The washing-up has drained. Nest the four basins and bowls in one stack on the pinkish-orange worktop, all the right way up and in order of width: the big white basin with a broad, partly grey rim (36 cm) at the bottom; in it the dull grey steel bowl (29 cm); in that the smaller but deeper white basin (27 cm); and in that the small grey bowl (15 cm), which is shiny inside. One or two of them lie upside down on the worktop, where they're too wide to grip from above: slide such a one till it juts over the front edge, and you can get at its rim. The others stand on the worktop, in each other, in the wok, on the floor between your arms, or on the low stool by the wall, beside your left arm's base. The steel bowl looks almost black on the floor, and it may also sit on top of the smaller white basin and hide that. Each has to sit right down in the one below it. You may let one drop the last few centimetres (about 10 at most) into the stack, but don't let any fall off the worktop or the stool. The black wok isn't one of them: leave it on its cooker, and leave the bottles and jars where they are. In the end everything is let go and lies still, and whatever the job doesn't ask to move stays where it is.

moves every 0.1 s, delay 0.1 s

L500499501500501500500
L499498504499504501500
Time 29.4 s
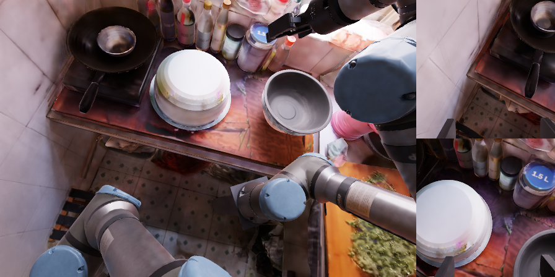C569 R560586350485588545595501530088 L397590300489589544596498527088

L499495510498509502500
L498493516497514503500
L498491522497518504500
L498490528496522505500
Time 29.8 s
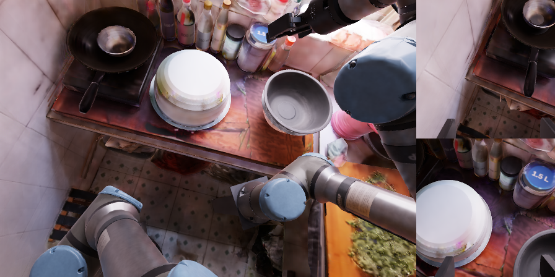C569 R560586350485588545595501530088 L397589304493590543599501515088

L499490534495526506500
L500491541494530507500
L502494547494533507500
L505497554495536507500
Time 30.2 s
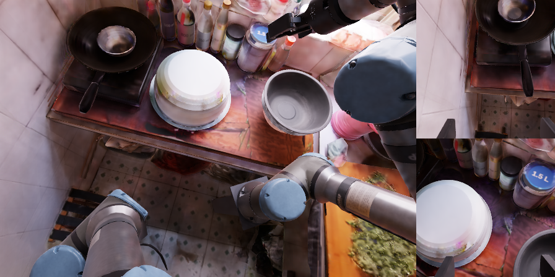C569 R560586350485588545595501530088 L396585317499592538598509481088

L509501559495538508500
L514506565495541508500
L521511570495543509500
L528517574495544508500
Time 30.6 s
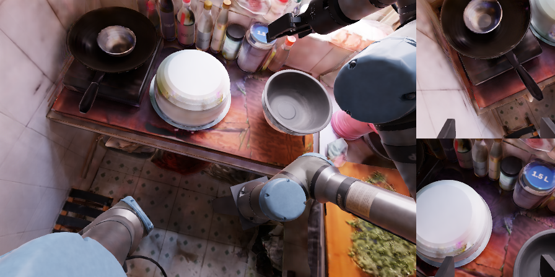C569 R560586350485588545595501530088 L400586340507595530575515436088

L536523576495545508500
L543529577496546508500
L552535576496547507500
L560540574496547507500
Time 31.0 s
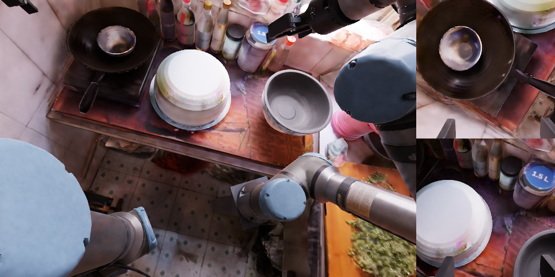C569 R560586350485588545595501530088 L414595368512597519526515405088

L567545570496546506500
L573550563497545506500
L577554556497543505500
L580556549497542505500
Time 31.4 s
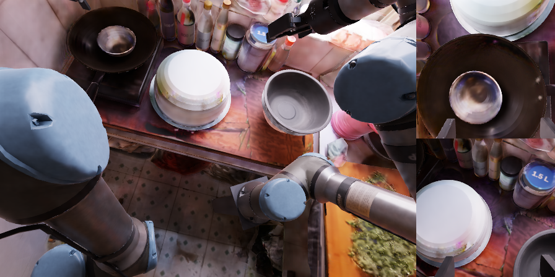C569 R560586350485588545595501530088 L438611393512599507467511406088

L581557541497540504500
L580556533497538504500
L576554525498535503500
L570550518498531503500
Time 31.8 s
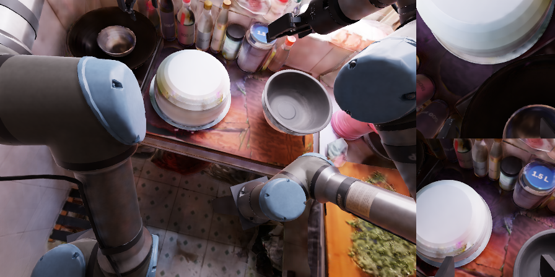C569 R560586350485588545595501530088 L468632407508600499425505434088

L563546512498527502500
L555539509498523502500
L544533505498519502500
L532524503499514502500
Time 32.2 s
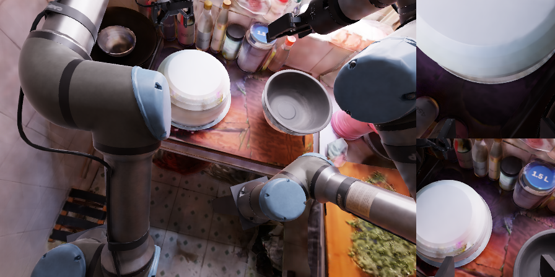C569 R560586350485588545595501530088 L490648412504600494407501462088

L519515501499508501500
L508507500500503500500
L502502500
hold
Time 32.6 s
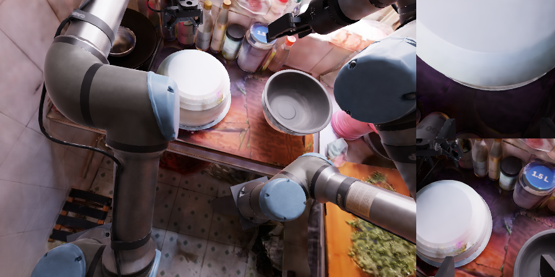C569 R560586350485588545595501530088 L497653412502600493404500472088

L501498501
L501498501
L501498500
hold
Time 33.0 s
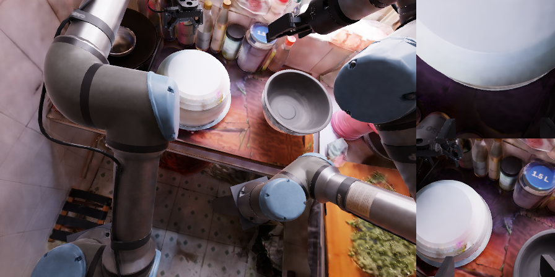C569 R560586350485588545595501530088 L497653413502600493404500472088

hold
hold
hold
L500505500500500500482
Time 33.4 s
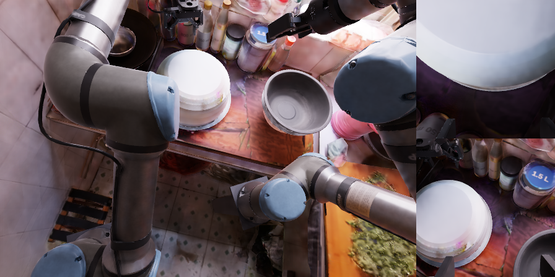C569 R560586350485588545595501530088 L497653412502600493404500472088

L500511500500500500482
L499517499500500500483
L499518499
L499517498
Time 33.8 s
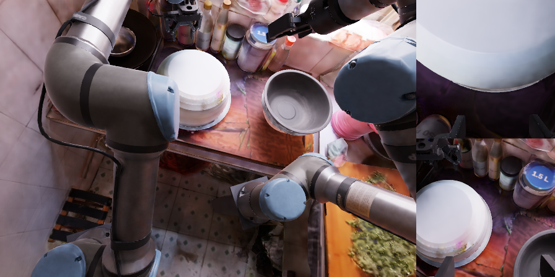C569 R560586350485588545595501530088 L497657412502600493404500472070

L499516499
L499515498
L499515499
L499517499
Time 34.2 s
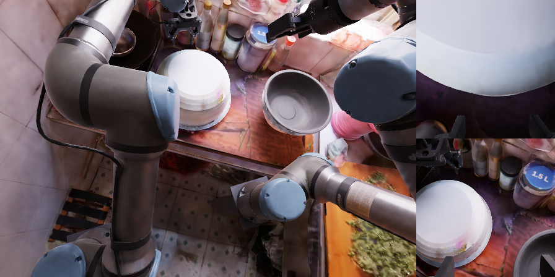C569 R560586350485588545595501530088 L497663412502600494404500472070

L499517499
L499519498
L499520498
L499520499
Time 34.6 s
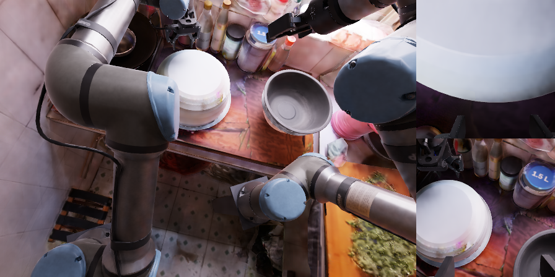C569 R560586350485588545595501530088 L497668411502600494404500472070

L499518499
L500512493
L502507487
L504503483
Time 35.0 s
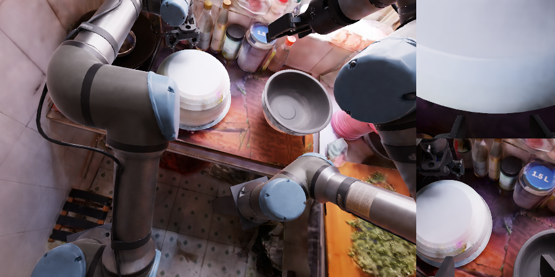C569 R560586350485588545595501530088 L497673410502600494404500472070

L505500484
L505500484
L505500484
L505501484
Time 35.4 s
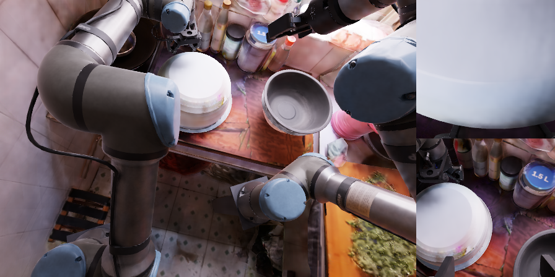C569 R560586350485588545595501530088 L499673404502600494404500472070

L505501483
L503501488
L503500488
L503501487
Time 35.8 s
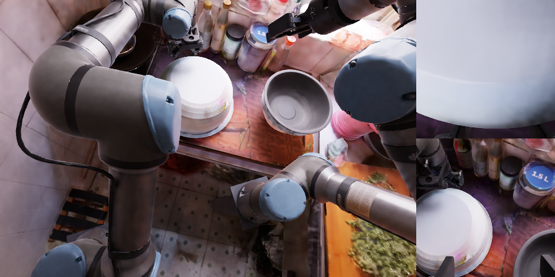C569 R560586350485588545595501530088 L500673400502600494404500472070

L505501483
L505501483
L505500483
L505500483
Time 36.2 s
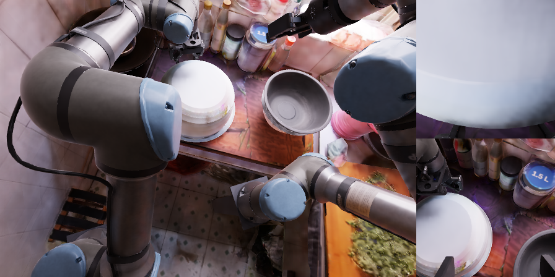C569 R560586350485588545595501530088 L502673394502600494404500472070

L505501484
L505501484
L504501488
L504501488
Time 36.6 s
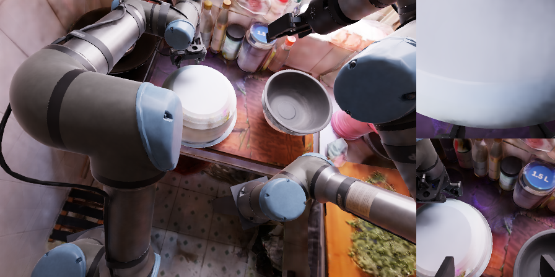C569 R560586350485588545595501530088 L503673389502600494404500472070

L504501487
L505501483
L505500483
L505501483
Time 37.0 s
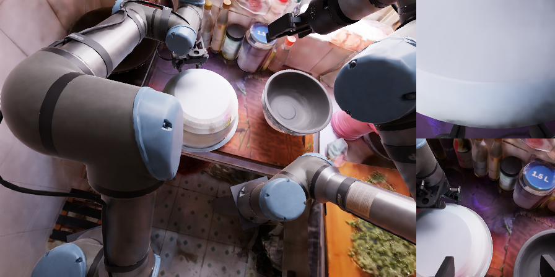C569 R560586350485588545595501530088 L505673384502600494404500472070

L504501483
L504501483
L505501483
L504501488
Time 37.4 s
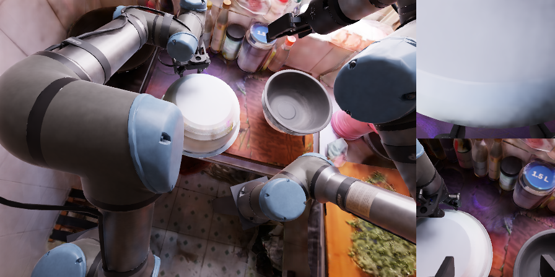C569 R560586350485588545595501530088 L507673378502600494404500472070

L504501488
L503501487
L505501483
L505501483
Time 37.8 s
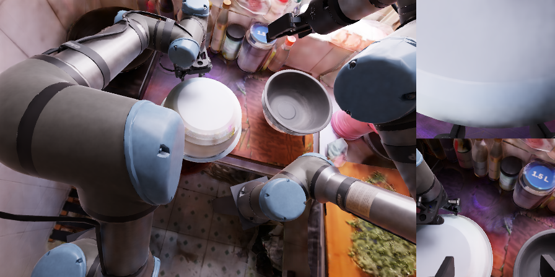C569 R560586350485588545595501530088 L508673374502600494404500472070

L505500483
L504500483
L504501484
L505501483
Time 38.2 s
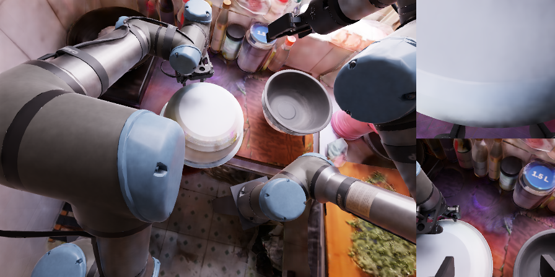C569 R560586350485588545595501530088 L510673368502600494404500472070

L504501488
L501495495
L499490502
L498485504
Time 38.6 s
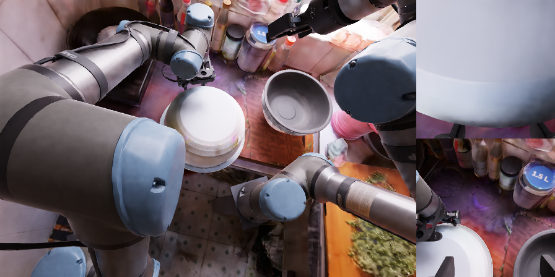C569 R560586350485588545595501530088 L511672364502600493404500472070

L498484506
L498487504
L498487504
L498487504
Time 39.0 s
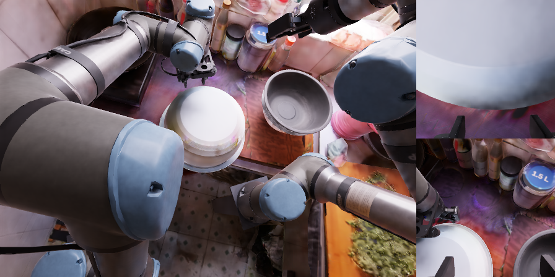C569 R560586350485588545595501530088 L510667366502600493404500472070

L498484506
L498484506
L498487504
L498494502
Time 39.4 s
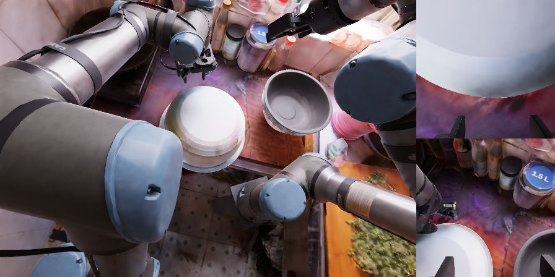C569 R560586350485588545595501530088 L510661368502600493404500472070

L499499501
hold
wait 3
L488496505500496499500
L458483517501488498500
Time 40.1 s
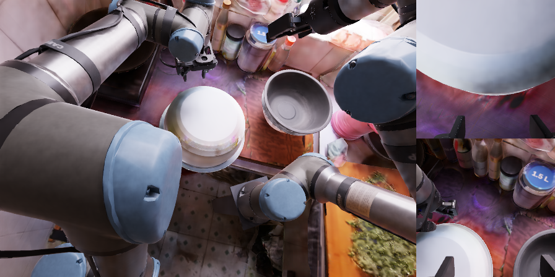C569 R560586350485588545595501530088 L509660368502600493404500471070

L415465530504477497500
L375448535506468496500
L348438528508461495500
L398459514505474496500
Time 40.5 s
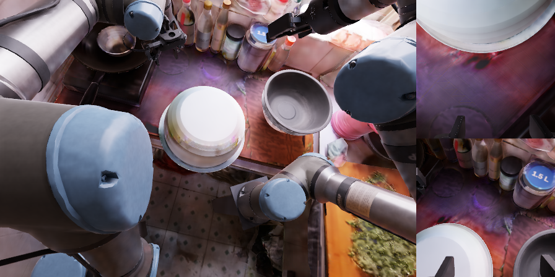C569 R560586350485588545595501530088 L476647378507600500417506444070

L395458503506473497500
L385455494506470497500
L398460493505473497500
L416466486505478497500
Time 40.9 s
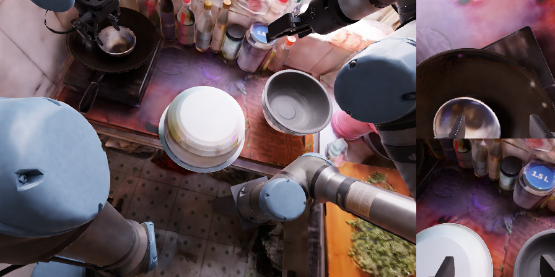C569 R560586350485588545595501530088 L433630380509599512444515418070

L427471483504481498500
L425471482504480499500
L469488491502491499500
L493495498
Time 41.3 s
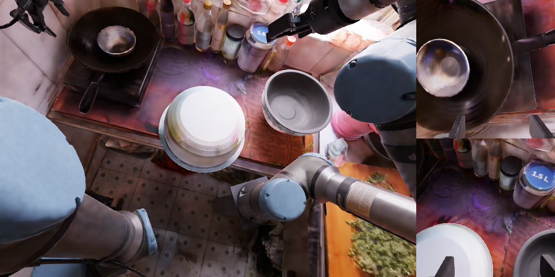C569 R560586350485588545595501530088 L408620374508598518465520408070

hold
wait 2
R497502499
R489507498499499501500
R477514495497497501500
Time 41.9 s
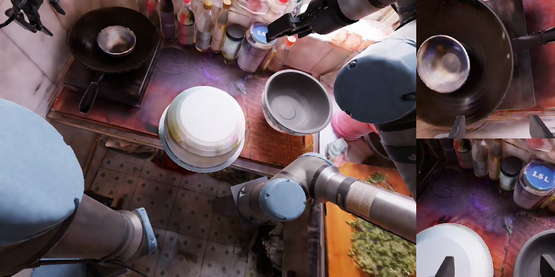C569 R559586350485588545595501530088 L407620374508598519466521408070

R465522490495495501500
R453530484493494501500
R445537477492494501500
R439542470491493501500
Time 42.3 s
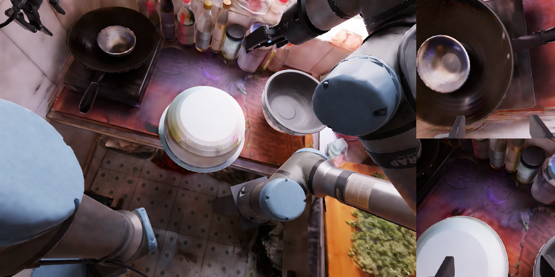C569 R546595346481590538593504536088 L407620374508598519466521408070

R435547461490492500500
R435551451489491499500
R436555441488490498500
R442557432488490496500
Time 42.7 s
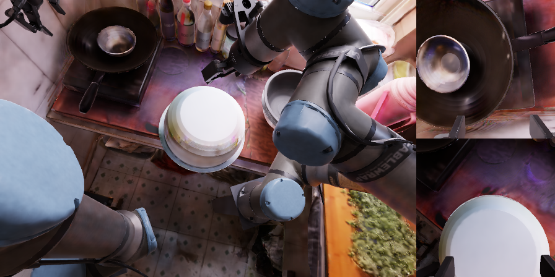C569 R522612331478595524589509545088 L407620374508598519466521408070

R449559424489490494500
R460559418490490492500
R471560414491490491500
R483559413493491490500
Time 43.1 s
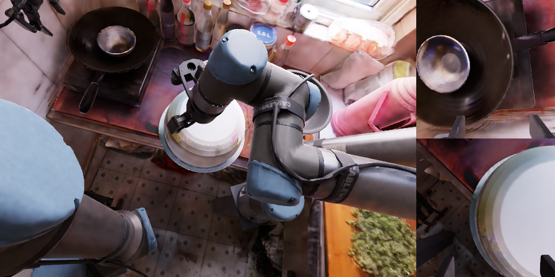C569 R505633303484598508583509554088 L407620374508598519466521408070

R495558415495491489500
R506555419497491489500
R516552426498491489500
R523549434500491489500
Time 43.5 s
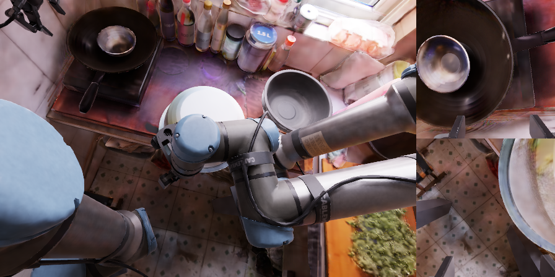C569 R503654272497600501577502563088 L407620374508598519466521408070

R529546443502492489500
R533542452503493490500
R534537461504494491500
R533533470504494493500
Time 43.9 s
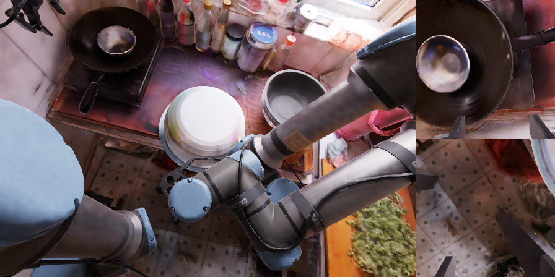C569 R514670252510599504570491571088 L407620374508598519466521408070

R531528478505494494500
R527523485504495495500
R522518490504496496500
R516514494503497497500
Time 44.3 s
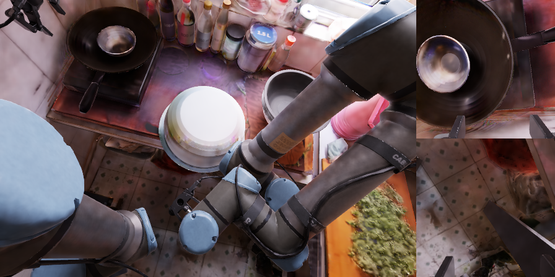C569 R525680244517598510564482575088 L407620374508598519466521408070

R510508496502498499500
R505503499
R502501500
hold
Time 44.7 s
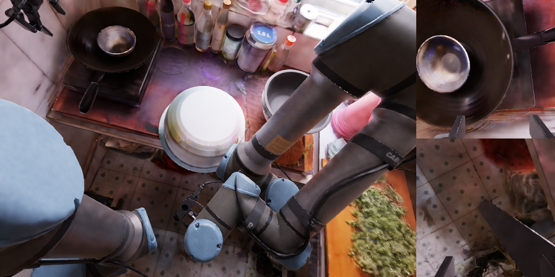C569 R528683242518598512562479576088 L407620374508598519466521408070

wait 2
R501501501501500499500
R501502503503501498500
R502504505507501496500
R502505508510501495500
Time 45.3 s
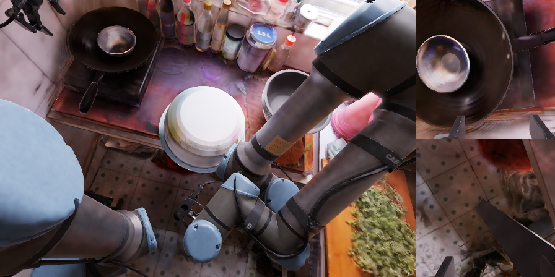C569 R529684243520597515562476575088 L407620374508598519466521408070

R503507510513500494500
R504507513516500492500
R505508515519499491500
R505508518522499490500
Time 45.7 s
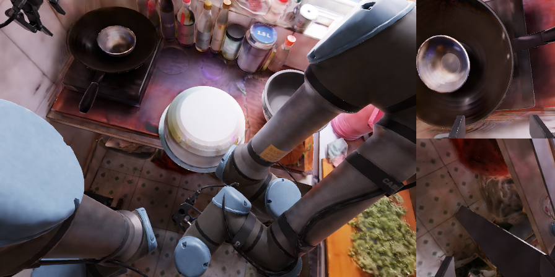C569 R530686247528591531559458569088 L407620374508598519466521408070

R505508520524499490500
R505506521526498489500
R505505521528497488500
R503504522529496488500
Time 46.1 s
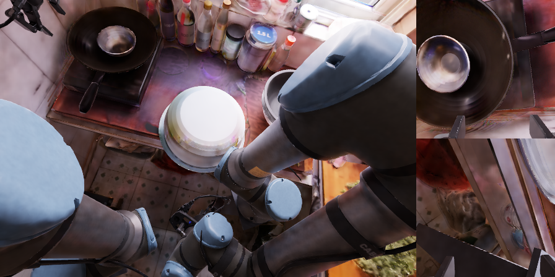C569 R532689255538572558550431552088 L407620374508598519466521408070

R502503522531496488500
R501502522532495488500
R500501521532494488500
R498501520532492488500
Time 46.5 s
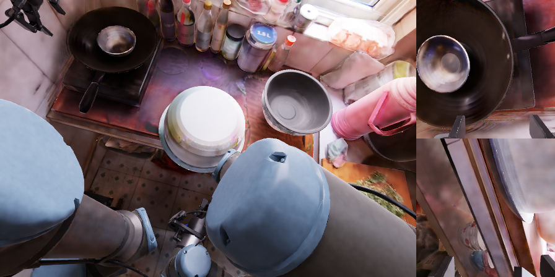C569 R533690263543537582536409522088 L407620374508598519466521408070

R497500519532491488500
R496500517532491488500
R495500516531491489500
R494501515530490489500
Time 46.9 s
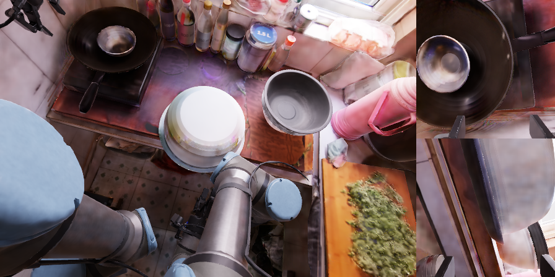C569 R532690270536494593521403486088 L407620374508598519466521408070

R494501514529489488500
R493502512528489488500
R493503511526490489500
R493504510524491490500
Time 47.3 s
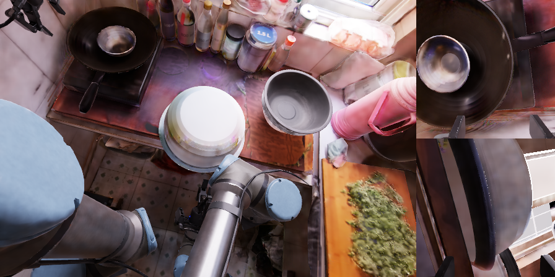C569 R530690275519456588511412454088 L407620374508598519466521408070

R494504510522491490500
R494504509520492491500
R495504508517493492500
R496504506514494493500
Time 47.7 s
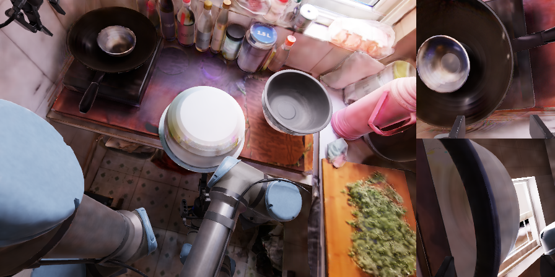C569 R528691279504432573508427432088 L407620374508598519466521408070

R497503505511495494500
R497502504508496496500
R498502502505498498500
hold
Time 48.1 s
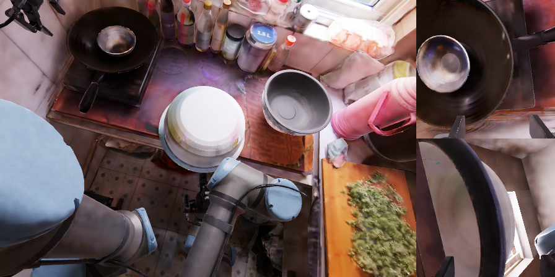C569 R527692281495423563507436423088 L407620374508598519466521408070

hold
hold
hold
hold
R499495504500500500470
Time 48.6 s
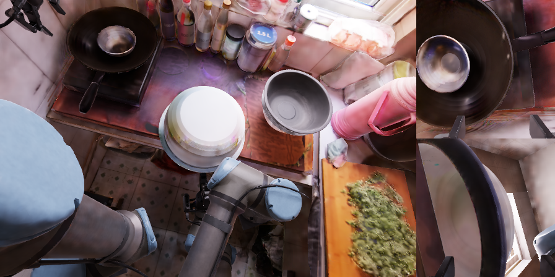C569 R526693281494422562507437422088 L407620374508598519466521408070

R499491508500500500470
R499487511500500500471
R499487510500500499487
R499488509
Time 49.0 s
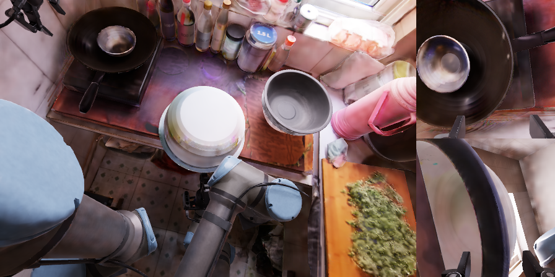C569 R526690284494422562507437422058 L407620374508598519466521408070

R499488510
R499488510
R499486511
R499486510
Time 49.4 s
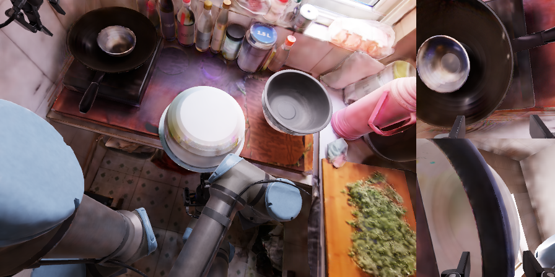C569 R526685287494422562507437422058 L407620374508598519466521408070

R499488510
R499493505
R500497502
R500499500500500500460
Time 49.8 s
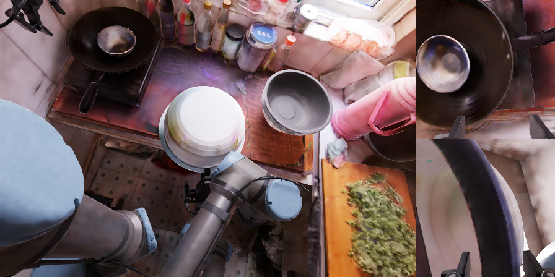C569 R525682290494422562507437422058 L407620374508598519466521408070

R500499500500500500460
R500499500500500500460
R500499500500500500460
R500500500500500500466
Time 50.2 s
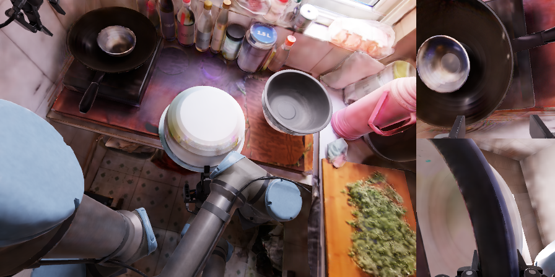C569 R525682290494422562507437422035 L407620374508598519466521408070

R500500500500500500466
R500500500500500500466
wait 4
R499495502498501500490
R498489504495501500490
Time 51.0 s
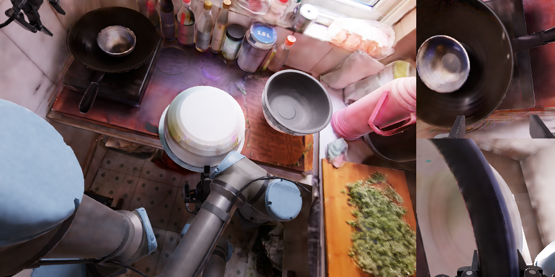C569 R525682290494422562507437422035 L407620374508598519466521408070

R497485506494501500490
R497486506494501500490
R497487506495501500490
R497486506494501499490
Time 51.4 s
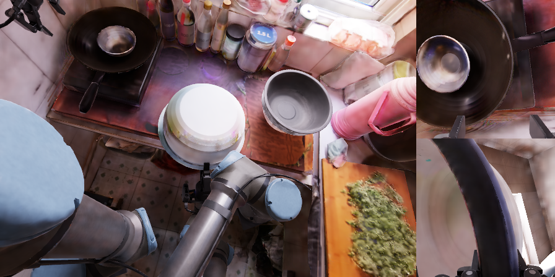C569 R525677292495427568506432427035 L407620374508598519466521408070

R497486506494501499490
R497486507494501499490
R497486507494501500490
R497487506495501500490
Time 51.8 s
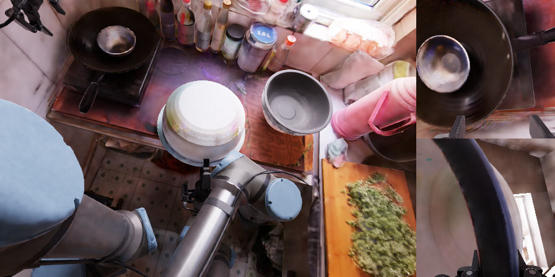C569 R523671294495432573504427432035 L407620374508598519466521408070

R497487506495501500490
R497488507495501500490
R497486508494501499490
R498486507494501499490
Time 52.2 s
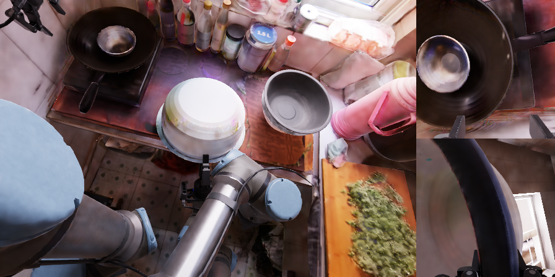C569 R522667297496437577503423437034 L407620374508598519466521408070

R498486507494501499490
R497486507494501500490
R498491505496500500490
R498491506496500500490
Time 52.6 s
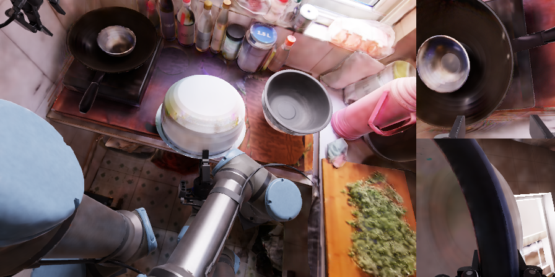C569 R522661299496443582502418443034 L407620374508598519466521408070

R498490506496501500490
R497486508494502500490
R497486508494502500490
R497486509494501500490
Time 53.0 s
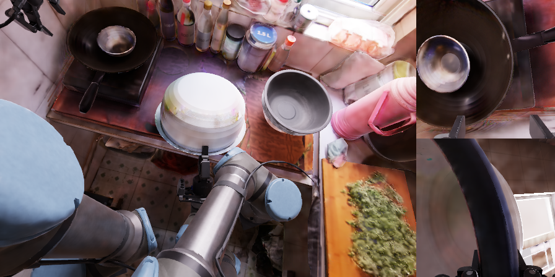C569 R521657301497448585501415448034 L407620374508598519466521408070

R497487508494501500490
R498492505496500500490
R499496502
hold
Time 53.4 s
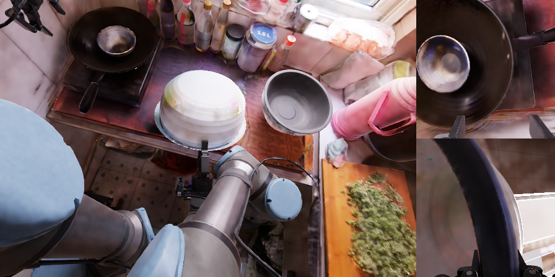C569 R520653304498453588501412453035 L407620374508598519466521408070

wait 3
R499495503498501499490
R498491506496501499490
R497487509494502500490
R497487509494502500490
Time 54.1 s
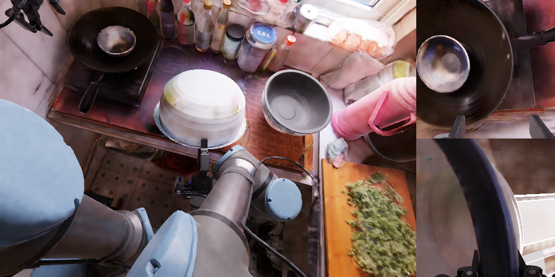C569 R519651305498456590500410456034 L407620374508598519466521408070

R497487509494502500490
R497487508494502500490
R498490507496501500490
R498490507496502500490
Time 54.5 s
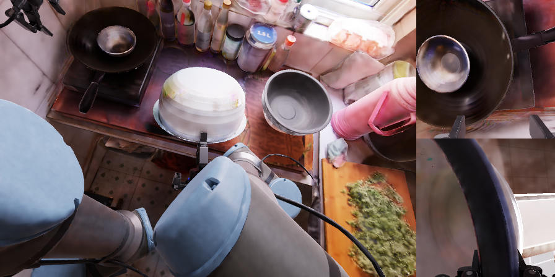C569 R518647308500463593499407463034 L407620374508598519466521408070

R497490508495502500490
R497488509494502500490
R496488509494502500490
R496488509494502500490
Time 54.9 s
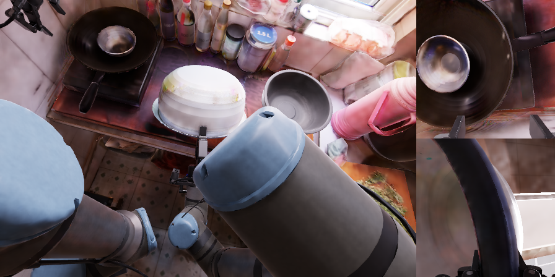C569 R517643311502469595498405469034 L407620374508598519466521408070

R496488510493503501490
R498492506495502500490
R498492506495502501490
R497491507495502500490
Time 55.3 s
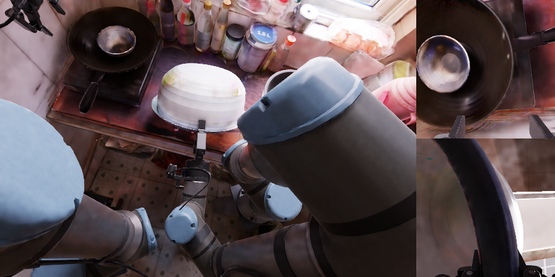C569 R516639315505476597498403476034 L407620374508598519466521408070

R497488510494502501490
R496489510494502500490
R497488510494502501490
R496488510494503500490
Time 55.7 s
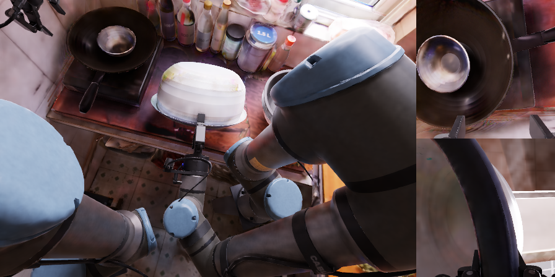C569 R515635318507483598498402483034 L407620374508598519466521408070

R498491507496502501490
R498492508496502500490
R498491509495502501490
R497489511494503501490
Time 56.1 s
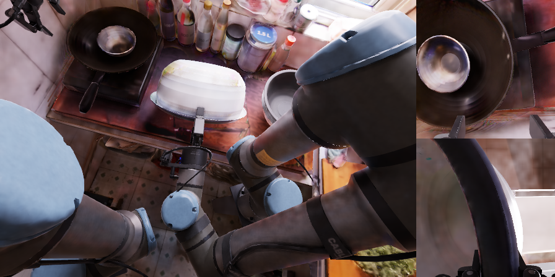C569 R514631321510488599498401489034 L407620374508598519466521408070

R497489511494503501490
R497489511494502500490
R497488511493502500490
R498491508495502501490
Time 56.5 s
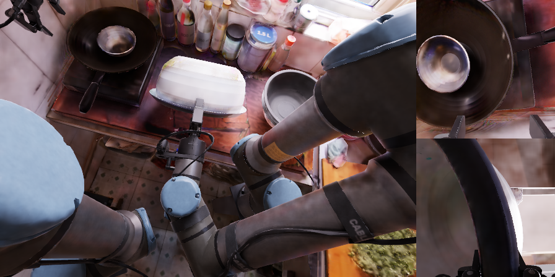C569 R513628325513496599499400496034 L407620374508598519466521408070

R498492508495502501490
R498492509495502501490
R498490512494503501490
R498490512494503501490
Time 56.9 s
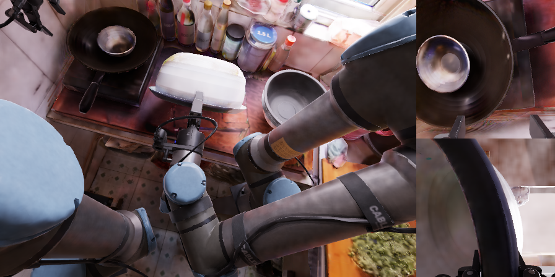C569 R512624329515503599500400503034 L407620374508598519466521408070

R498490512494503501490
R498490512494502501490
R499493509496502501490
R499493509496502501490
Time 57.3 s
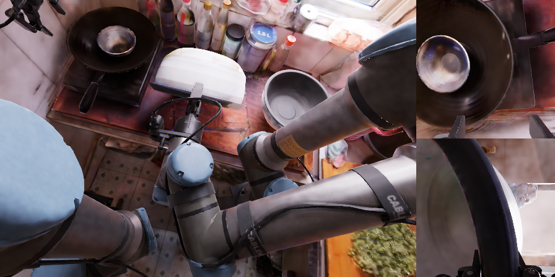C569 R512621333518511598501401511034 L407620374508598519466521408070

R499492510495502501490
R499491513493503502490
R500491514493503502490
R500491514494503502490
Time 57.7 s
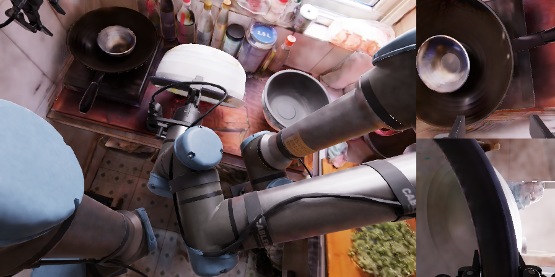C569 R511619337521518596503402517034 L407620374508598519466521408070

R500491513494503501490
R499491513494503501490
R500491513494503501490
R501491514494503502490
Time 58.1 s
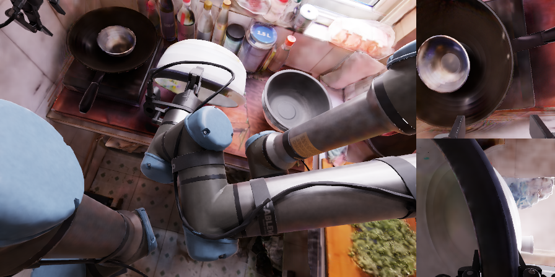C569 R512616342524525594506403525034 L407620374508598519466521408070

R501491514494503502490
R501491514493503502490
R501492512494503502490
R501493512494503502490
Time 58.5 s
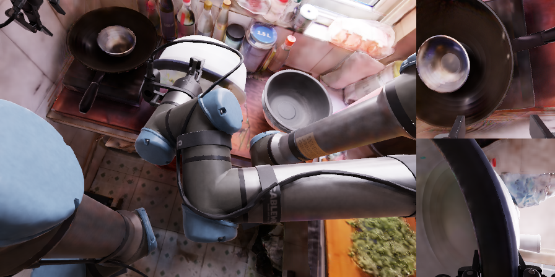C569 R512613347527533590509406532034 L407620374508598519466521408070

R501493513494503502490
R502493514493503502490
R502493514493503503490
R502493514493504503490
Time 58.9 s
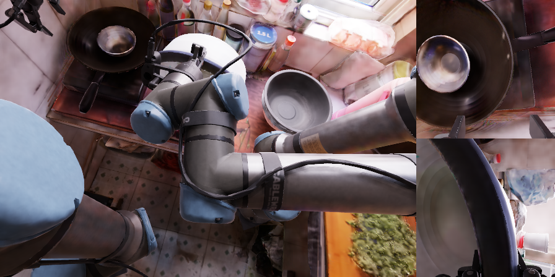C569 R513610352529541586513409539034 L407620374508598519466521408070

R501495510495503502490
R502496510494503502490
R503496511493503502490
R504495515492504503469
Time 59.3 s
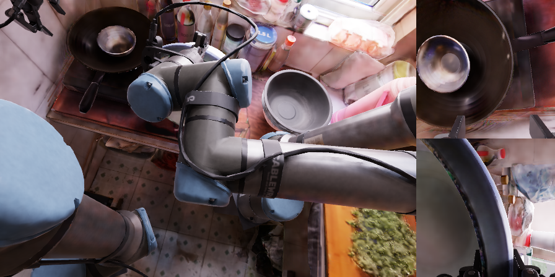C569 R514609356532549581517413546029 L407620374508598519466521408070

R503495515492504503473
R502496511494503503474
R503497510493504503475
R504498511493504504474
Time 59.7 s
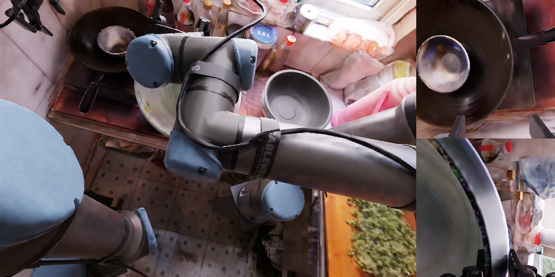C569 R515608361533557575522418553026 L407620374508598519466521408070

R506498515491505505490
R505498513492504504490
R506499512491505504490
R506500512491505505490
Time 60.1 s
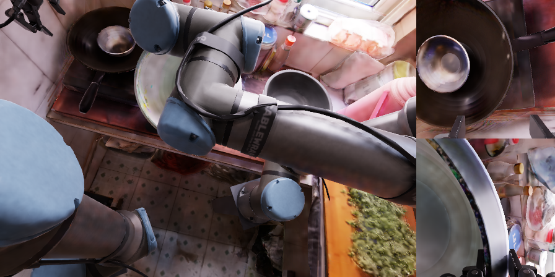C569 R517607365534566567530425559026 L407620374508598519466521408070

R508501514490506506490
R505501510493504505490
R505503509493505505490
R506506508492505505490
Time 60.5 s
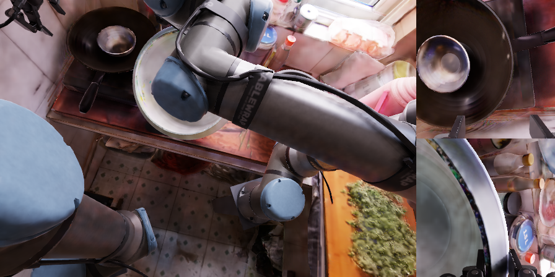C569 R520608369534575557538434565026 L407620374508598519466521408070

R508507511491506506490
R506506509493504505490
R507505509493505506490
R508505509491505507490
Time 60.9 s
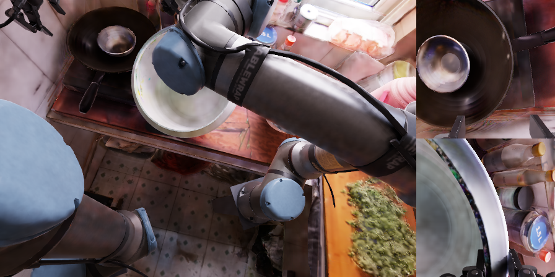C569 R523610372532582547546443568027 L407620374508598519466521408070

R510505510489506508490
R510506508490506508490
R510506508490507508490
R510507507491507508490
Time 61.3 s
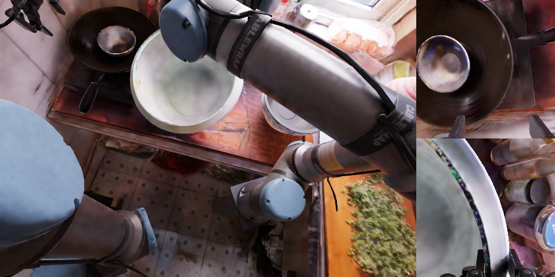C569 R527613375527590533556457571027 L407620374508598519466521408070

R510507506491506509490
R511509504491506509490
R510509505491506509490
R509510504491507509472
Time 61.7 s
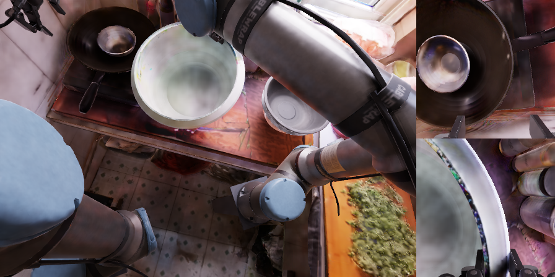C569 R531616377520596520566472570029 L407620374508598519466521408070

R509511502492506509471
R509512501492506509470
R506508502494504507468
R506510501494504506467
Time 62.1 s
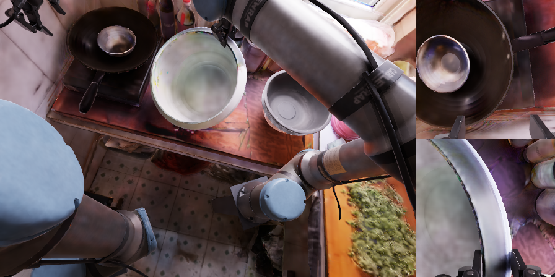C569 R535620378510599509574486566033 L407620374508598519466521408070

R504510500495504507467
R506514499494505508467
R506515498494505508490
R504510499496503504490
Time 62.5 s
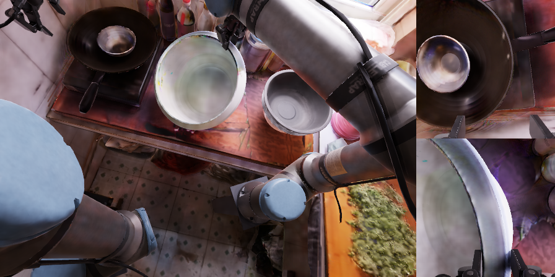C569 R537624378502600502578497563033 L407620374508598519466521408070

R504510498496503504490
R503510497496503505490
R505513497495504506490
R503511498496503505490
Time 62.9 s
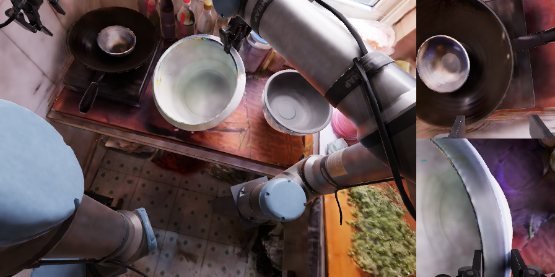C569 R539627377496600497581505559033 L407620374508598519466521408070

R503510498497502505490
R503510497497502505490
R502507498498502503490
R501505499498502502490
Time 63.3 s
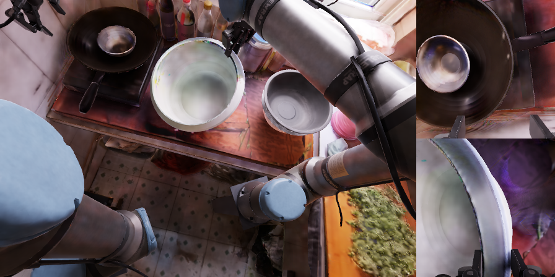C569 R540631376490599494582512556033 L407620374508598519466521408070

R501506498498502503490
R501507498497502503490
R501507498498501503490
R501506499498501502490
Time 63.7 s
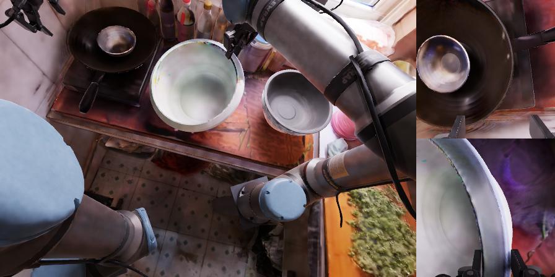C569 R541633376487599491583516554033 L407620374508598519466521408070

R501505499498501503490
R501504498498501502490
R500504498499501502490
R500504498499501502490
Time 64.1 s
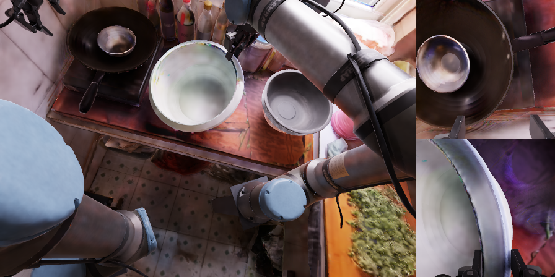C569 R541634375484598490583519552033 L407620374508598519466521408070

R500503499
R500503499499501502490
R500503499
R501504499499501502490
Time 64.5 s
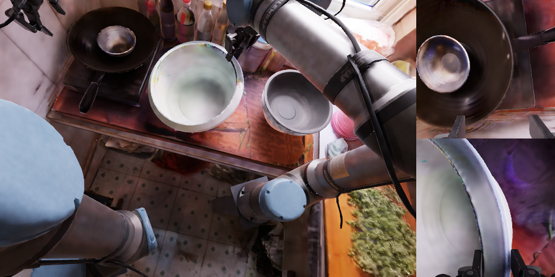C569 R542635375482598489583521551033 L407620374508598519466521408070

R501503499
R501503499498501502490
R500503499
R500504499
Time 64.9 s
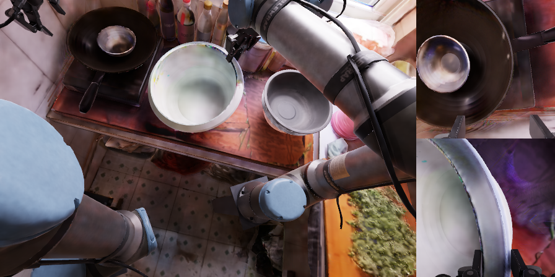C569 R542636374480597488583523550033 L407620374508598519466521408070

R499503500499500501490
R500504499499501502490
R500503499
hold
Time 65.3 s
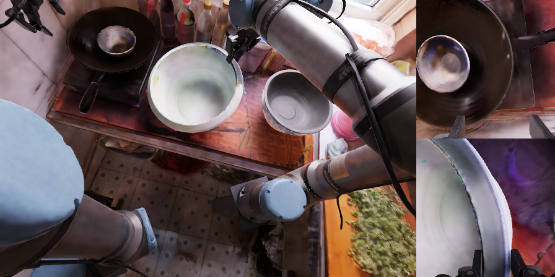C569 R542637374479597487584525549033 L407620374508598519466521408070

hold
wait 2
R503504502499500502490
R506509504498500504490
R509513505497500505490
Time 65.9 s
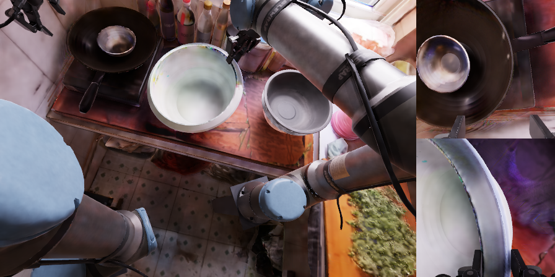C569 R543638374477596487583527549033 L407620374508598519466521408070

R509513505497500505490
R509513505497500505490
R509513505497500505490
R508513505497500505490
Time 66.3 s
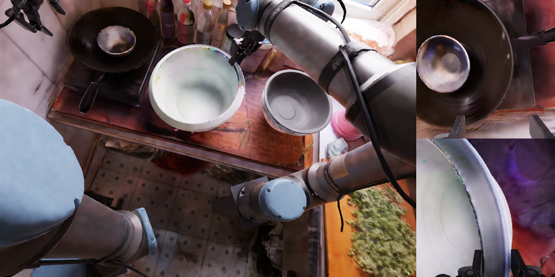C569 R546642376471594483581534547033 L407620374508598519466521408070

R508513505497500505490
R508514505497500505490
R508514505498500505490
R508514505498500505490
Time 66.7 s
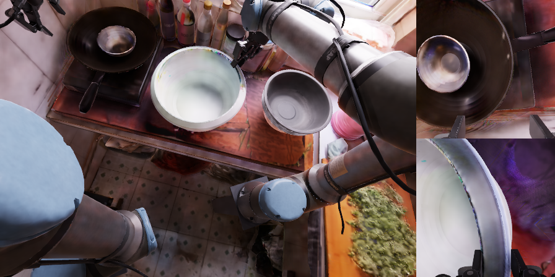C569 R549647378465591479579541546033 L407620374508598519466521408070

R506510504498500504490
R506511503498500504490
R506511503498500504490
R507514504497500505490
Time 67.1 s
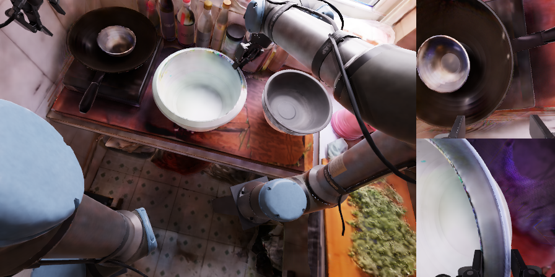C569 R551651379460589477577546545033 L407620374508598519466521408070

R507514503497500504490
R504508502498499503490
R501503501
R500500501500500500523
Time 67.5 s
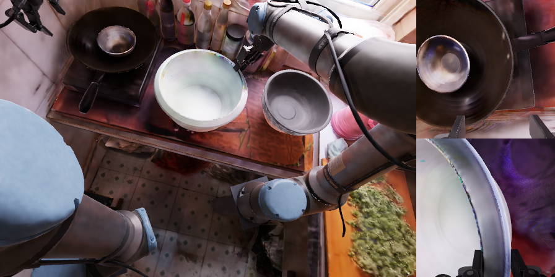C569 R553655380456586475574551544033 L407620374508598519466521408070

R500500501500500500523
R500500501500500500523
R500500500500500500517
hold
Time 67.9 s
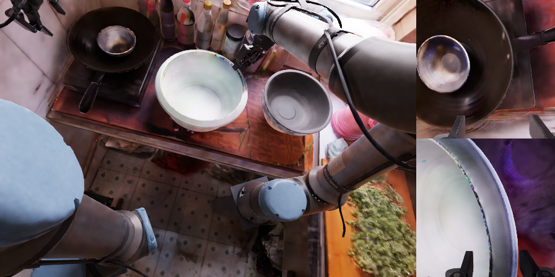C569 R553655380456586475574551544054 L407620374508598519466521408070

hold
hold
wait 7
R501494501
R502489501
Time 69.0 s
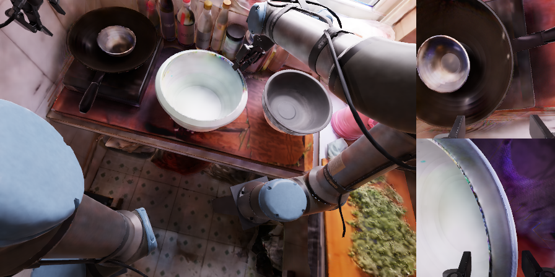C569 R553655380456586475574551543056 L407620374508598519466521408070

R503483502
R504482503
R504482503
R503482503
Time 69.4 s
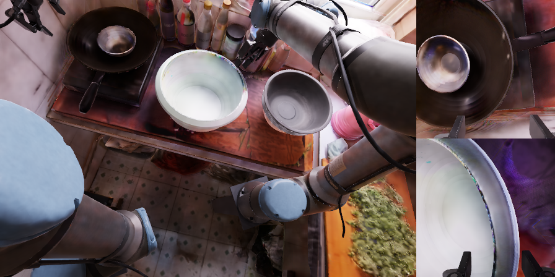C569 R554650380456586474574551543056 L407620374508598519466521408070

R503482503
R503482503
R502488502
R501494501
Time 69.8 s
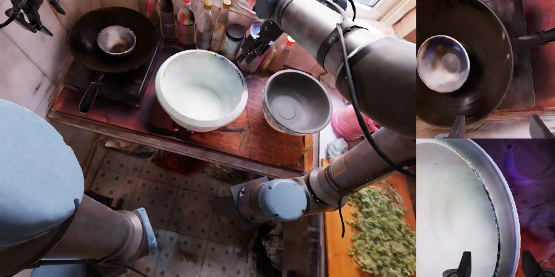C569 R555644381456586474574551543056 L407620374508598519466521408070

R500498501
R500498501
hold
hold
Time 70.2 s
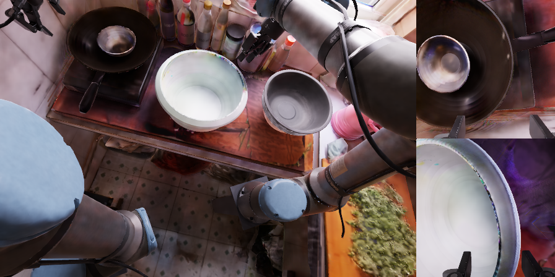C569 R555643381456586475574551543056 L407620374508598519466521408070

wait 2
R499499495500499498500
R497497482500498494500
R495494462500497488500
R496493443500497482500
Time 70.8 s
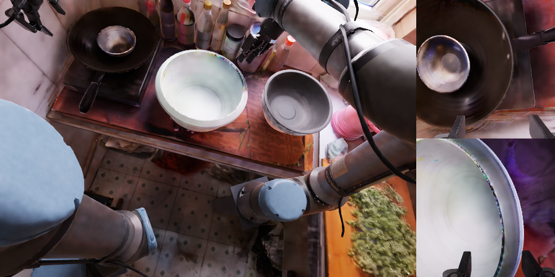C569 R555642378460588474576547545056 L407620374508598519466521408070

R502492431502496477500
R510494425505496474500
R521497425509495473500
R530501430513496473500
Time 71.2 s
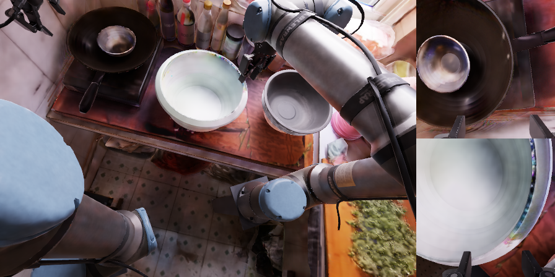C569 R557639353489597477584522550056 L407620374508598519466521408070

R538505441516496474500
R542508454519497477500
R542511468520497480500
R537513481521498485500
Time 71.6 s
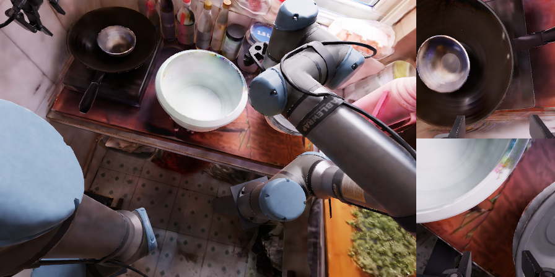C569 R570641333520598498582484555056 L407620374508598519466521408070

R530513490519498489500
R522511496515499493500
R514507499509499495500
R506504500503500498500
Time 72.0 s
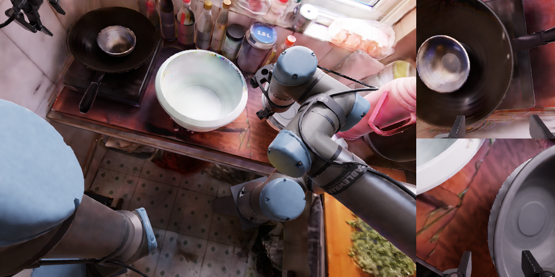C569 R581645329533592520577461550056 L407620374508598519466521408070

R502502500
R500502499
hold
hold
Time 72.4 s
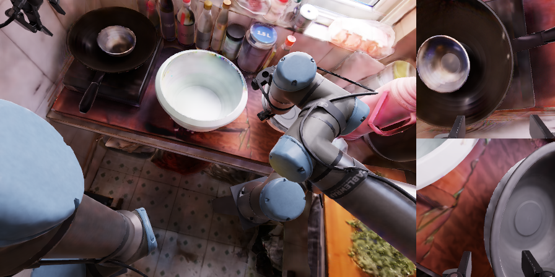C569 R582645329534591522577460549056 L407620374508598519466521408070

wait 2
R503506501500500499483
R505512502500500499483
R506515504501500500483
R506515504
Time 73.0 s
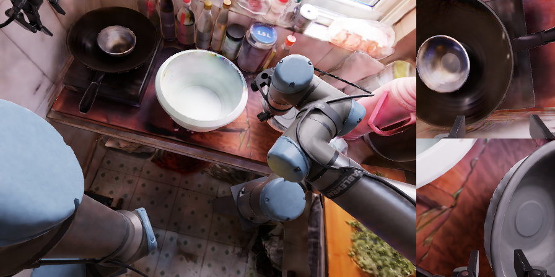C569 R583648329534591522577459549040 L407620374508598519466521408070

R506515504
R505513503
R505513503
R505513504
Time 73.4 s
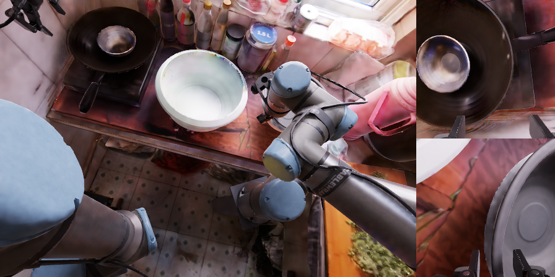C569 R585653331534591522577459549039 L407620374508598519466521408070

R506515504
R506515504
R506515504
R505512503500499499500
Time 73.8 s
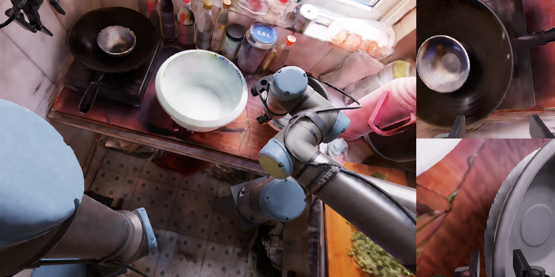C569 R586658332534591522577459549039 L407620374508598519466521408070

R503507502
R501502501
R500500500500500500461
R500500500500500500461
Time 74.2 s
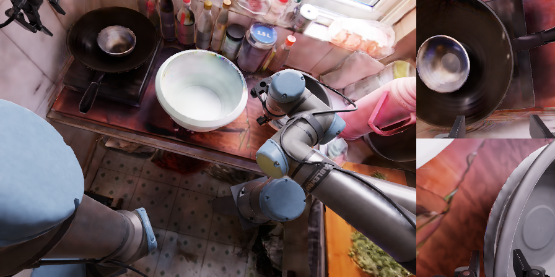C569 R587661333534591523576459550039 L407620374508598519466521408070

R500500500500500500462
R500500500500500500478
R500500500500500500486
R500500500500500500486
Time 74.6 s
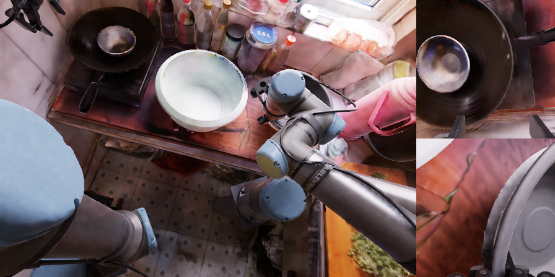C569 R587661333534591523576459550014 L407620374508598519466521408070

R500500500500500500486
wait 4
R500494500
R500488500
R500483500
R499482501
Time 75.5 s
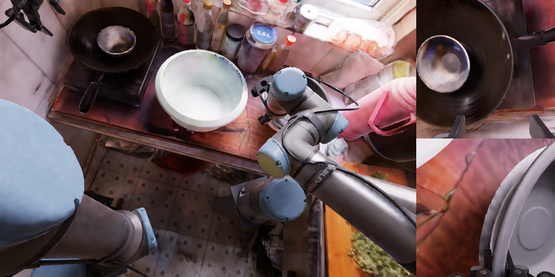C569 R588658332535591522576459550013 L407620374508598519466521408070

R499482501
R499482501
R500487501
R500487501
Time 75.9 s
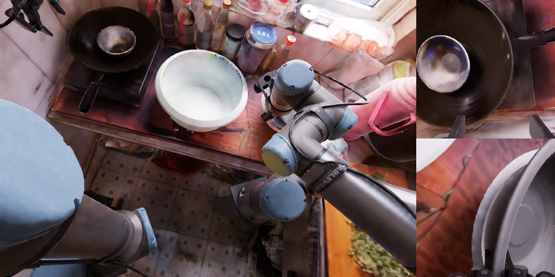C569 R588652332535591522576459550012 L407620374508598519466521408070

R500486501
R499482501
R499482501
R499482501
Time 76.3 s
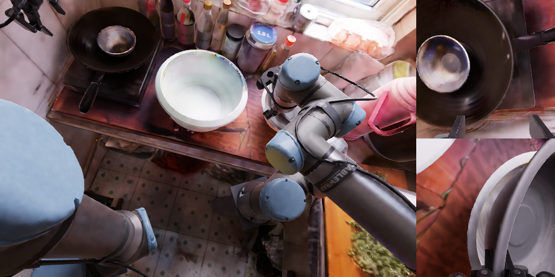C569 R588647332535591522576459550012 L407620374508598519466521408070

R499482501
R499487501
R499493501
R500498500
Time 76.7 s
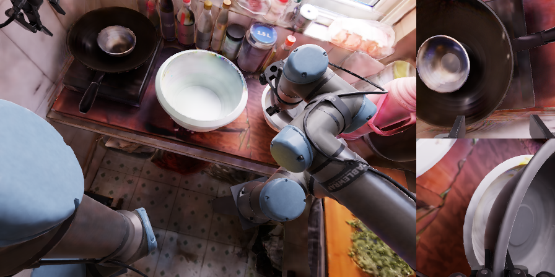C569 R587642332535591522576459550012 L407620374508598519466521408070

R500498501
R500498501
hold
hold
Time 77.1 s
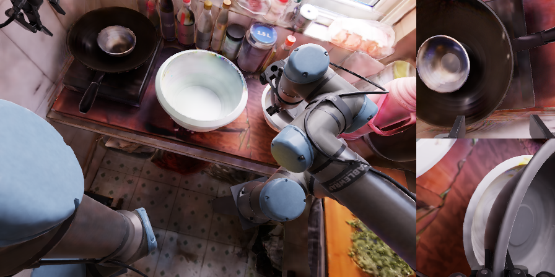C569 R587642333534591523576459550012 L407620374508598519466521408070

hold
R488489507503495501490
R459464521508481504490
R423430531515465508490
R402407528519456510490
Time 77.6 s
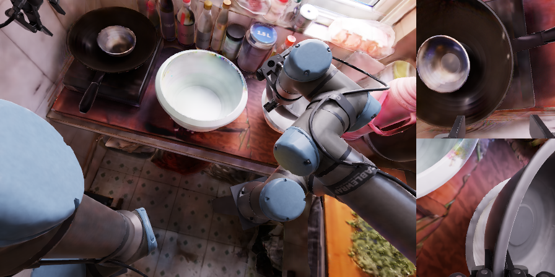C569 R578634337528590533570458558012 L407620374508598519466521408070

R408406514519459510490
R436431503513471508490
R471467499506486504490
R493492499501496501490
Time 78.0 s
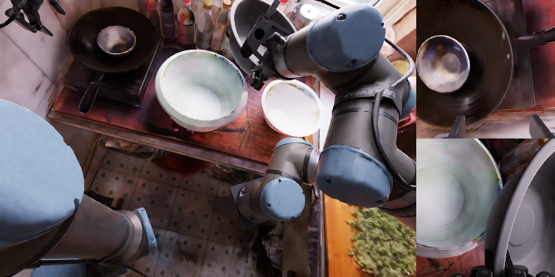C569 R549605342497583556545451575012 L407620374508598519466521408070

hold
hold
hold
R479521497497493495490
R435568485489476485490
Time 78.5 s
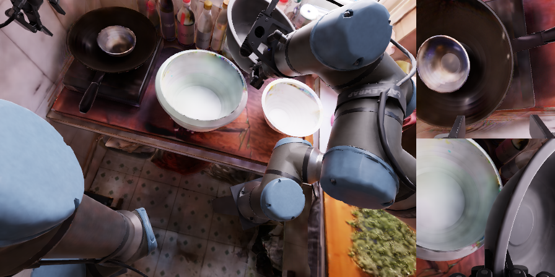C569 R548604342496582556543450576012 L407620374508598519466521408070

R404612468481461476490
R433584473485470482490
R463558477490480488490
R488521491497493496490
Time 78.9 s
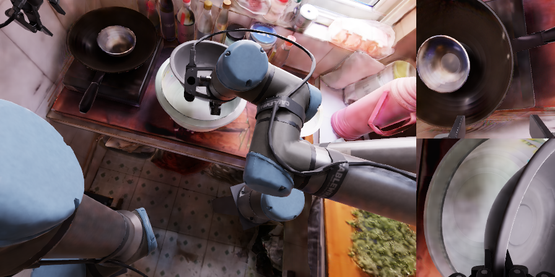C569 R523633334497592540502460592012 L407620374508598519466521408070

R491518492497495497490
hold
hold
hold
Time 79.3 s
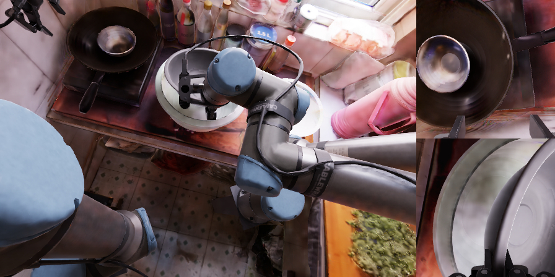C569 R520638332498593537496463593012 L407620374508598519466521408070

hold
R499507500
R499513500
R499517501
R500517501500499499490
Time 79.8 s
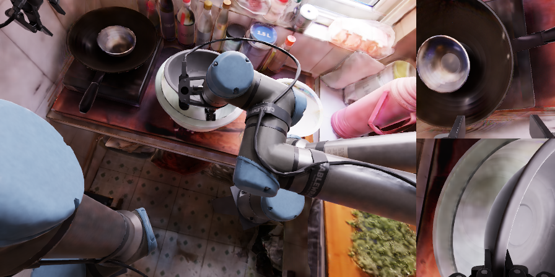C569 R520641332498593537496463593012 L407620374508598519466521408070

R500517501
R500517500
R499516501
R499517501
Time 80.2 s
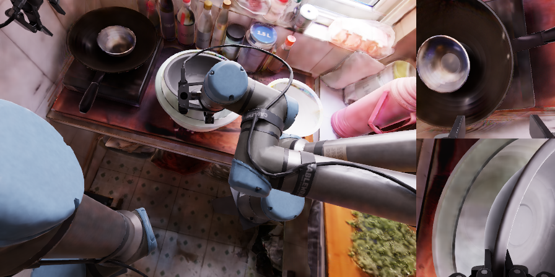C569 R520647332498593537495463593012 L407620374508598519466521408070

R499517501
R500517501
R500511501
R501505501
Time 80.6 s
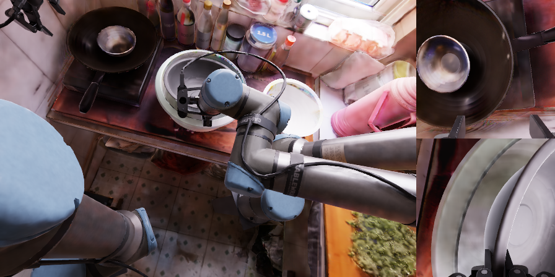C569 R519652332498593537495463593012 L407620374508598519466521408070

R501500500500500499522
R501500500500500499522
R500500500500500499522
R500500500500500500513
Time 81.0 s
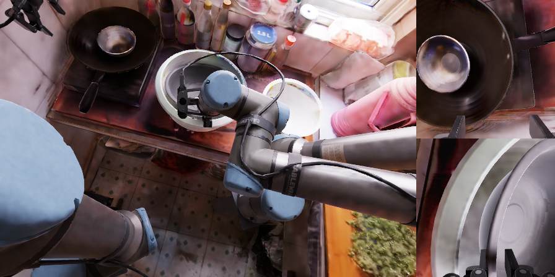C569 R520653332499593537494463593027 L407620374508598519466521408070

hold
hold
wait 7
R500495498
R500489495
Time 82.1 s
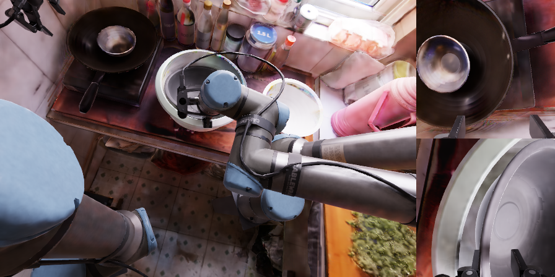C569 R520653332499593537494463593034 L407620374508598519466521408070

R499484494
R499483494
R499484494
R499484494
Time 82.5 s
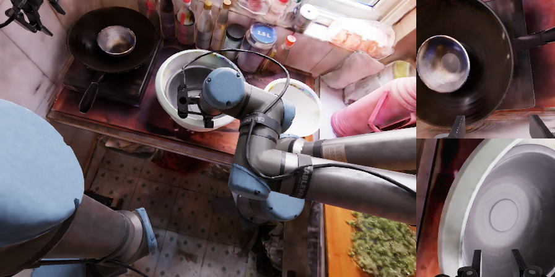C569 R520648330499593537494463593034 L407620374508598519466521408070

R498484494
R499484494
R499484493
R499484494
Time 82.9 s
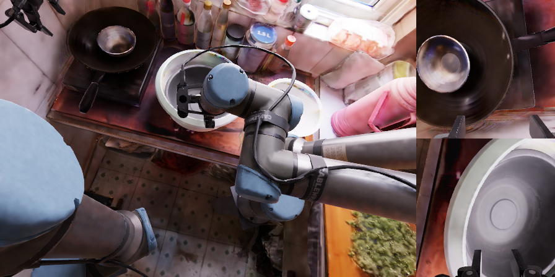C569 R520643328499593537494463593034 L407620374508598519466521408070

R498489496
R499494498
R499499500
hold
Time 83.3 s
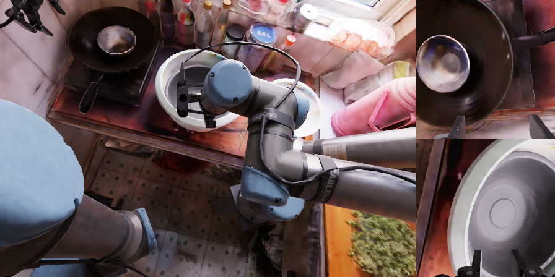C569 R520640327499593537494463593034 L407620374508598519466521408070

hold
hold
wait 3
R507502502500504500500
R527508508501513499500
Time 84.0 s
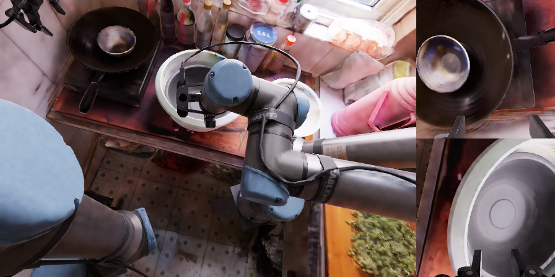C569 R520639327499593537495463593034 L407620374508598519466521408070

R555516515502526499500
R580523517503537498500
R596527514504545498500
R603528506505548497500
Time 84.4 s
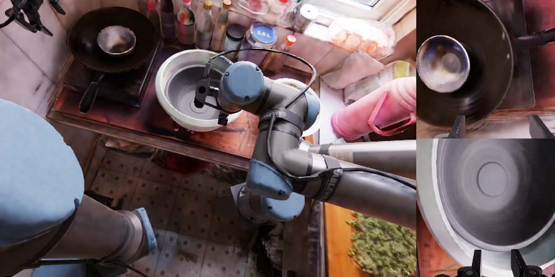C569 R540645332513592538526460588034 L407620374508598519466521408070

R602527498507547496500
R591524490507542496500
R572519487506533496500
R546512489504521498500
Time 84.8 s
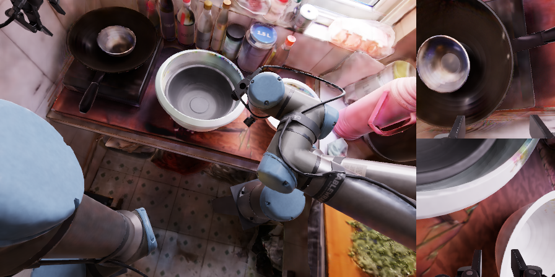C569 R575654331537588530566452557034 L407620374508598519466521408070

R521506494502509499500
R506502498
hold
hold
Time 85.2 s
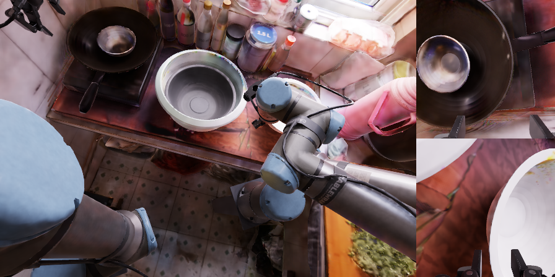C569 R583656329542587527573450547034 L407620374508598519466521408070

hold
R504506501500500499516
R506511503500500499516
R508515504500500500516
R507515504
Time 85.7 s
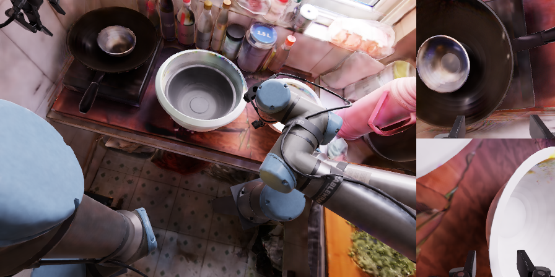C569 R585659330542586528573450547048 L407620374508598519466521408070

R508515503
R505510503
R506510503
R506512503
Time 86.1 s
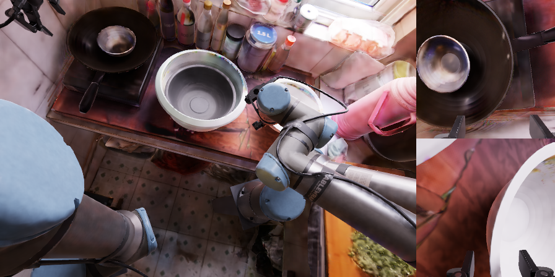C569 R587663331542587528573450547050 L407620374508598519466521408070

R508515503
R507515504
R507514504
R506511503
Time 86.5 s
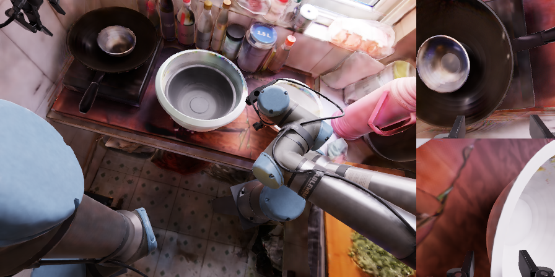C569 R589668333542587528573450547050 L407620374508598519466521408070

R503505501
hold
R500500499499500499460
R501500500499500499460
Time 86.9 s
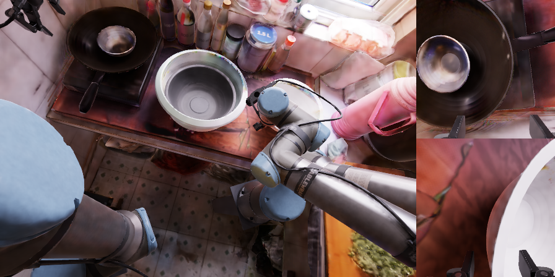C569 R590670333542587527573450547050 L407620374508598519466521408070

R500500500500500500460
R500500501500500500466
R500500500500500500483
R500501500500500500488
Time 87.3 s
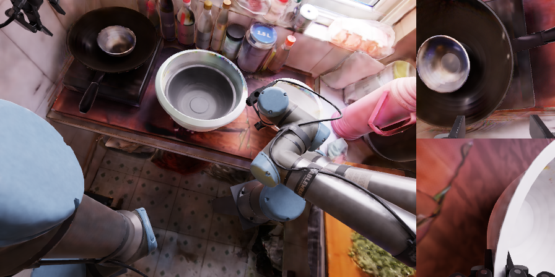C569 R590670333542586527572450547013 L407620374508598519466521408070

R500500500500500500488
R500500500500500500488
hold
hold
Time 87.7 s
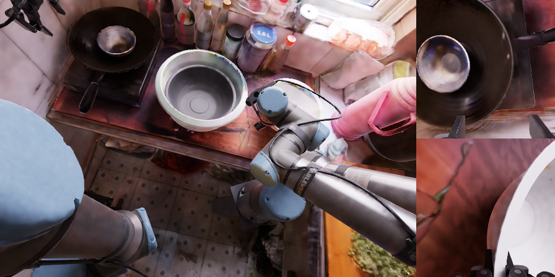C569 R590670333542586527572450547013 L407620374508598519466521408070

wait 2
R500494500
R500488500
R500483500
R500483500
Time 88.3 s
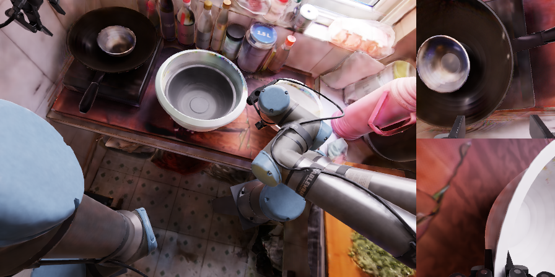C569 R590667333542586527572450547013 L407620374508598519466521408070

R500483500
R499484500
R499484501
R499486501
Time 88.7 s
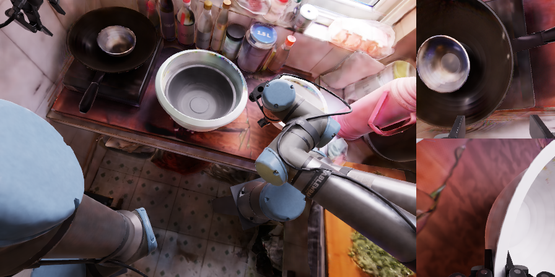C569 R590661333542586527572450547013 L407620374508598519466521408070

R500492501
R500497500
hold
hold
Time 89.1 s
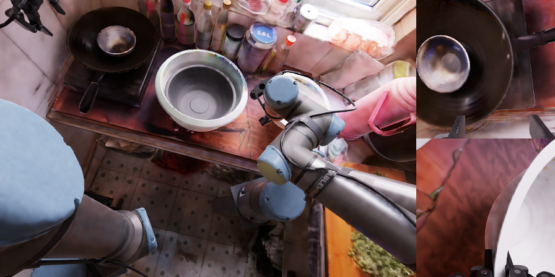C569 R590659333542586527572450547013 L407620374508598519466521408070

R487488508502496502490
R453457526506486506490
R413417540511473511490
R391389538514466514490
R429424520509477509490
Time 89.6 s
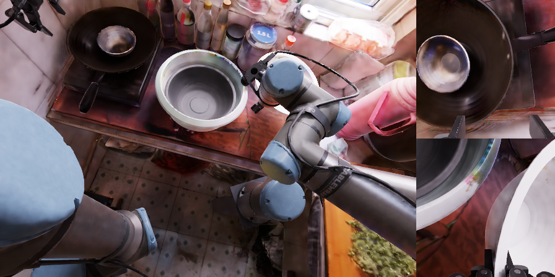C569 R570640342527587542566452558013 L407620374508598519466521408070

R442432509508480508490
R461451502506486505490
R466458502505488505490
R493490500
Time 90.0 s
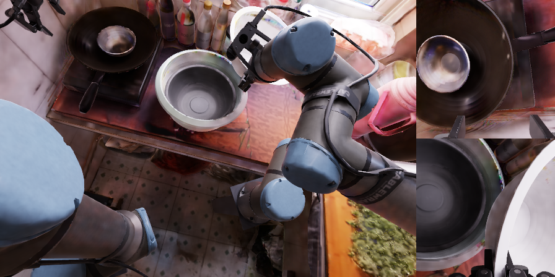C569 R548615346505583555555451568013 L407620374508598519466521408070

hold
hold
hold
R489506498498497498490
R461523493491490495490
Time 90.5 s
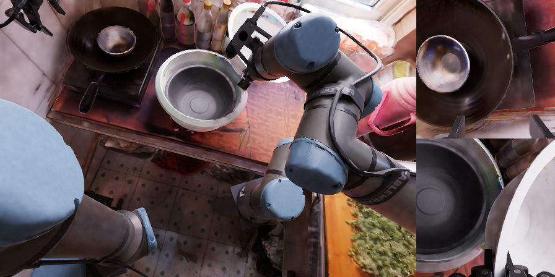C569 R547614346504583555554451569013 L407620374508598519466521408070

R430545483483482490490
R413560473479477487490
R421560468480478488490
R445544474486484492490
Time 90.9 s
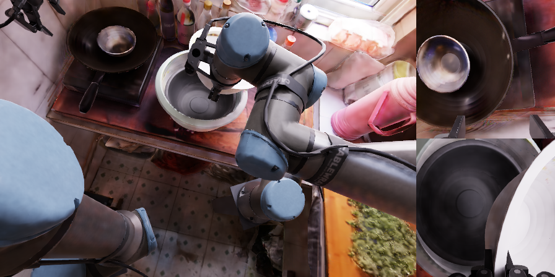C569 R523630339505592538531462587013 L407620374508598519466521408070

R475521487493493496490
R493505497
hold
hold
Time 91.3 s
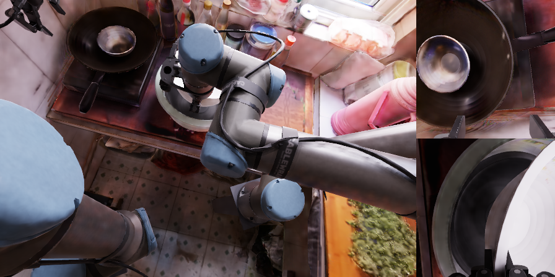C569 R513638334507595530520469593013 L407620374508598519466521408070

hold
R500505500
R500512500
R501517500
R501518500
R501517500
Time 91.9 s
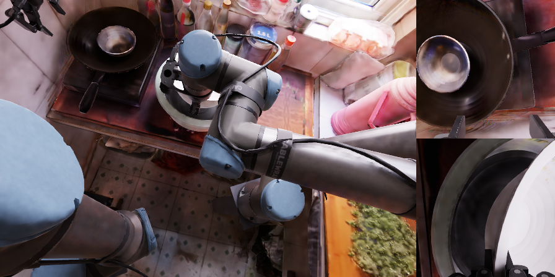C569 R513642334507595530520469593013 L407620374508598519466521408070

R501518501
R501514501
R501514500
R501515500
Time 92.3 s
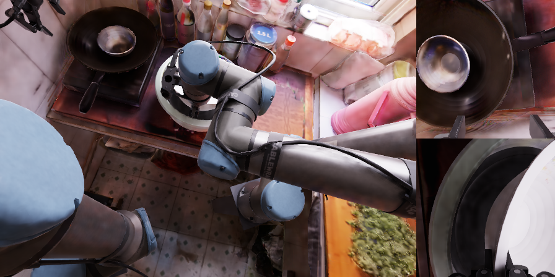C569 R513647335507595530520469593013 L407620374508598519466521408070

R501518500
R501518500
R501517500
R501517500
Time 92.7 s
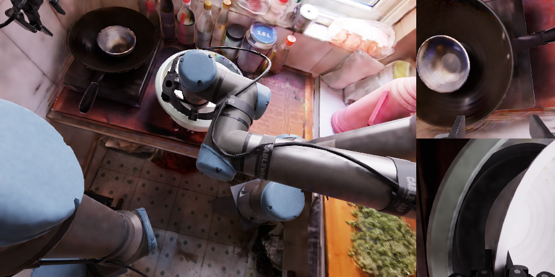C569 R513653335507595530520469593013 L407620374508598519466521408070

R501514500
R501508500
R501503500
R501501500500500500522
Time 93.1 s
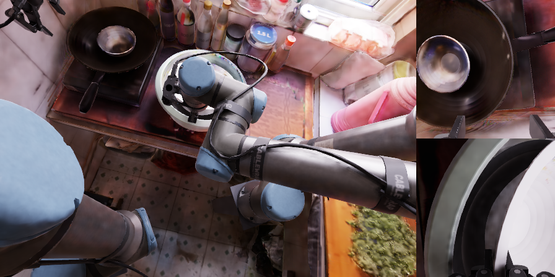C569 R513657335507595530520469593013 L407620374508598519466521408070

R501501499500500500522
R501501499500500500522
R501501499500500500513
hold
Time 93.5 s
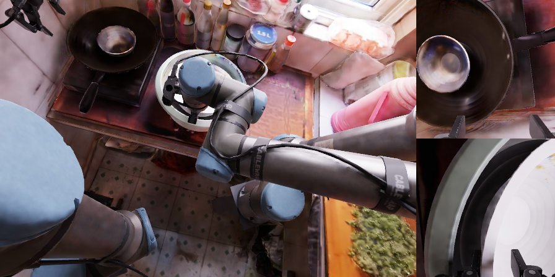C569 R513657335507595530520469593034 L407620374508598519466521408070

hold
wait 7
R499494499
R499488497
R498484495
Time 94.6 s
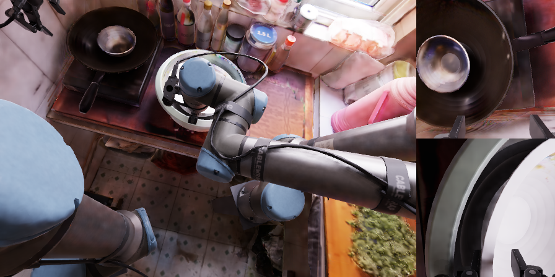C569 R513656334507595530520469593035 L407620374508598519466521408070

R498484495
R498484496
R498483496
R498483496
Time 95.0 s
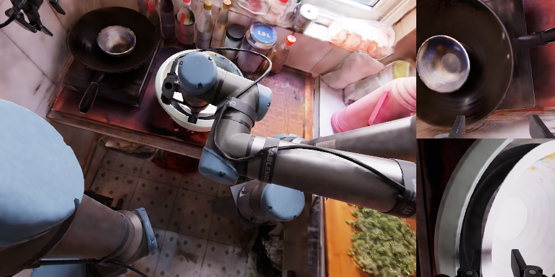C569 R513651333507595530520469593035 L407620374508598519466521408070

R498483495
R499484495
R499484495
R499484497
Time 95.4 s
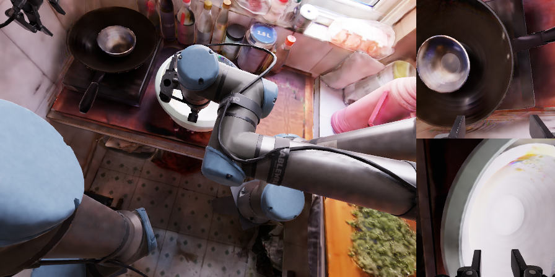C569 R513645331507595530520469593035 L407620374508598519466521408070

R499483499
R499483500
R499482500
R499483500
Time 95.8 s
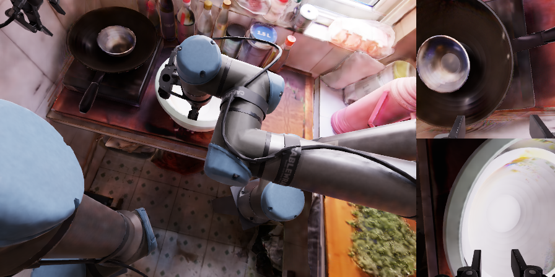C569 R512639330507595530520469593035 L407620374508598519466521408070

R499482500500500500540
R500483501500500500540
R500482500500500500540
R500483500500500500540
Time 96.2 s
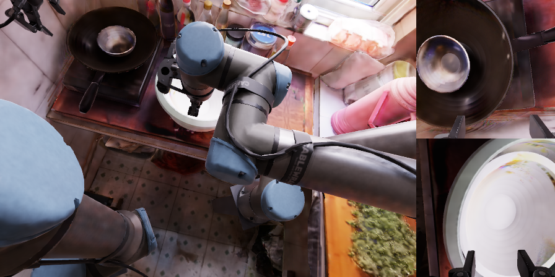C569 R512633330507595530520469593054 L407620374508598519466521408070

R499482500500500500527
R499483501500500500514
R500483500
R500483500
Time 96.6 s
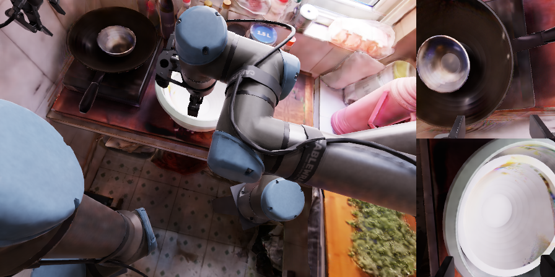C569 R512627330507595530520469593088 L407620374508598519466521408070

R500487500
R499493500
R500499500
hold
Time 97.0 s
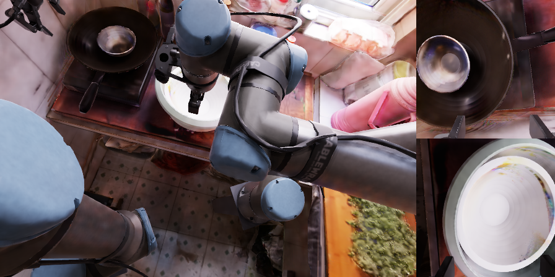C569 R512623330507595530520469593088 L407620374508598519466521408070

hold
R504499503500501500500
R515497511500505500500
R532494522500511501500
R550492531500517501500
R567490534500521501500
R580489533501525501500
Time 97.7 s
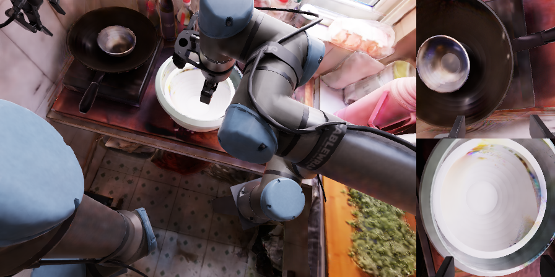C569 R525621339511595529534469589088 L407620374508598519466521408070

R590488529501527501500
R597488522501529501500
R600487513501529501500
R598488502501529501500
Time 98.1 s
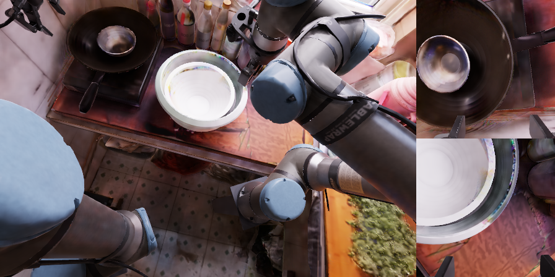C569 R559617349519595525563469571088 L407620374508598519466521408070

R592489494501527501500
R582490488501524501500
R567491485501520501500
R550493485501515500500
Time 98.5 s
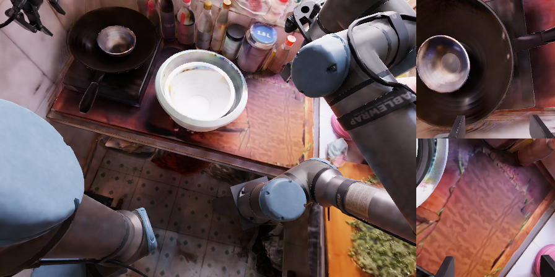C569 R591613347525595519583469546088 L407620374508598519466521408070

R530496490501510500500
R513498495500504500500
R503500499
hold
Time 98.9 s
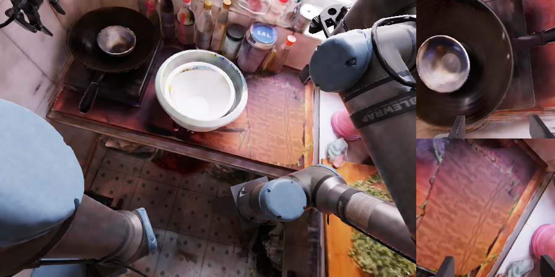C569 R602612343527595517588468536088 L407620374508598519466521408070

hold
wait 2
L507522513500502501500
L526571541499507501500
L547617559498511501500
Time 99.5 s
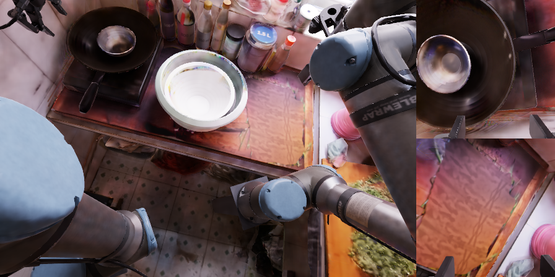C569 R602612343527595516588469536088 L409624377508598519464521409070

L536588541498508500500
L527561523499505500500
L510523508
L509518506
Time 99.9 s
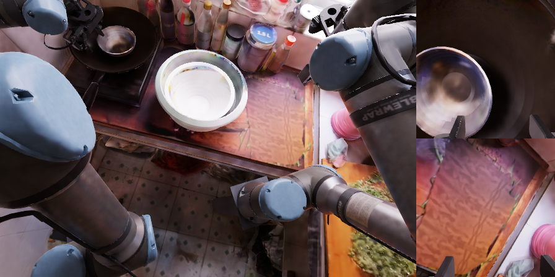C569 R602612343527595516588469536088 L421653391509598517456519412070

hold
hold
hold
L501507500500500500470
L502512501500500500470
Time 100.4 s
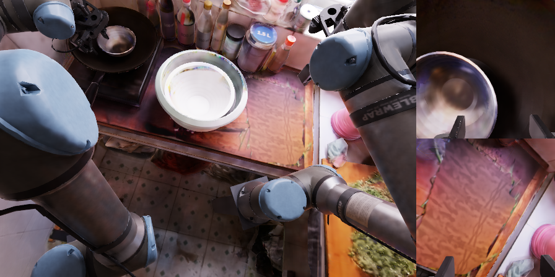C569 R602612343527595516588469536088 L422656392510598517455519413070

L502517503500501501470
L502517503500501501488
L502514502
L502513502
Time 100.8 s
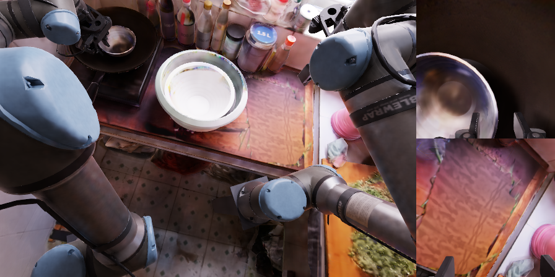C569 R602612343527595516588469536088 L422661393509598517455519413040

L502514502
L502517502
L503517502
L503514502
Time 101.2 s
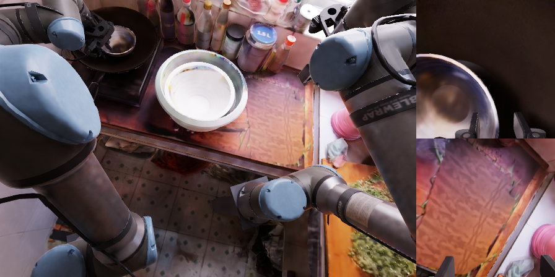C569 R602612343527595516588469536088 L423666393509598517455519413040

L502508502
L500503501
L500501500500500500460
L500500500500500500460
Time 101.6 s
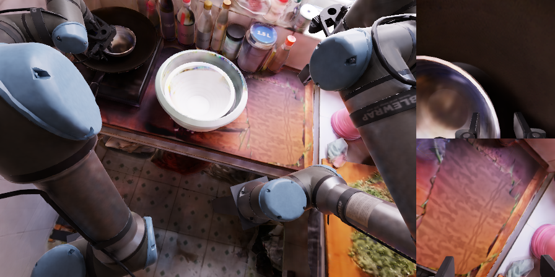C569 R602612343527595516588469536088 L423669394509598517455519413040

L500500501500500500461
L500500501500500500478
L500501500500500500486
L500502499499500500487
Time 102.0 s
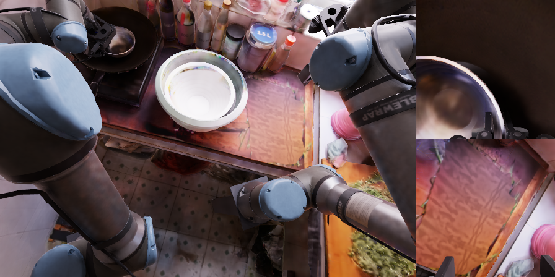C569 R602612343527595516588469536088 L423668394509598517455519413013

L500502499499500500487
L500502499
L500502499
L500502499
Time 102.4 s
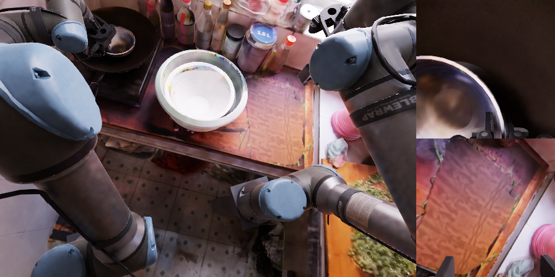C569 R602612343527595516588469536088 L423668394509598517455519413013

L500502499
L500496499
L500490499
L500485500
L500482501501500500489
L500482501501500500490
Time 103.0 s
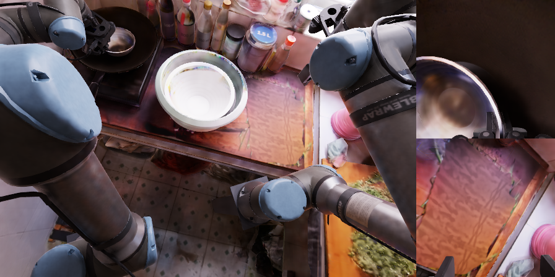C569 R602612343527595516588469536088 L423665394509598516455518413010

L500481500501500500492
L500481501500500500492
L500483501500500500492
L500490502
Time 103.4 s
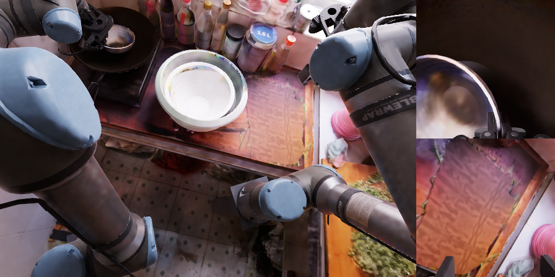C569 R602612343527595516588469536088 L423659394509598516455518413008

L500495501
L500497501
L500498501
L500498501
L500498501
L500498501
L500498501
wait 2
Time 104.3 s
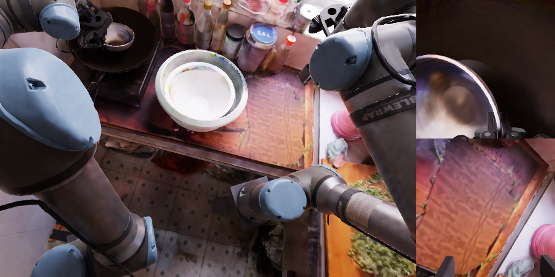C569 R602612343527595516588469536088 L423658394509598516455519413008

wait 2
L519488495501503500492
L564458480503510501492
L617426454506520501492
L590443461504516501492
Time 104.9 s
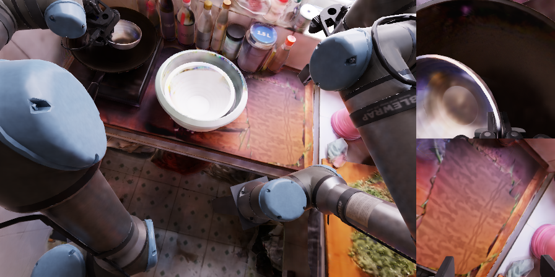C569 R602612343527595516588469536088 L437648390510598518448521417008

L593443447505517500492
L589447438504517500492
L578454445504515500492
L540476466502508501492
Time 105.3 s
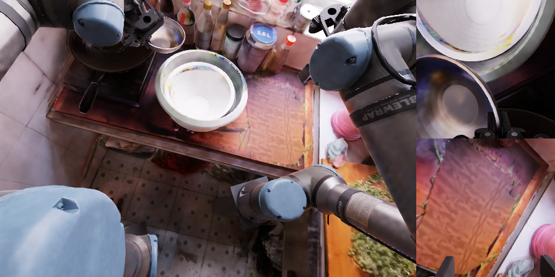C569 R602612343527595516588469536088 L474625370514596522431526433008

L513495487
L510496489
L499503499
L499503499
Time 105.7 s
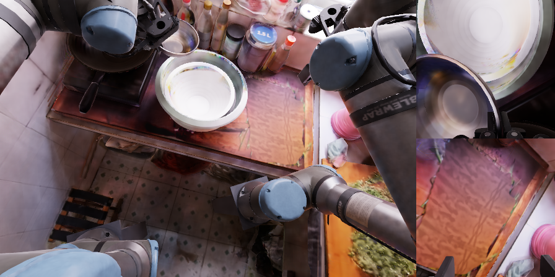C569 R602612343527595516588469536088 L480621364514596523427526436008

L499503499
L499503499
L499502500
hold
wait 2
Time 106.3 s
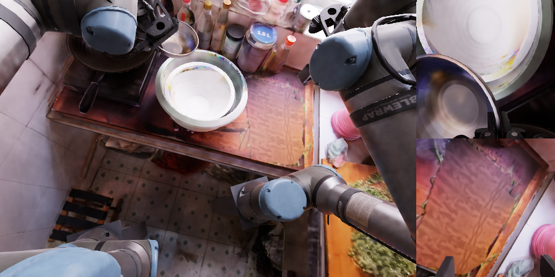C569 R602612343527595516588469536088 L480622364514596523427526436008

hold
L518525494496503502492
L554578475487509508492
L584625450479515514492
L561592460485511511492
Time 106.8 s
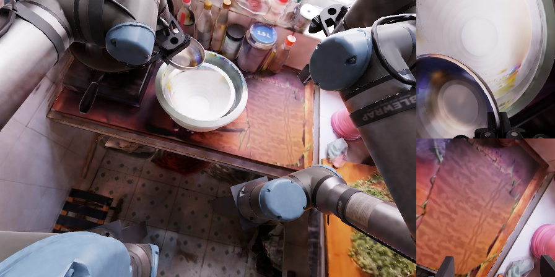C569 R602612343527595516588469536088 L491638359510599513422515439008

L538561468491507509492
L513522487497502504492
L511518488497502503492
hold
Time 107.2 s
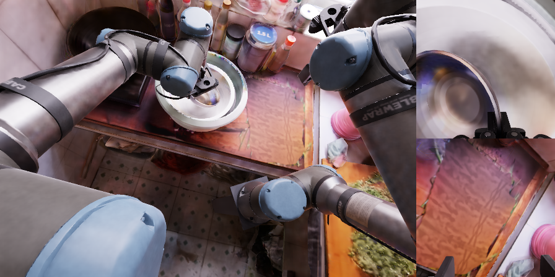C569 R602612343527595516588469536088 L506660348500600500416500446008

hold
hold
L501505500
L501511501
L501517501
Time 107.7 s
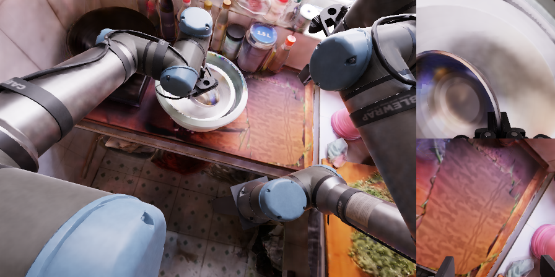C569 R602612343527595516588469536088 L506661348500600500416500446008

L501518500
L501518500
L501517500
L501517500
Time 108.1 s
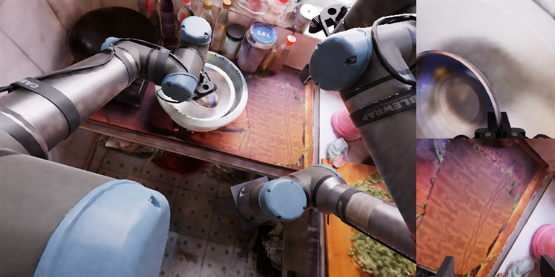C569 R602612343527595516588469536088 L506667349500600500416500446008

L501515500
L500509500
L500504500
L500501499500500500520
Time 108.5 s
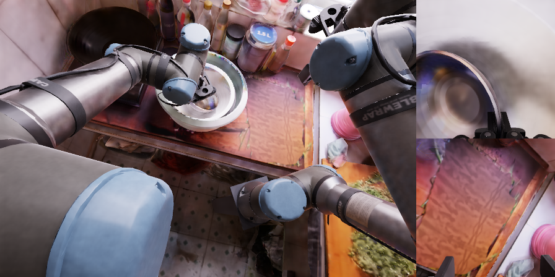C569 R602612343527595516588469536088 L506671349500600500416500446008

L500501499500500500520
L500501499500500500520
L500500499500500500510
hold
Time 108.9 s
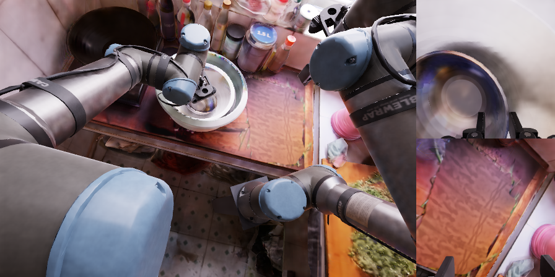C569 R602612343527595516588469536088 L506671349500600500416500446028

hold
hold
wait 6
L500494500
L500488500
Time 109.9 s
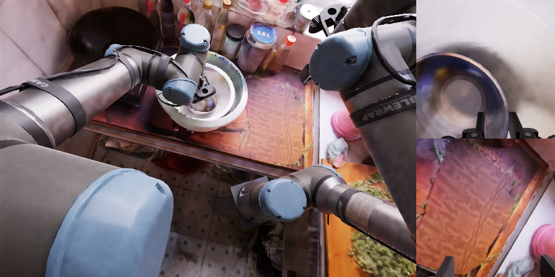C569 R602612343527595516588469536088 L506671349500600500416500446028

L500483501
L500483501
L500488501
L500488501
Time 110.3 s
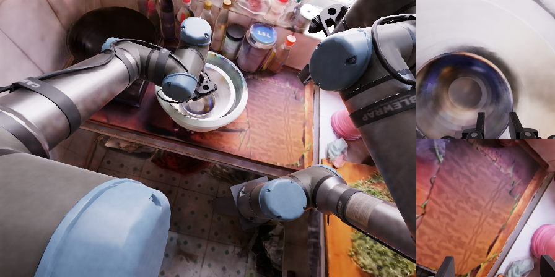C569 R602612343527595516588469536088 L506666349500600500416500446028

L500486501
L500483501
L500483501
L500488501
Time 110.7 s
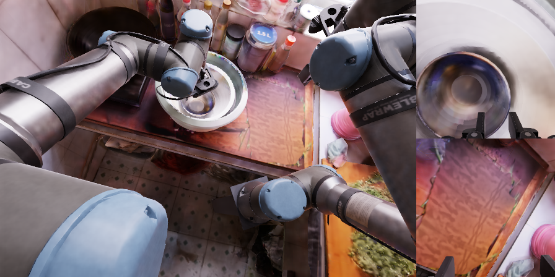C569 R602612343527595516588469536088 L506661349500600500416500446028

L500487501
L500487501
L500483501
L500483500
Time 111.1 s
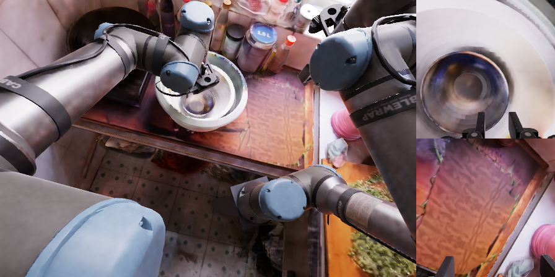C569 R602612343527595516588469536088 L506657349500600500416500446028

L500482500
L500488501
L500489501500500500540
L500487501500500500540
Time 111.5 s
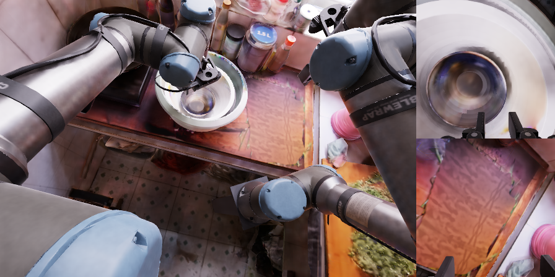C569 R602612343527595516588469536088 L506651349500600500416500446029

L500483501500500500540
L500483501500500500540
L500483501500500500532
L500482501500500500518
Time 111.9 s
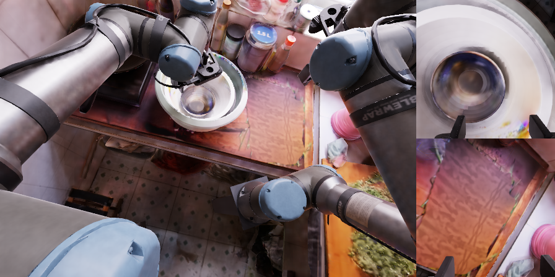C569 R602612343527595516588469536088 L506646349500600500416500446075

L500482500500500500506
L500483500
L500488500
L500494501
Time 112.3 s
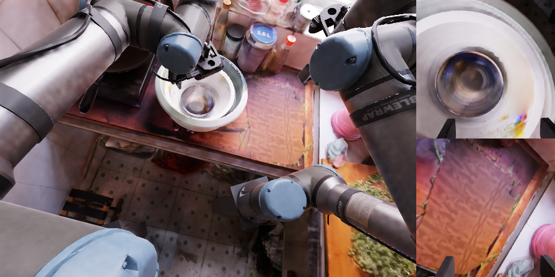C569 R602612343527595516588469536088 L506640349500600500416500446088

hold
hold
hold
hold
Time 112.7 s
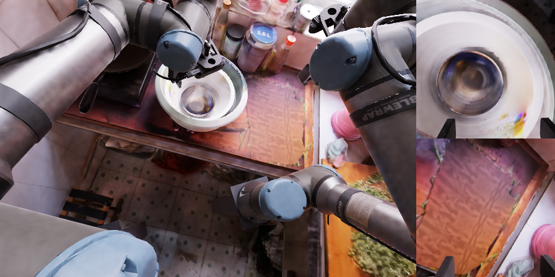C569 R602612343527595516588469536088 L506639349500600500416500446088

hold
hold
hold
hold
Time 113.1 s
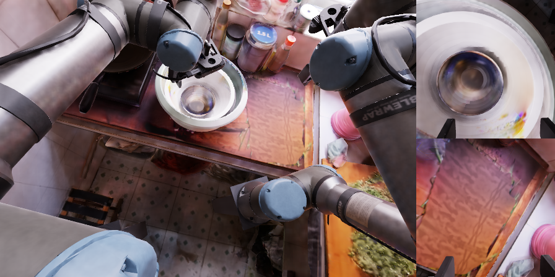C569 R602612343527595516588469536088 L506639349500600500416500446088

hold
hold
hold
hold
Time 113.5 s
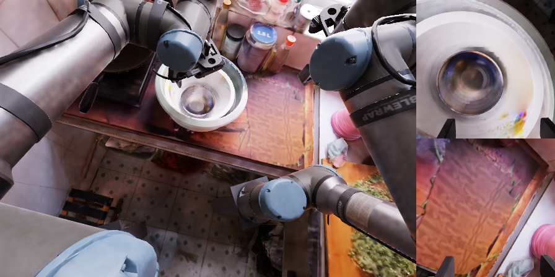C569 R602612343527595516588469536088 L506639349500600500416500446088

done
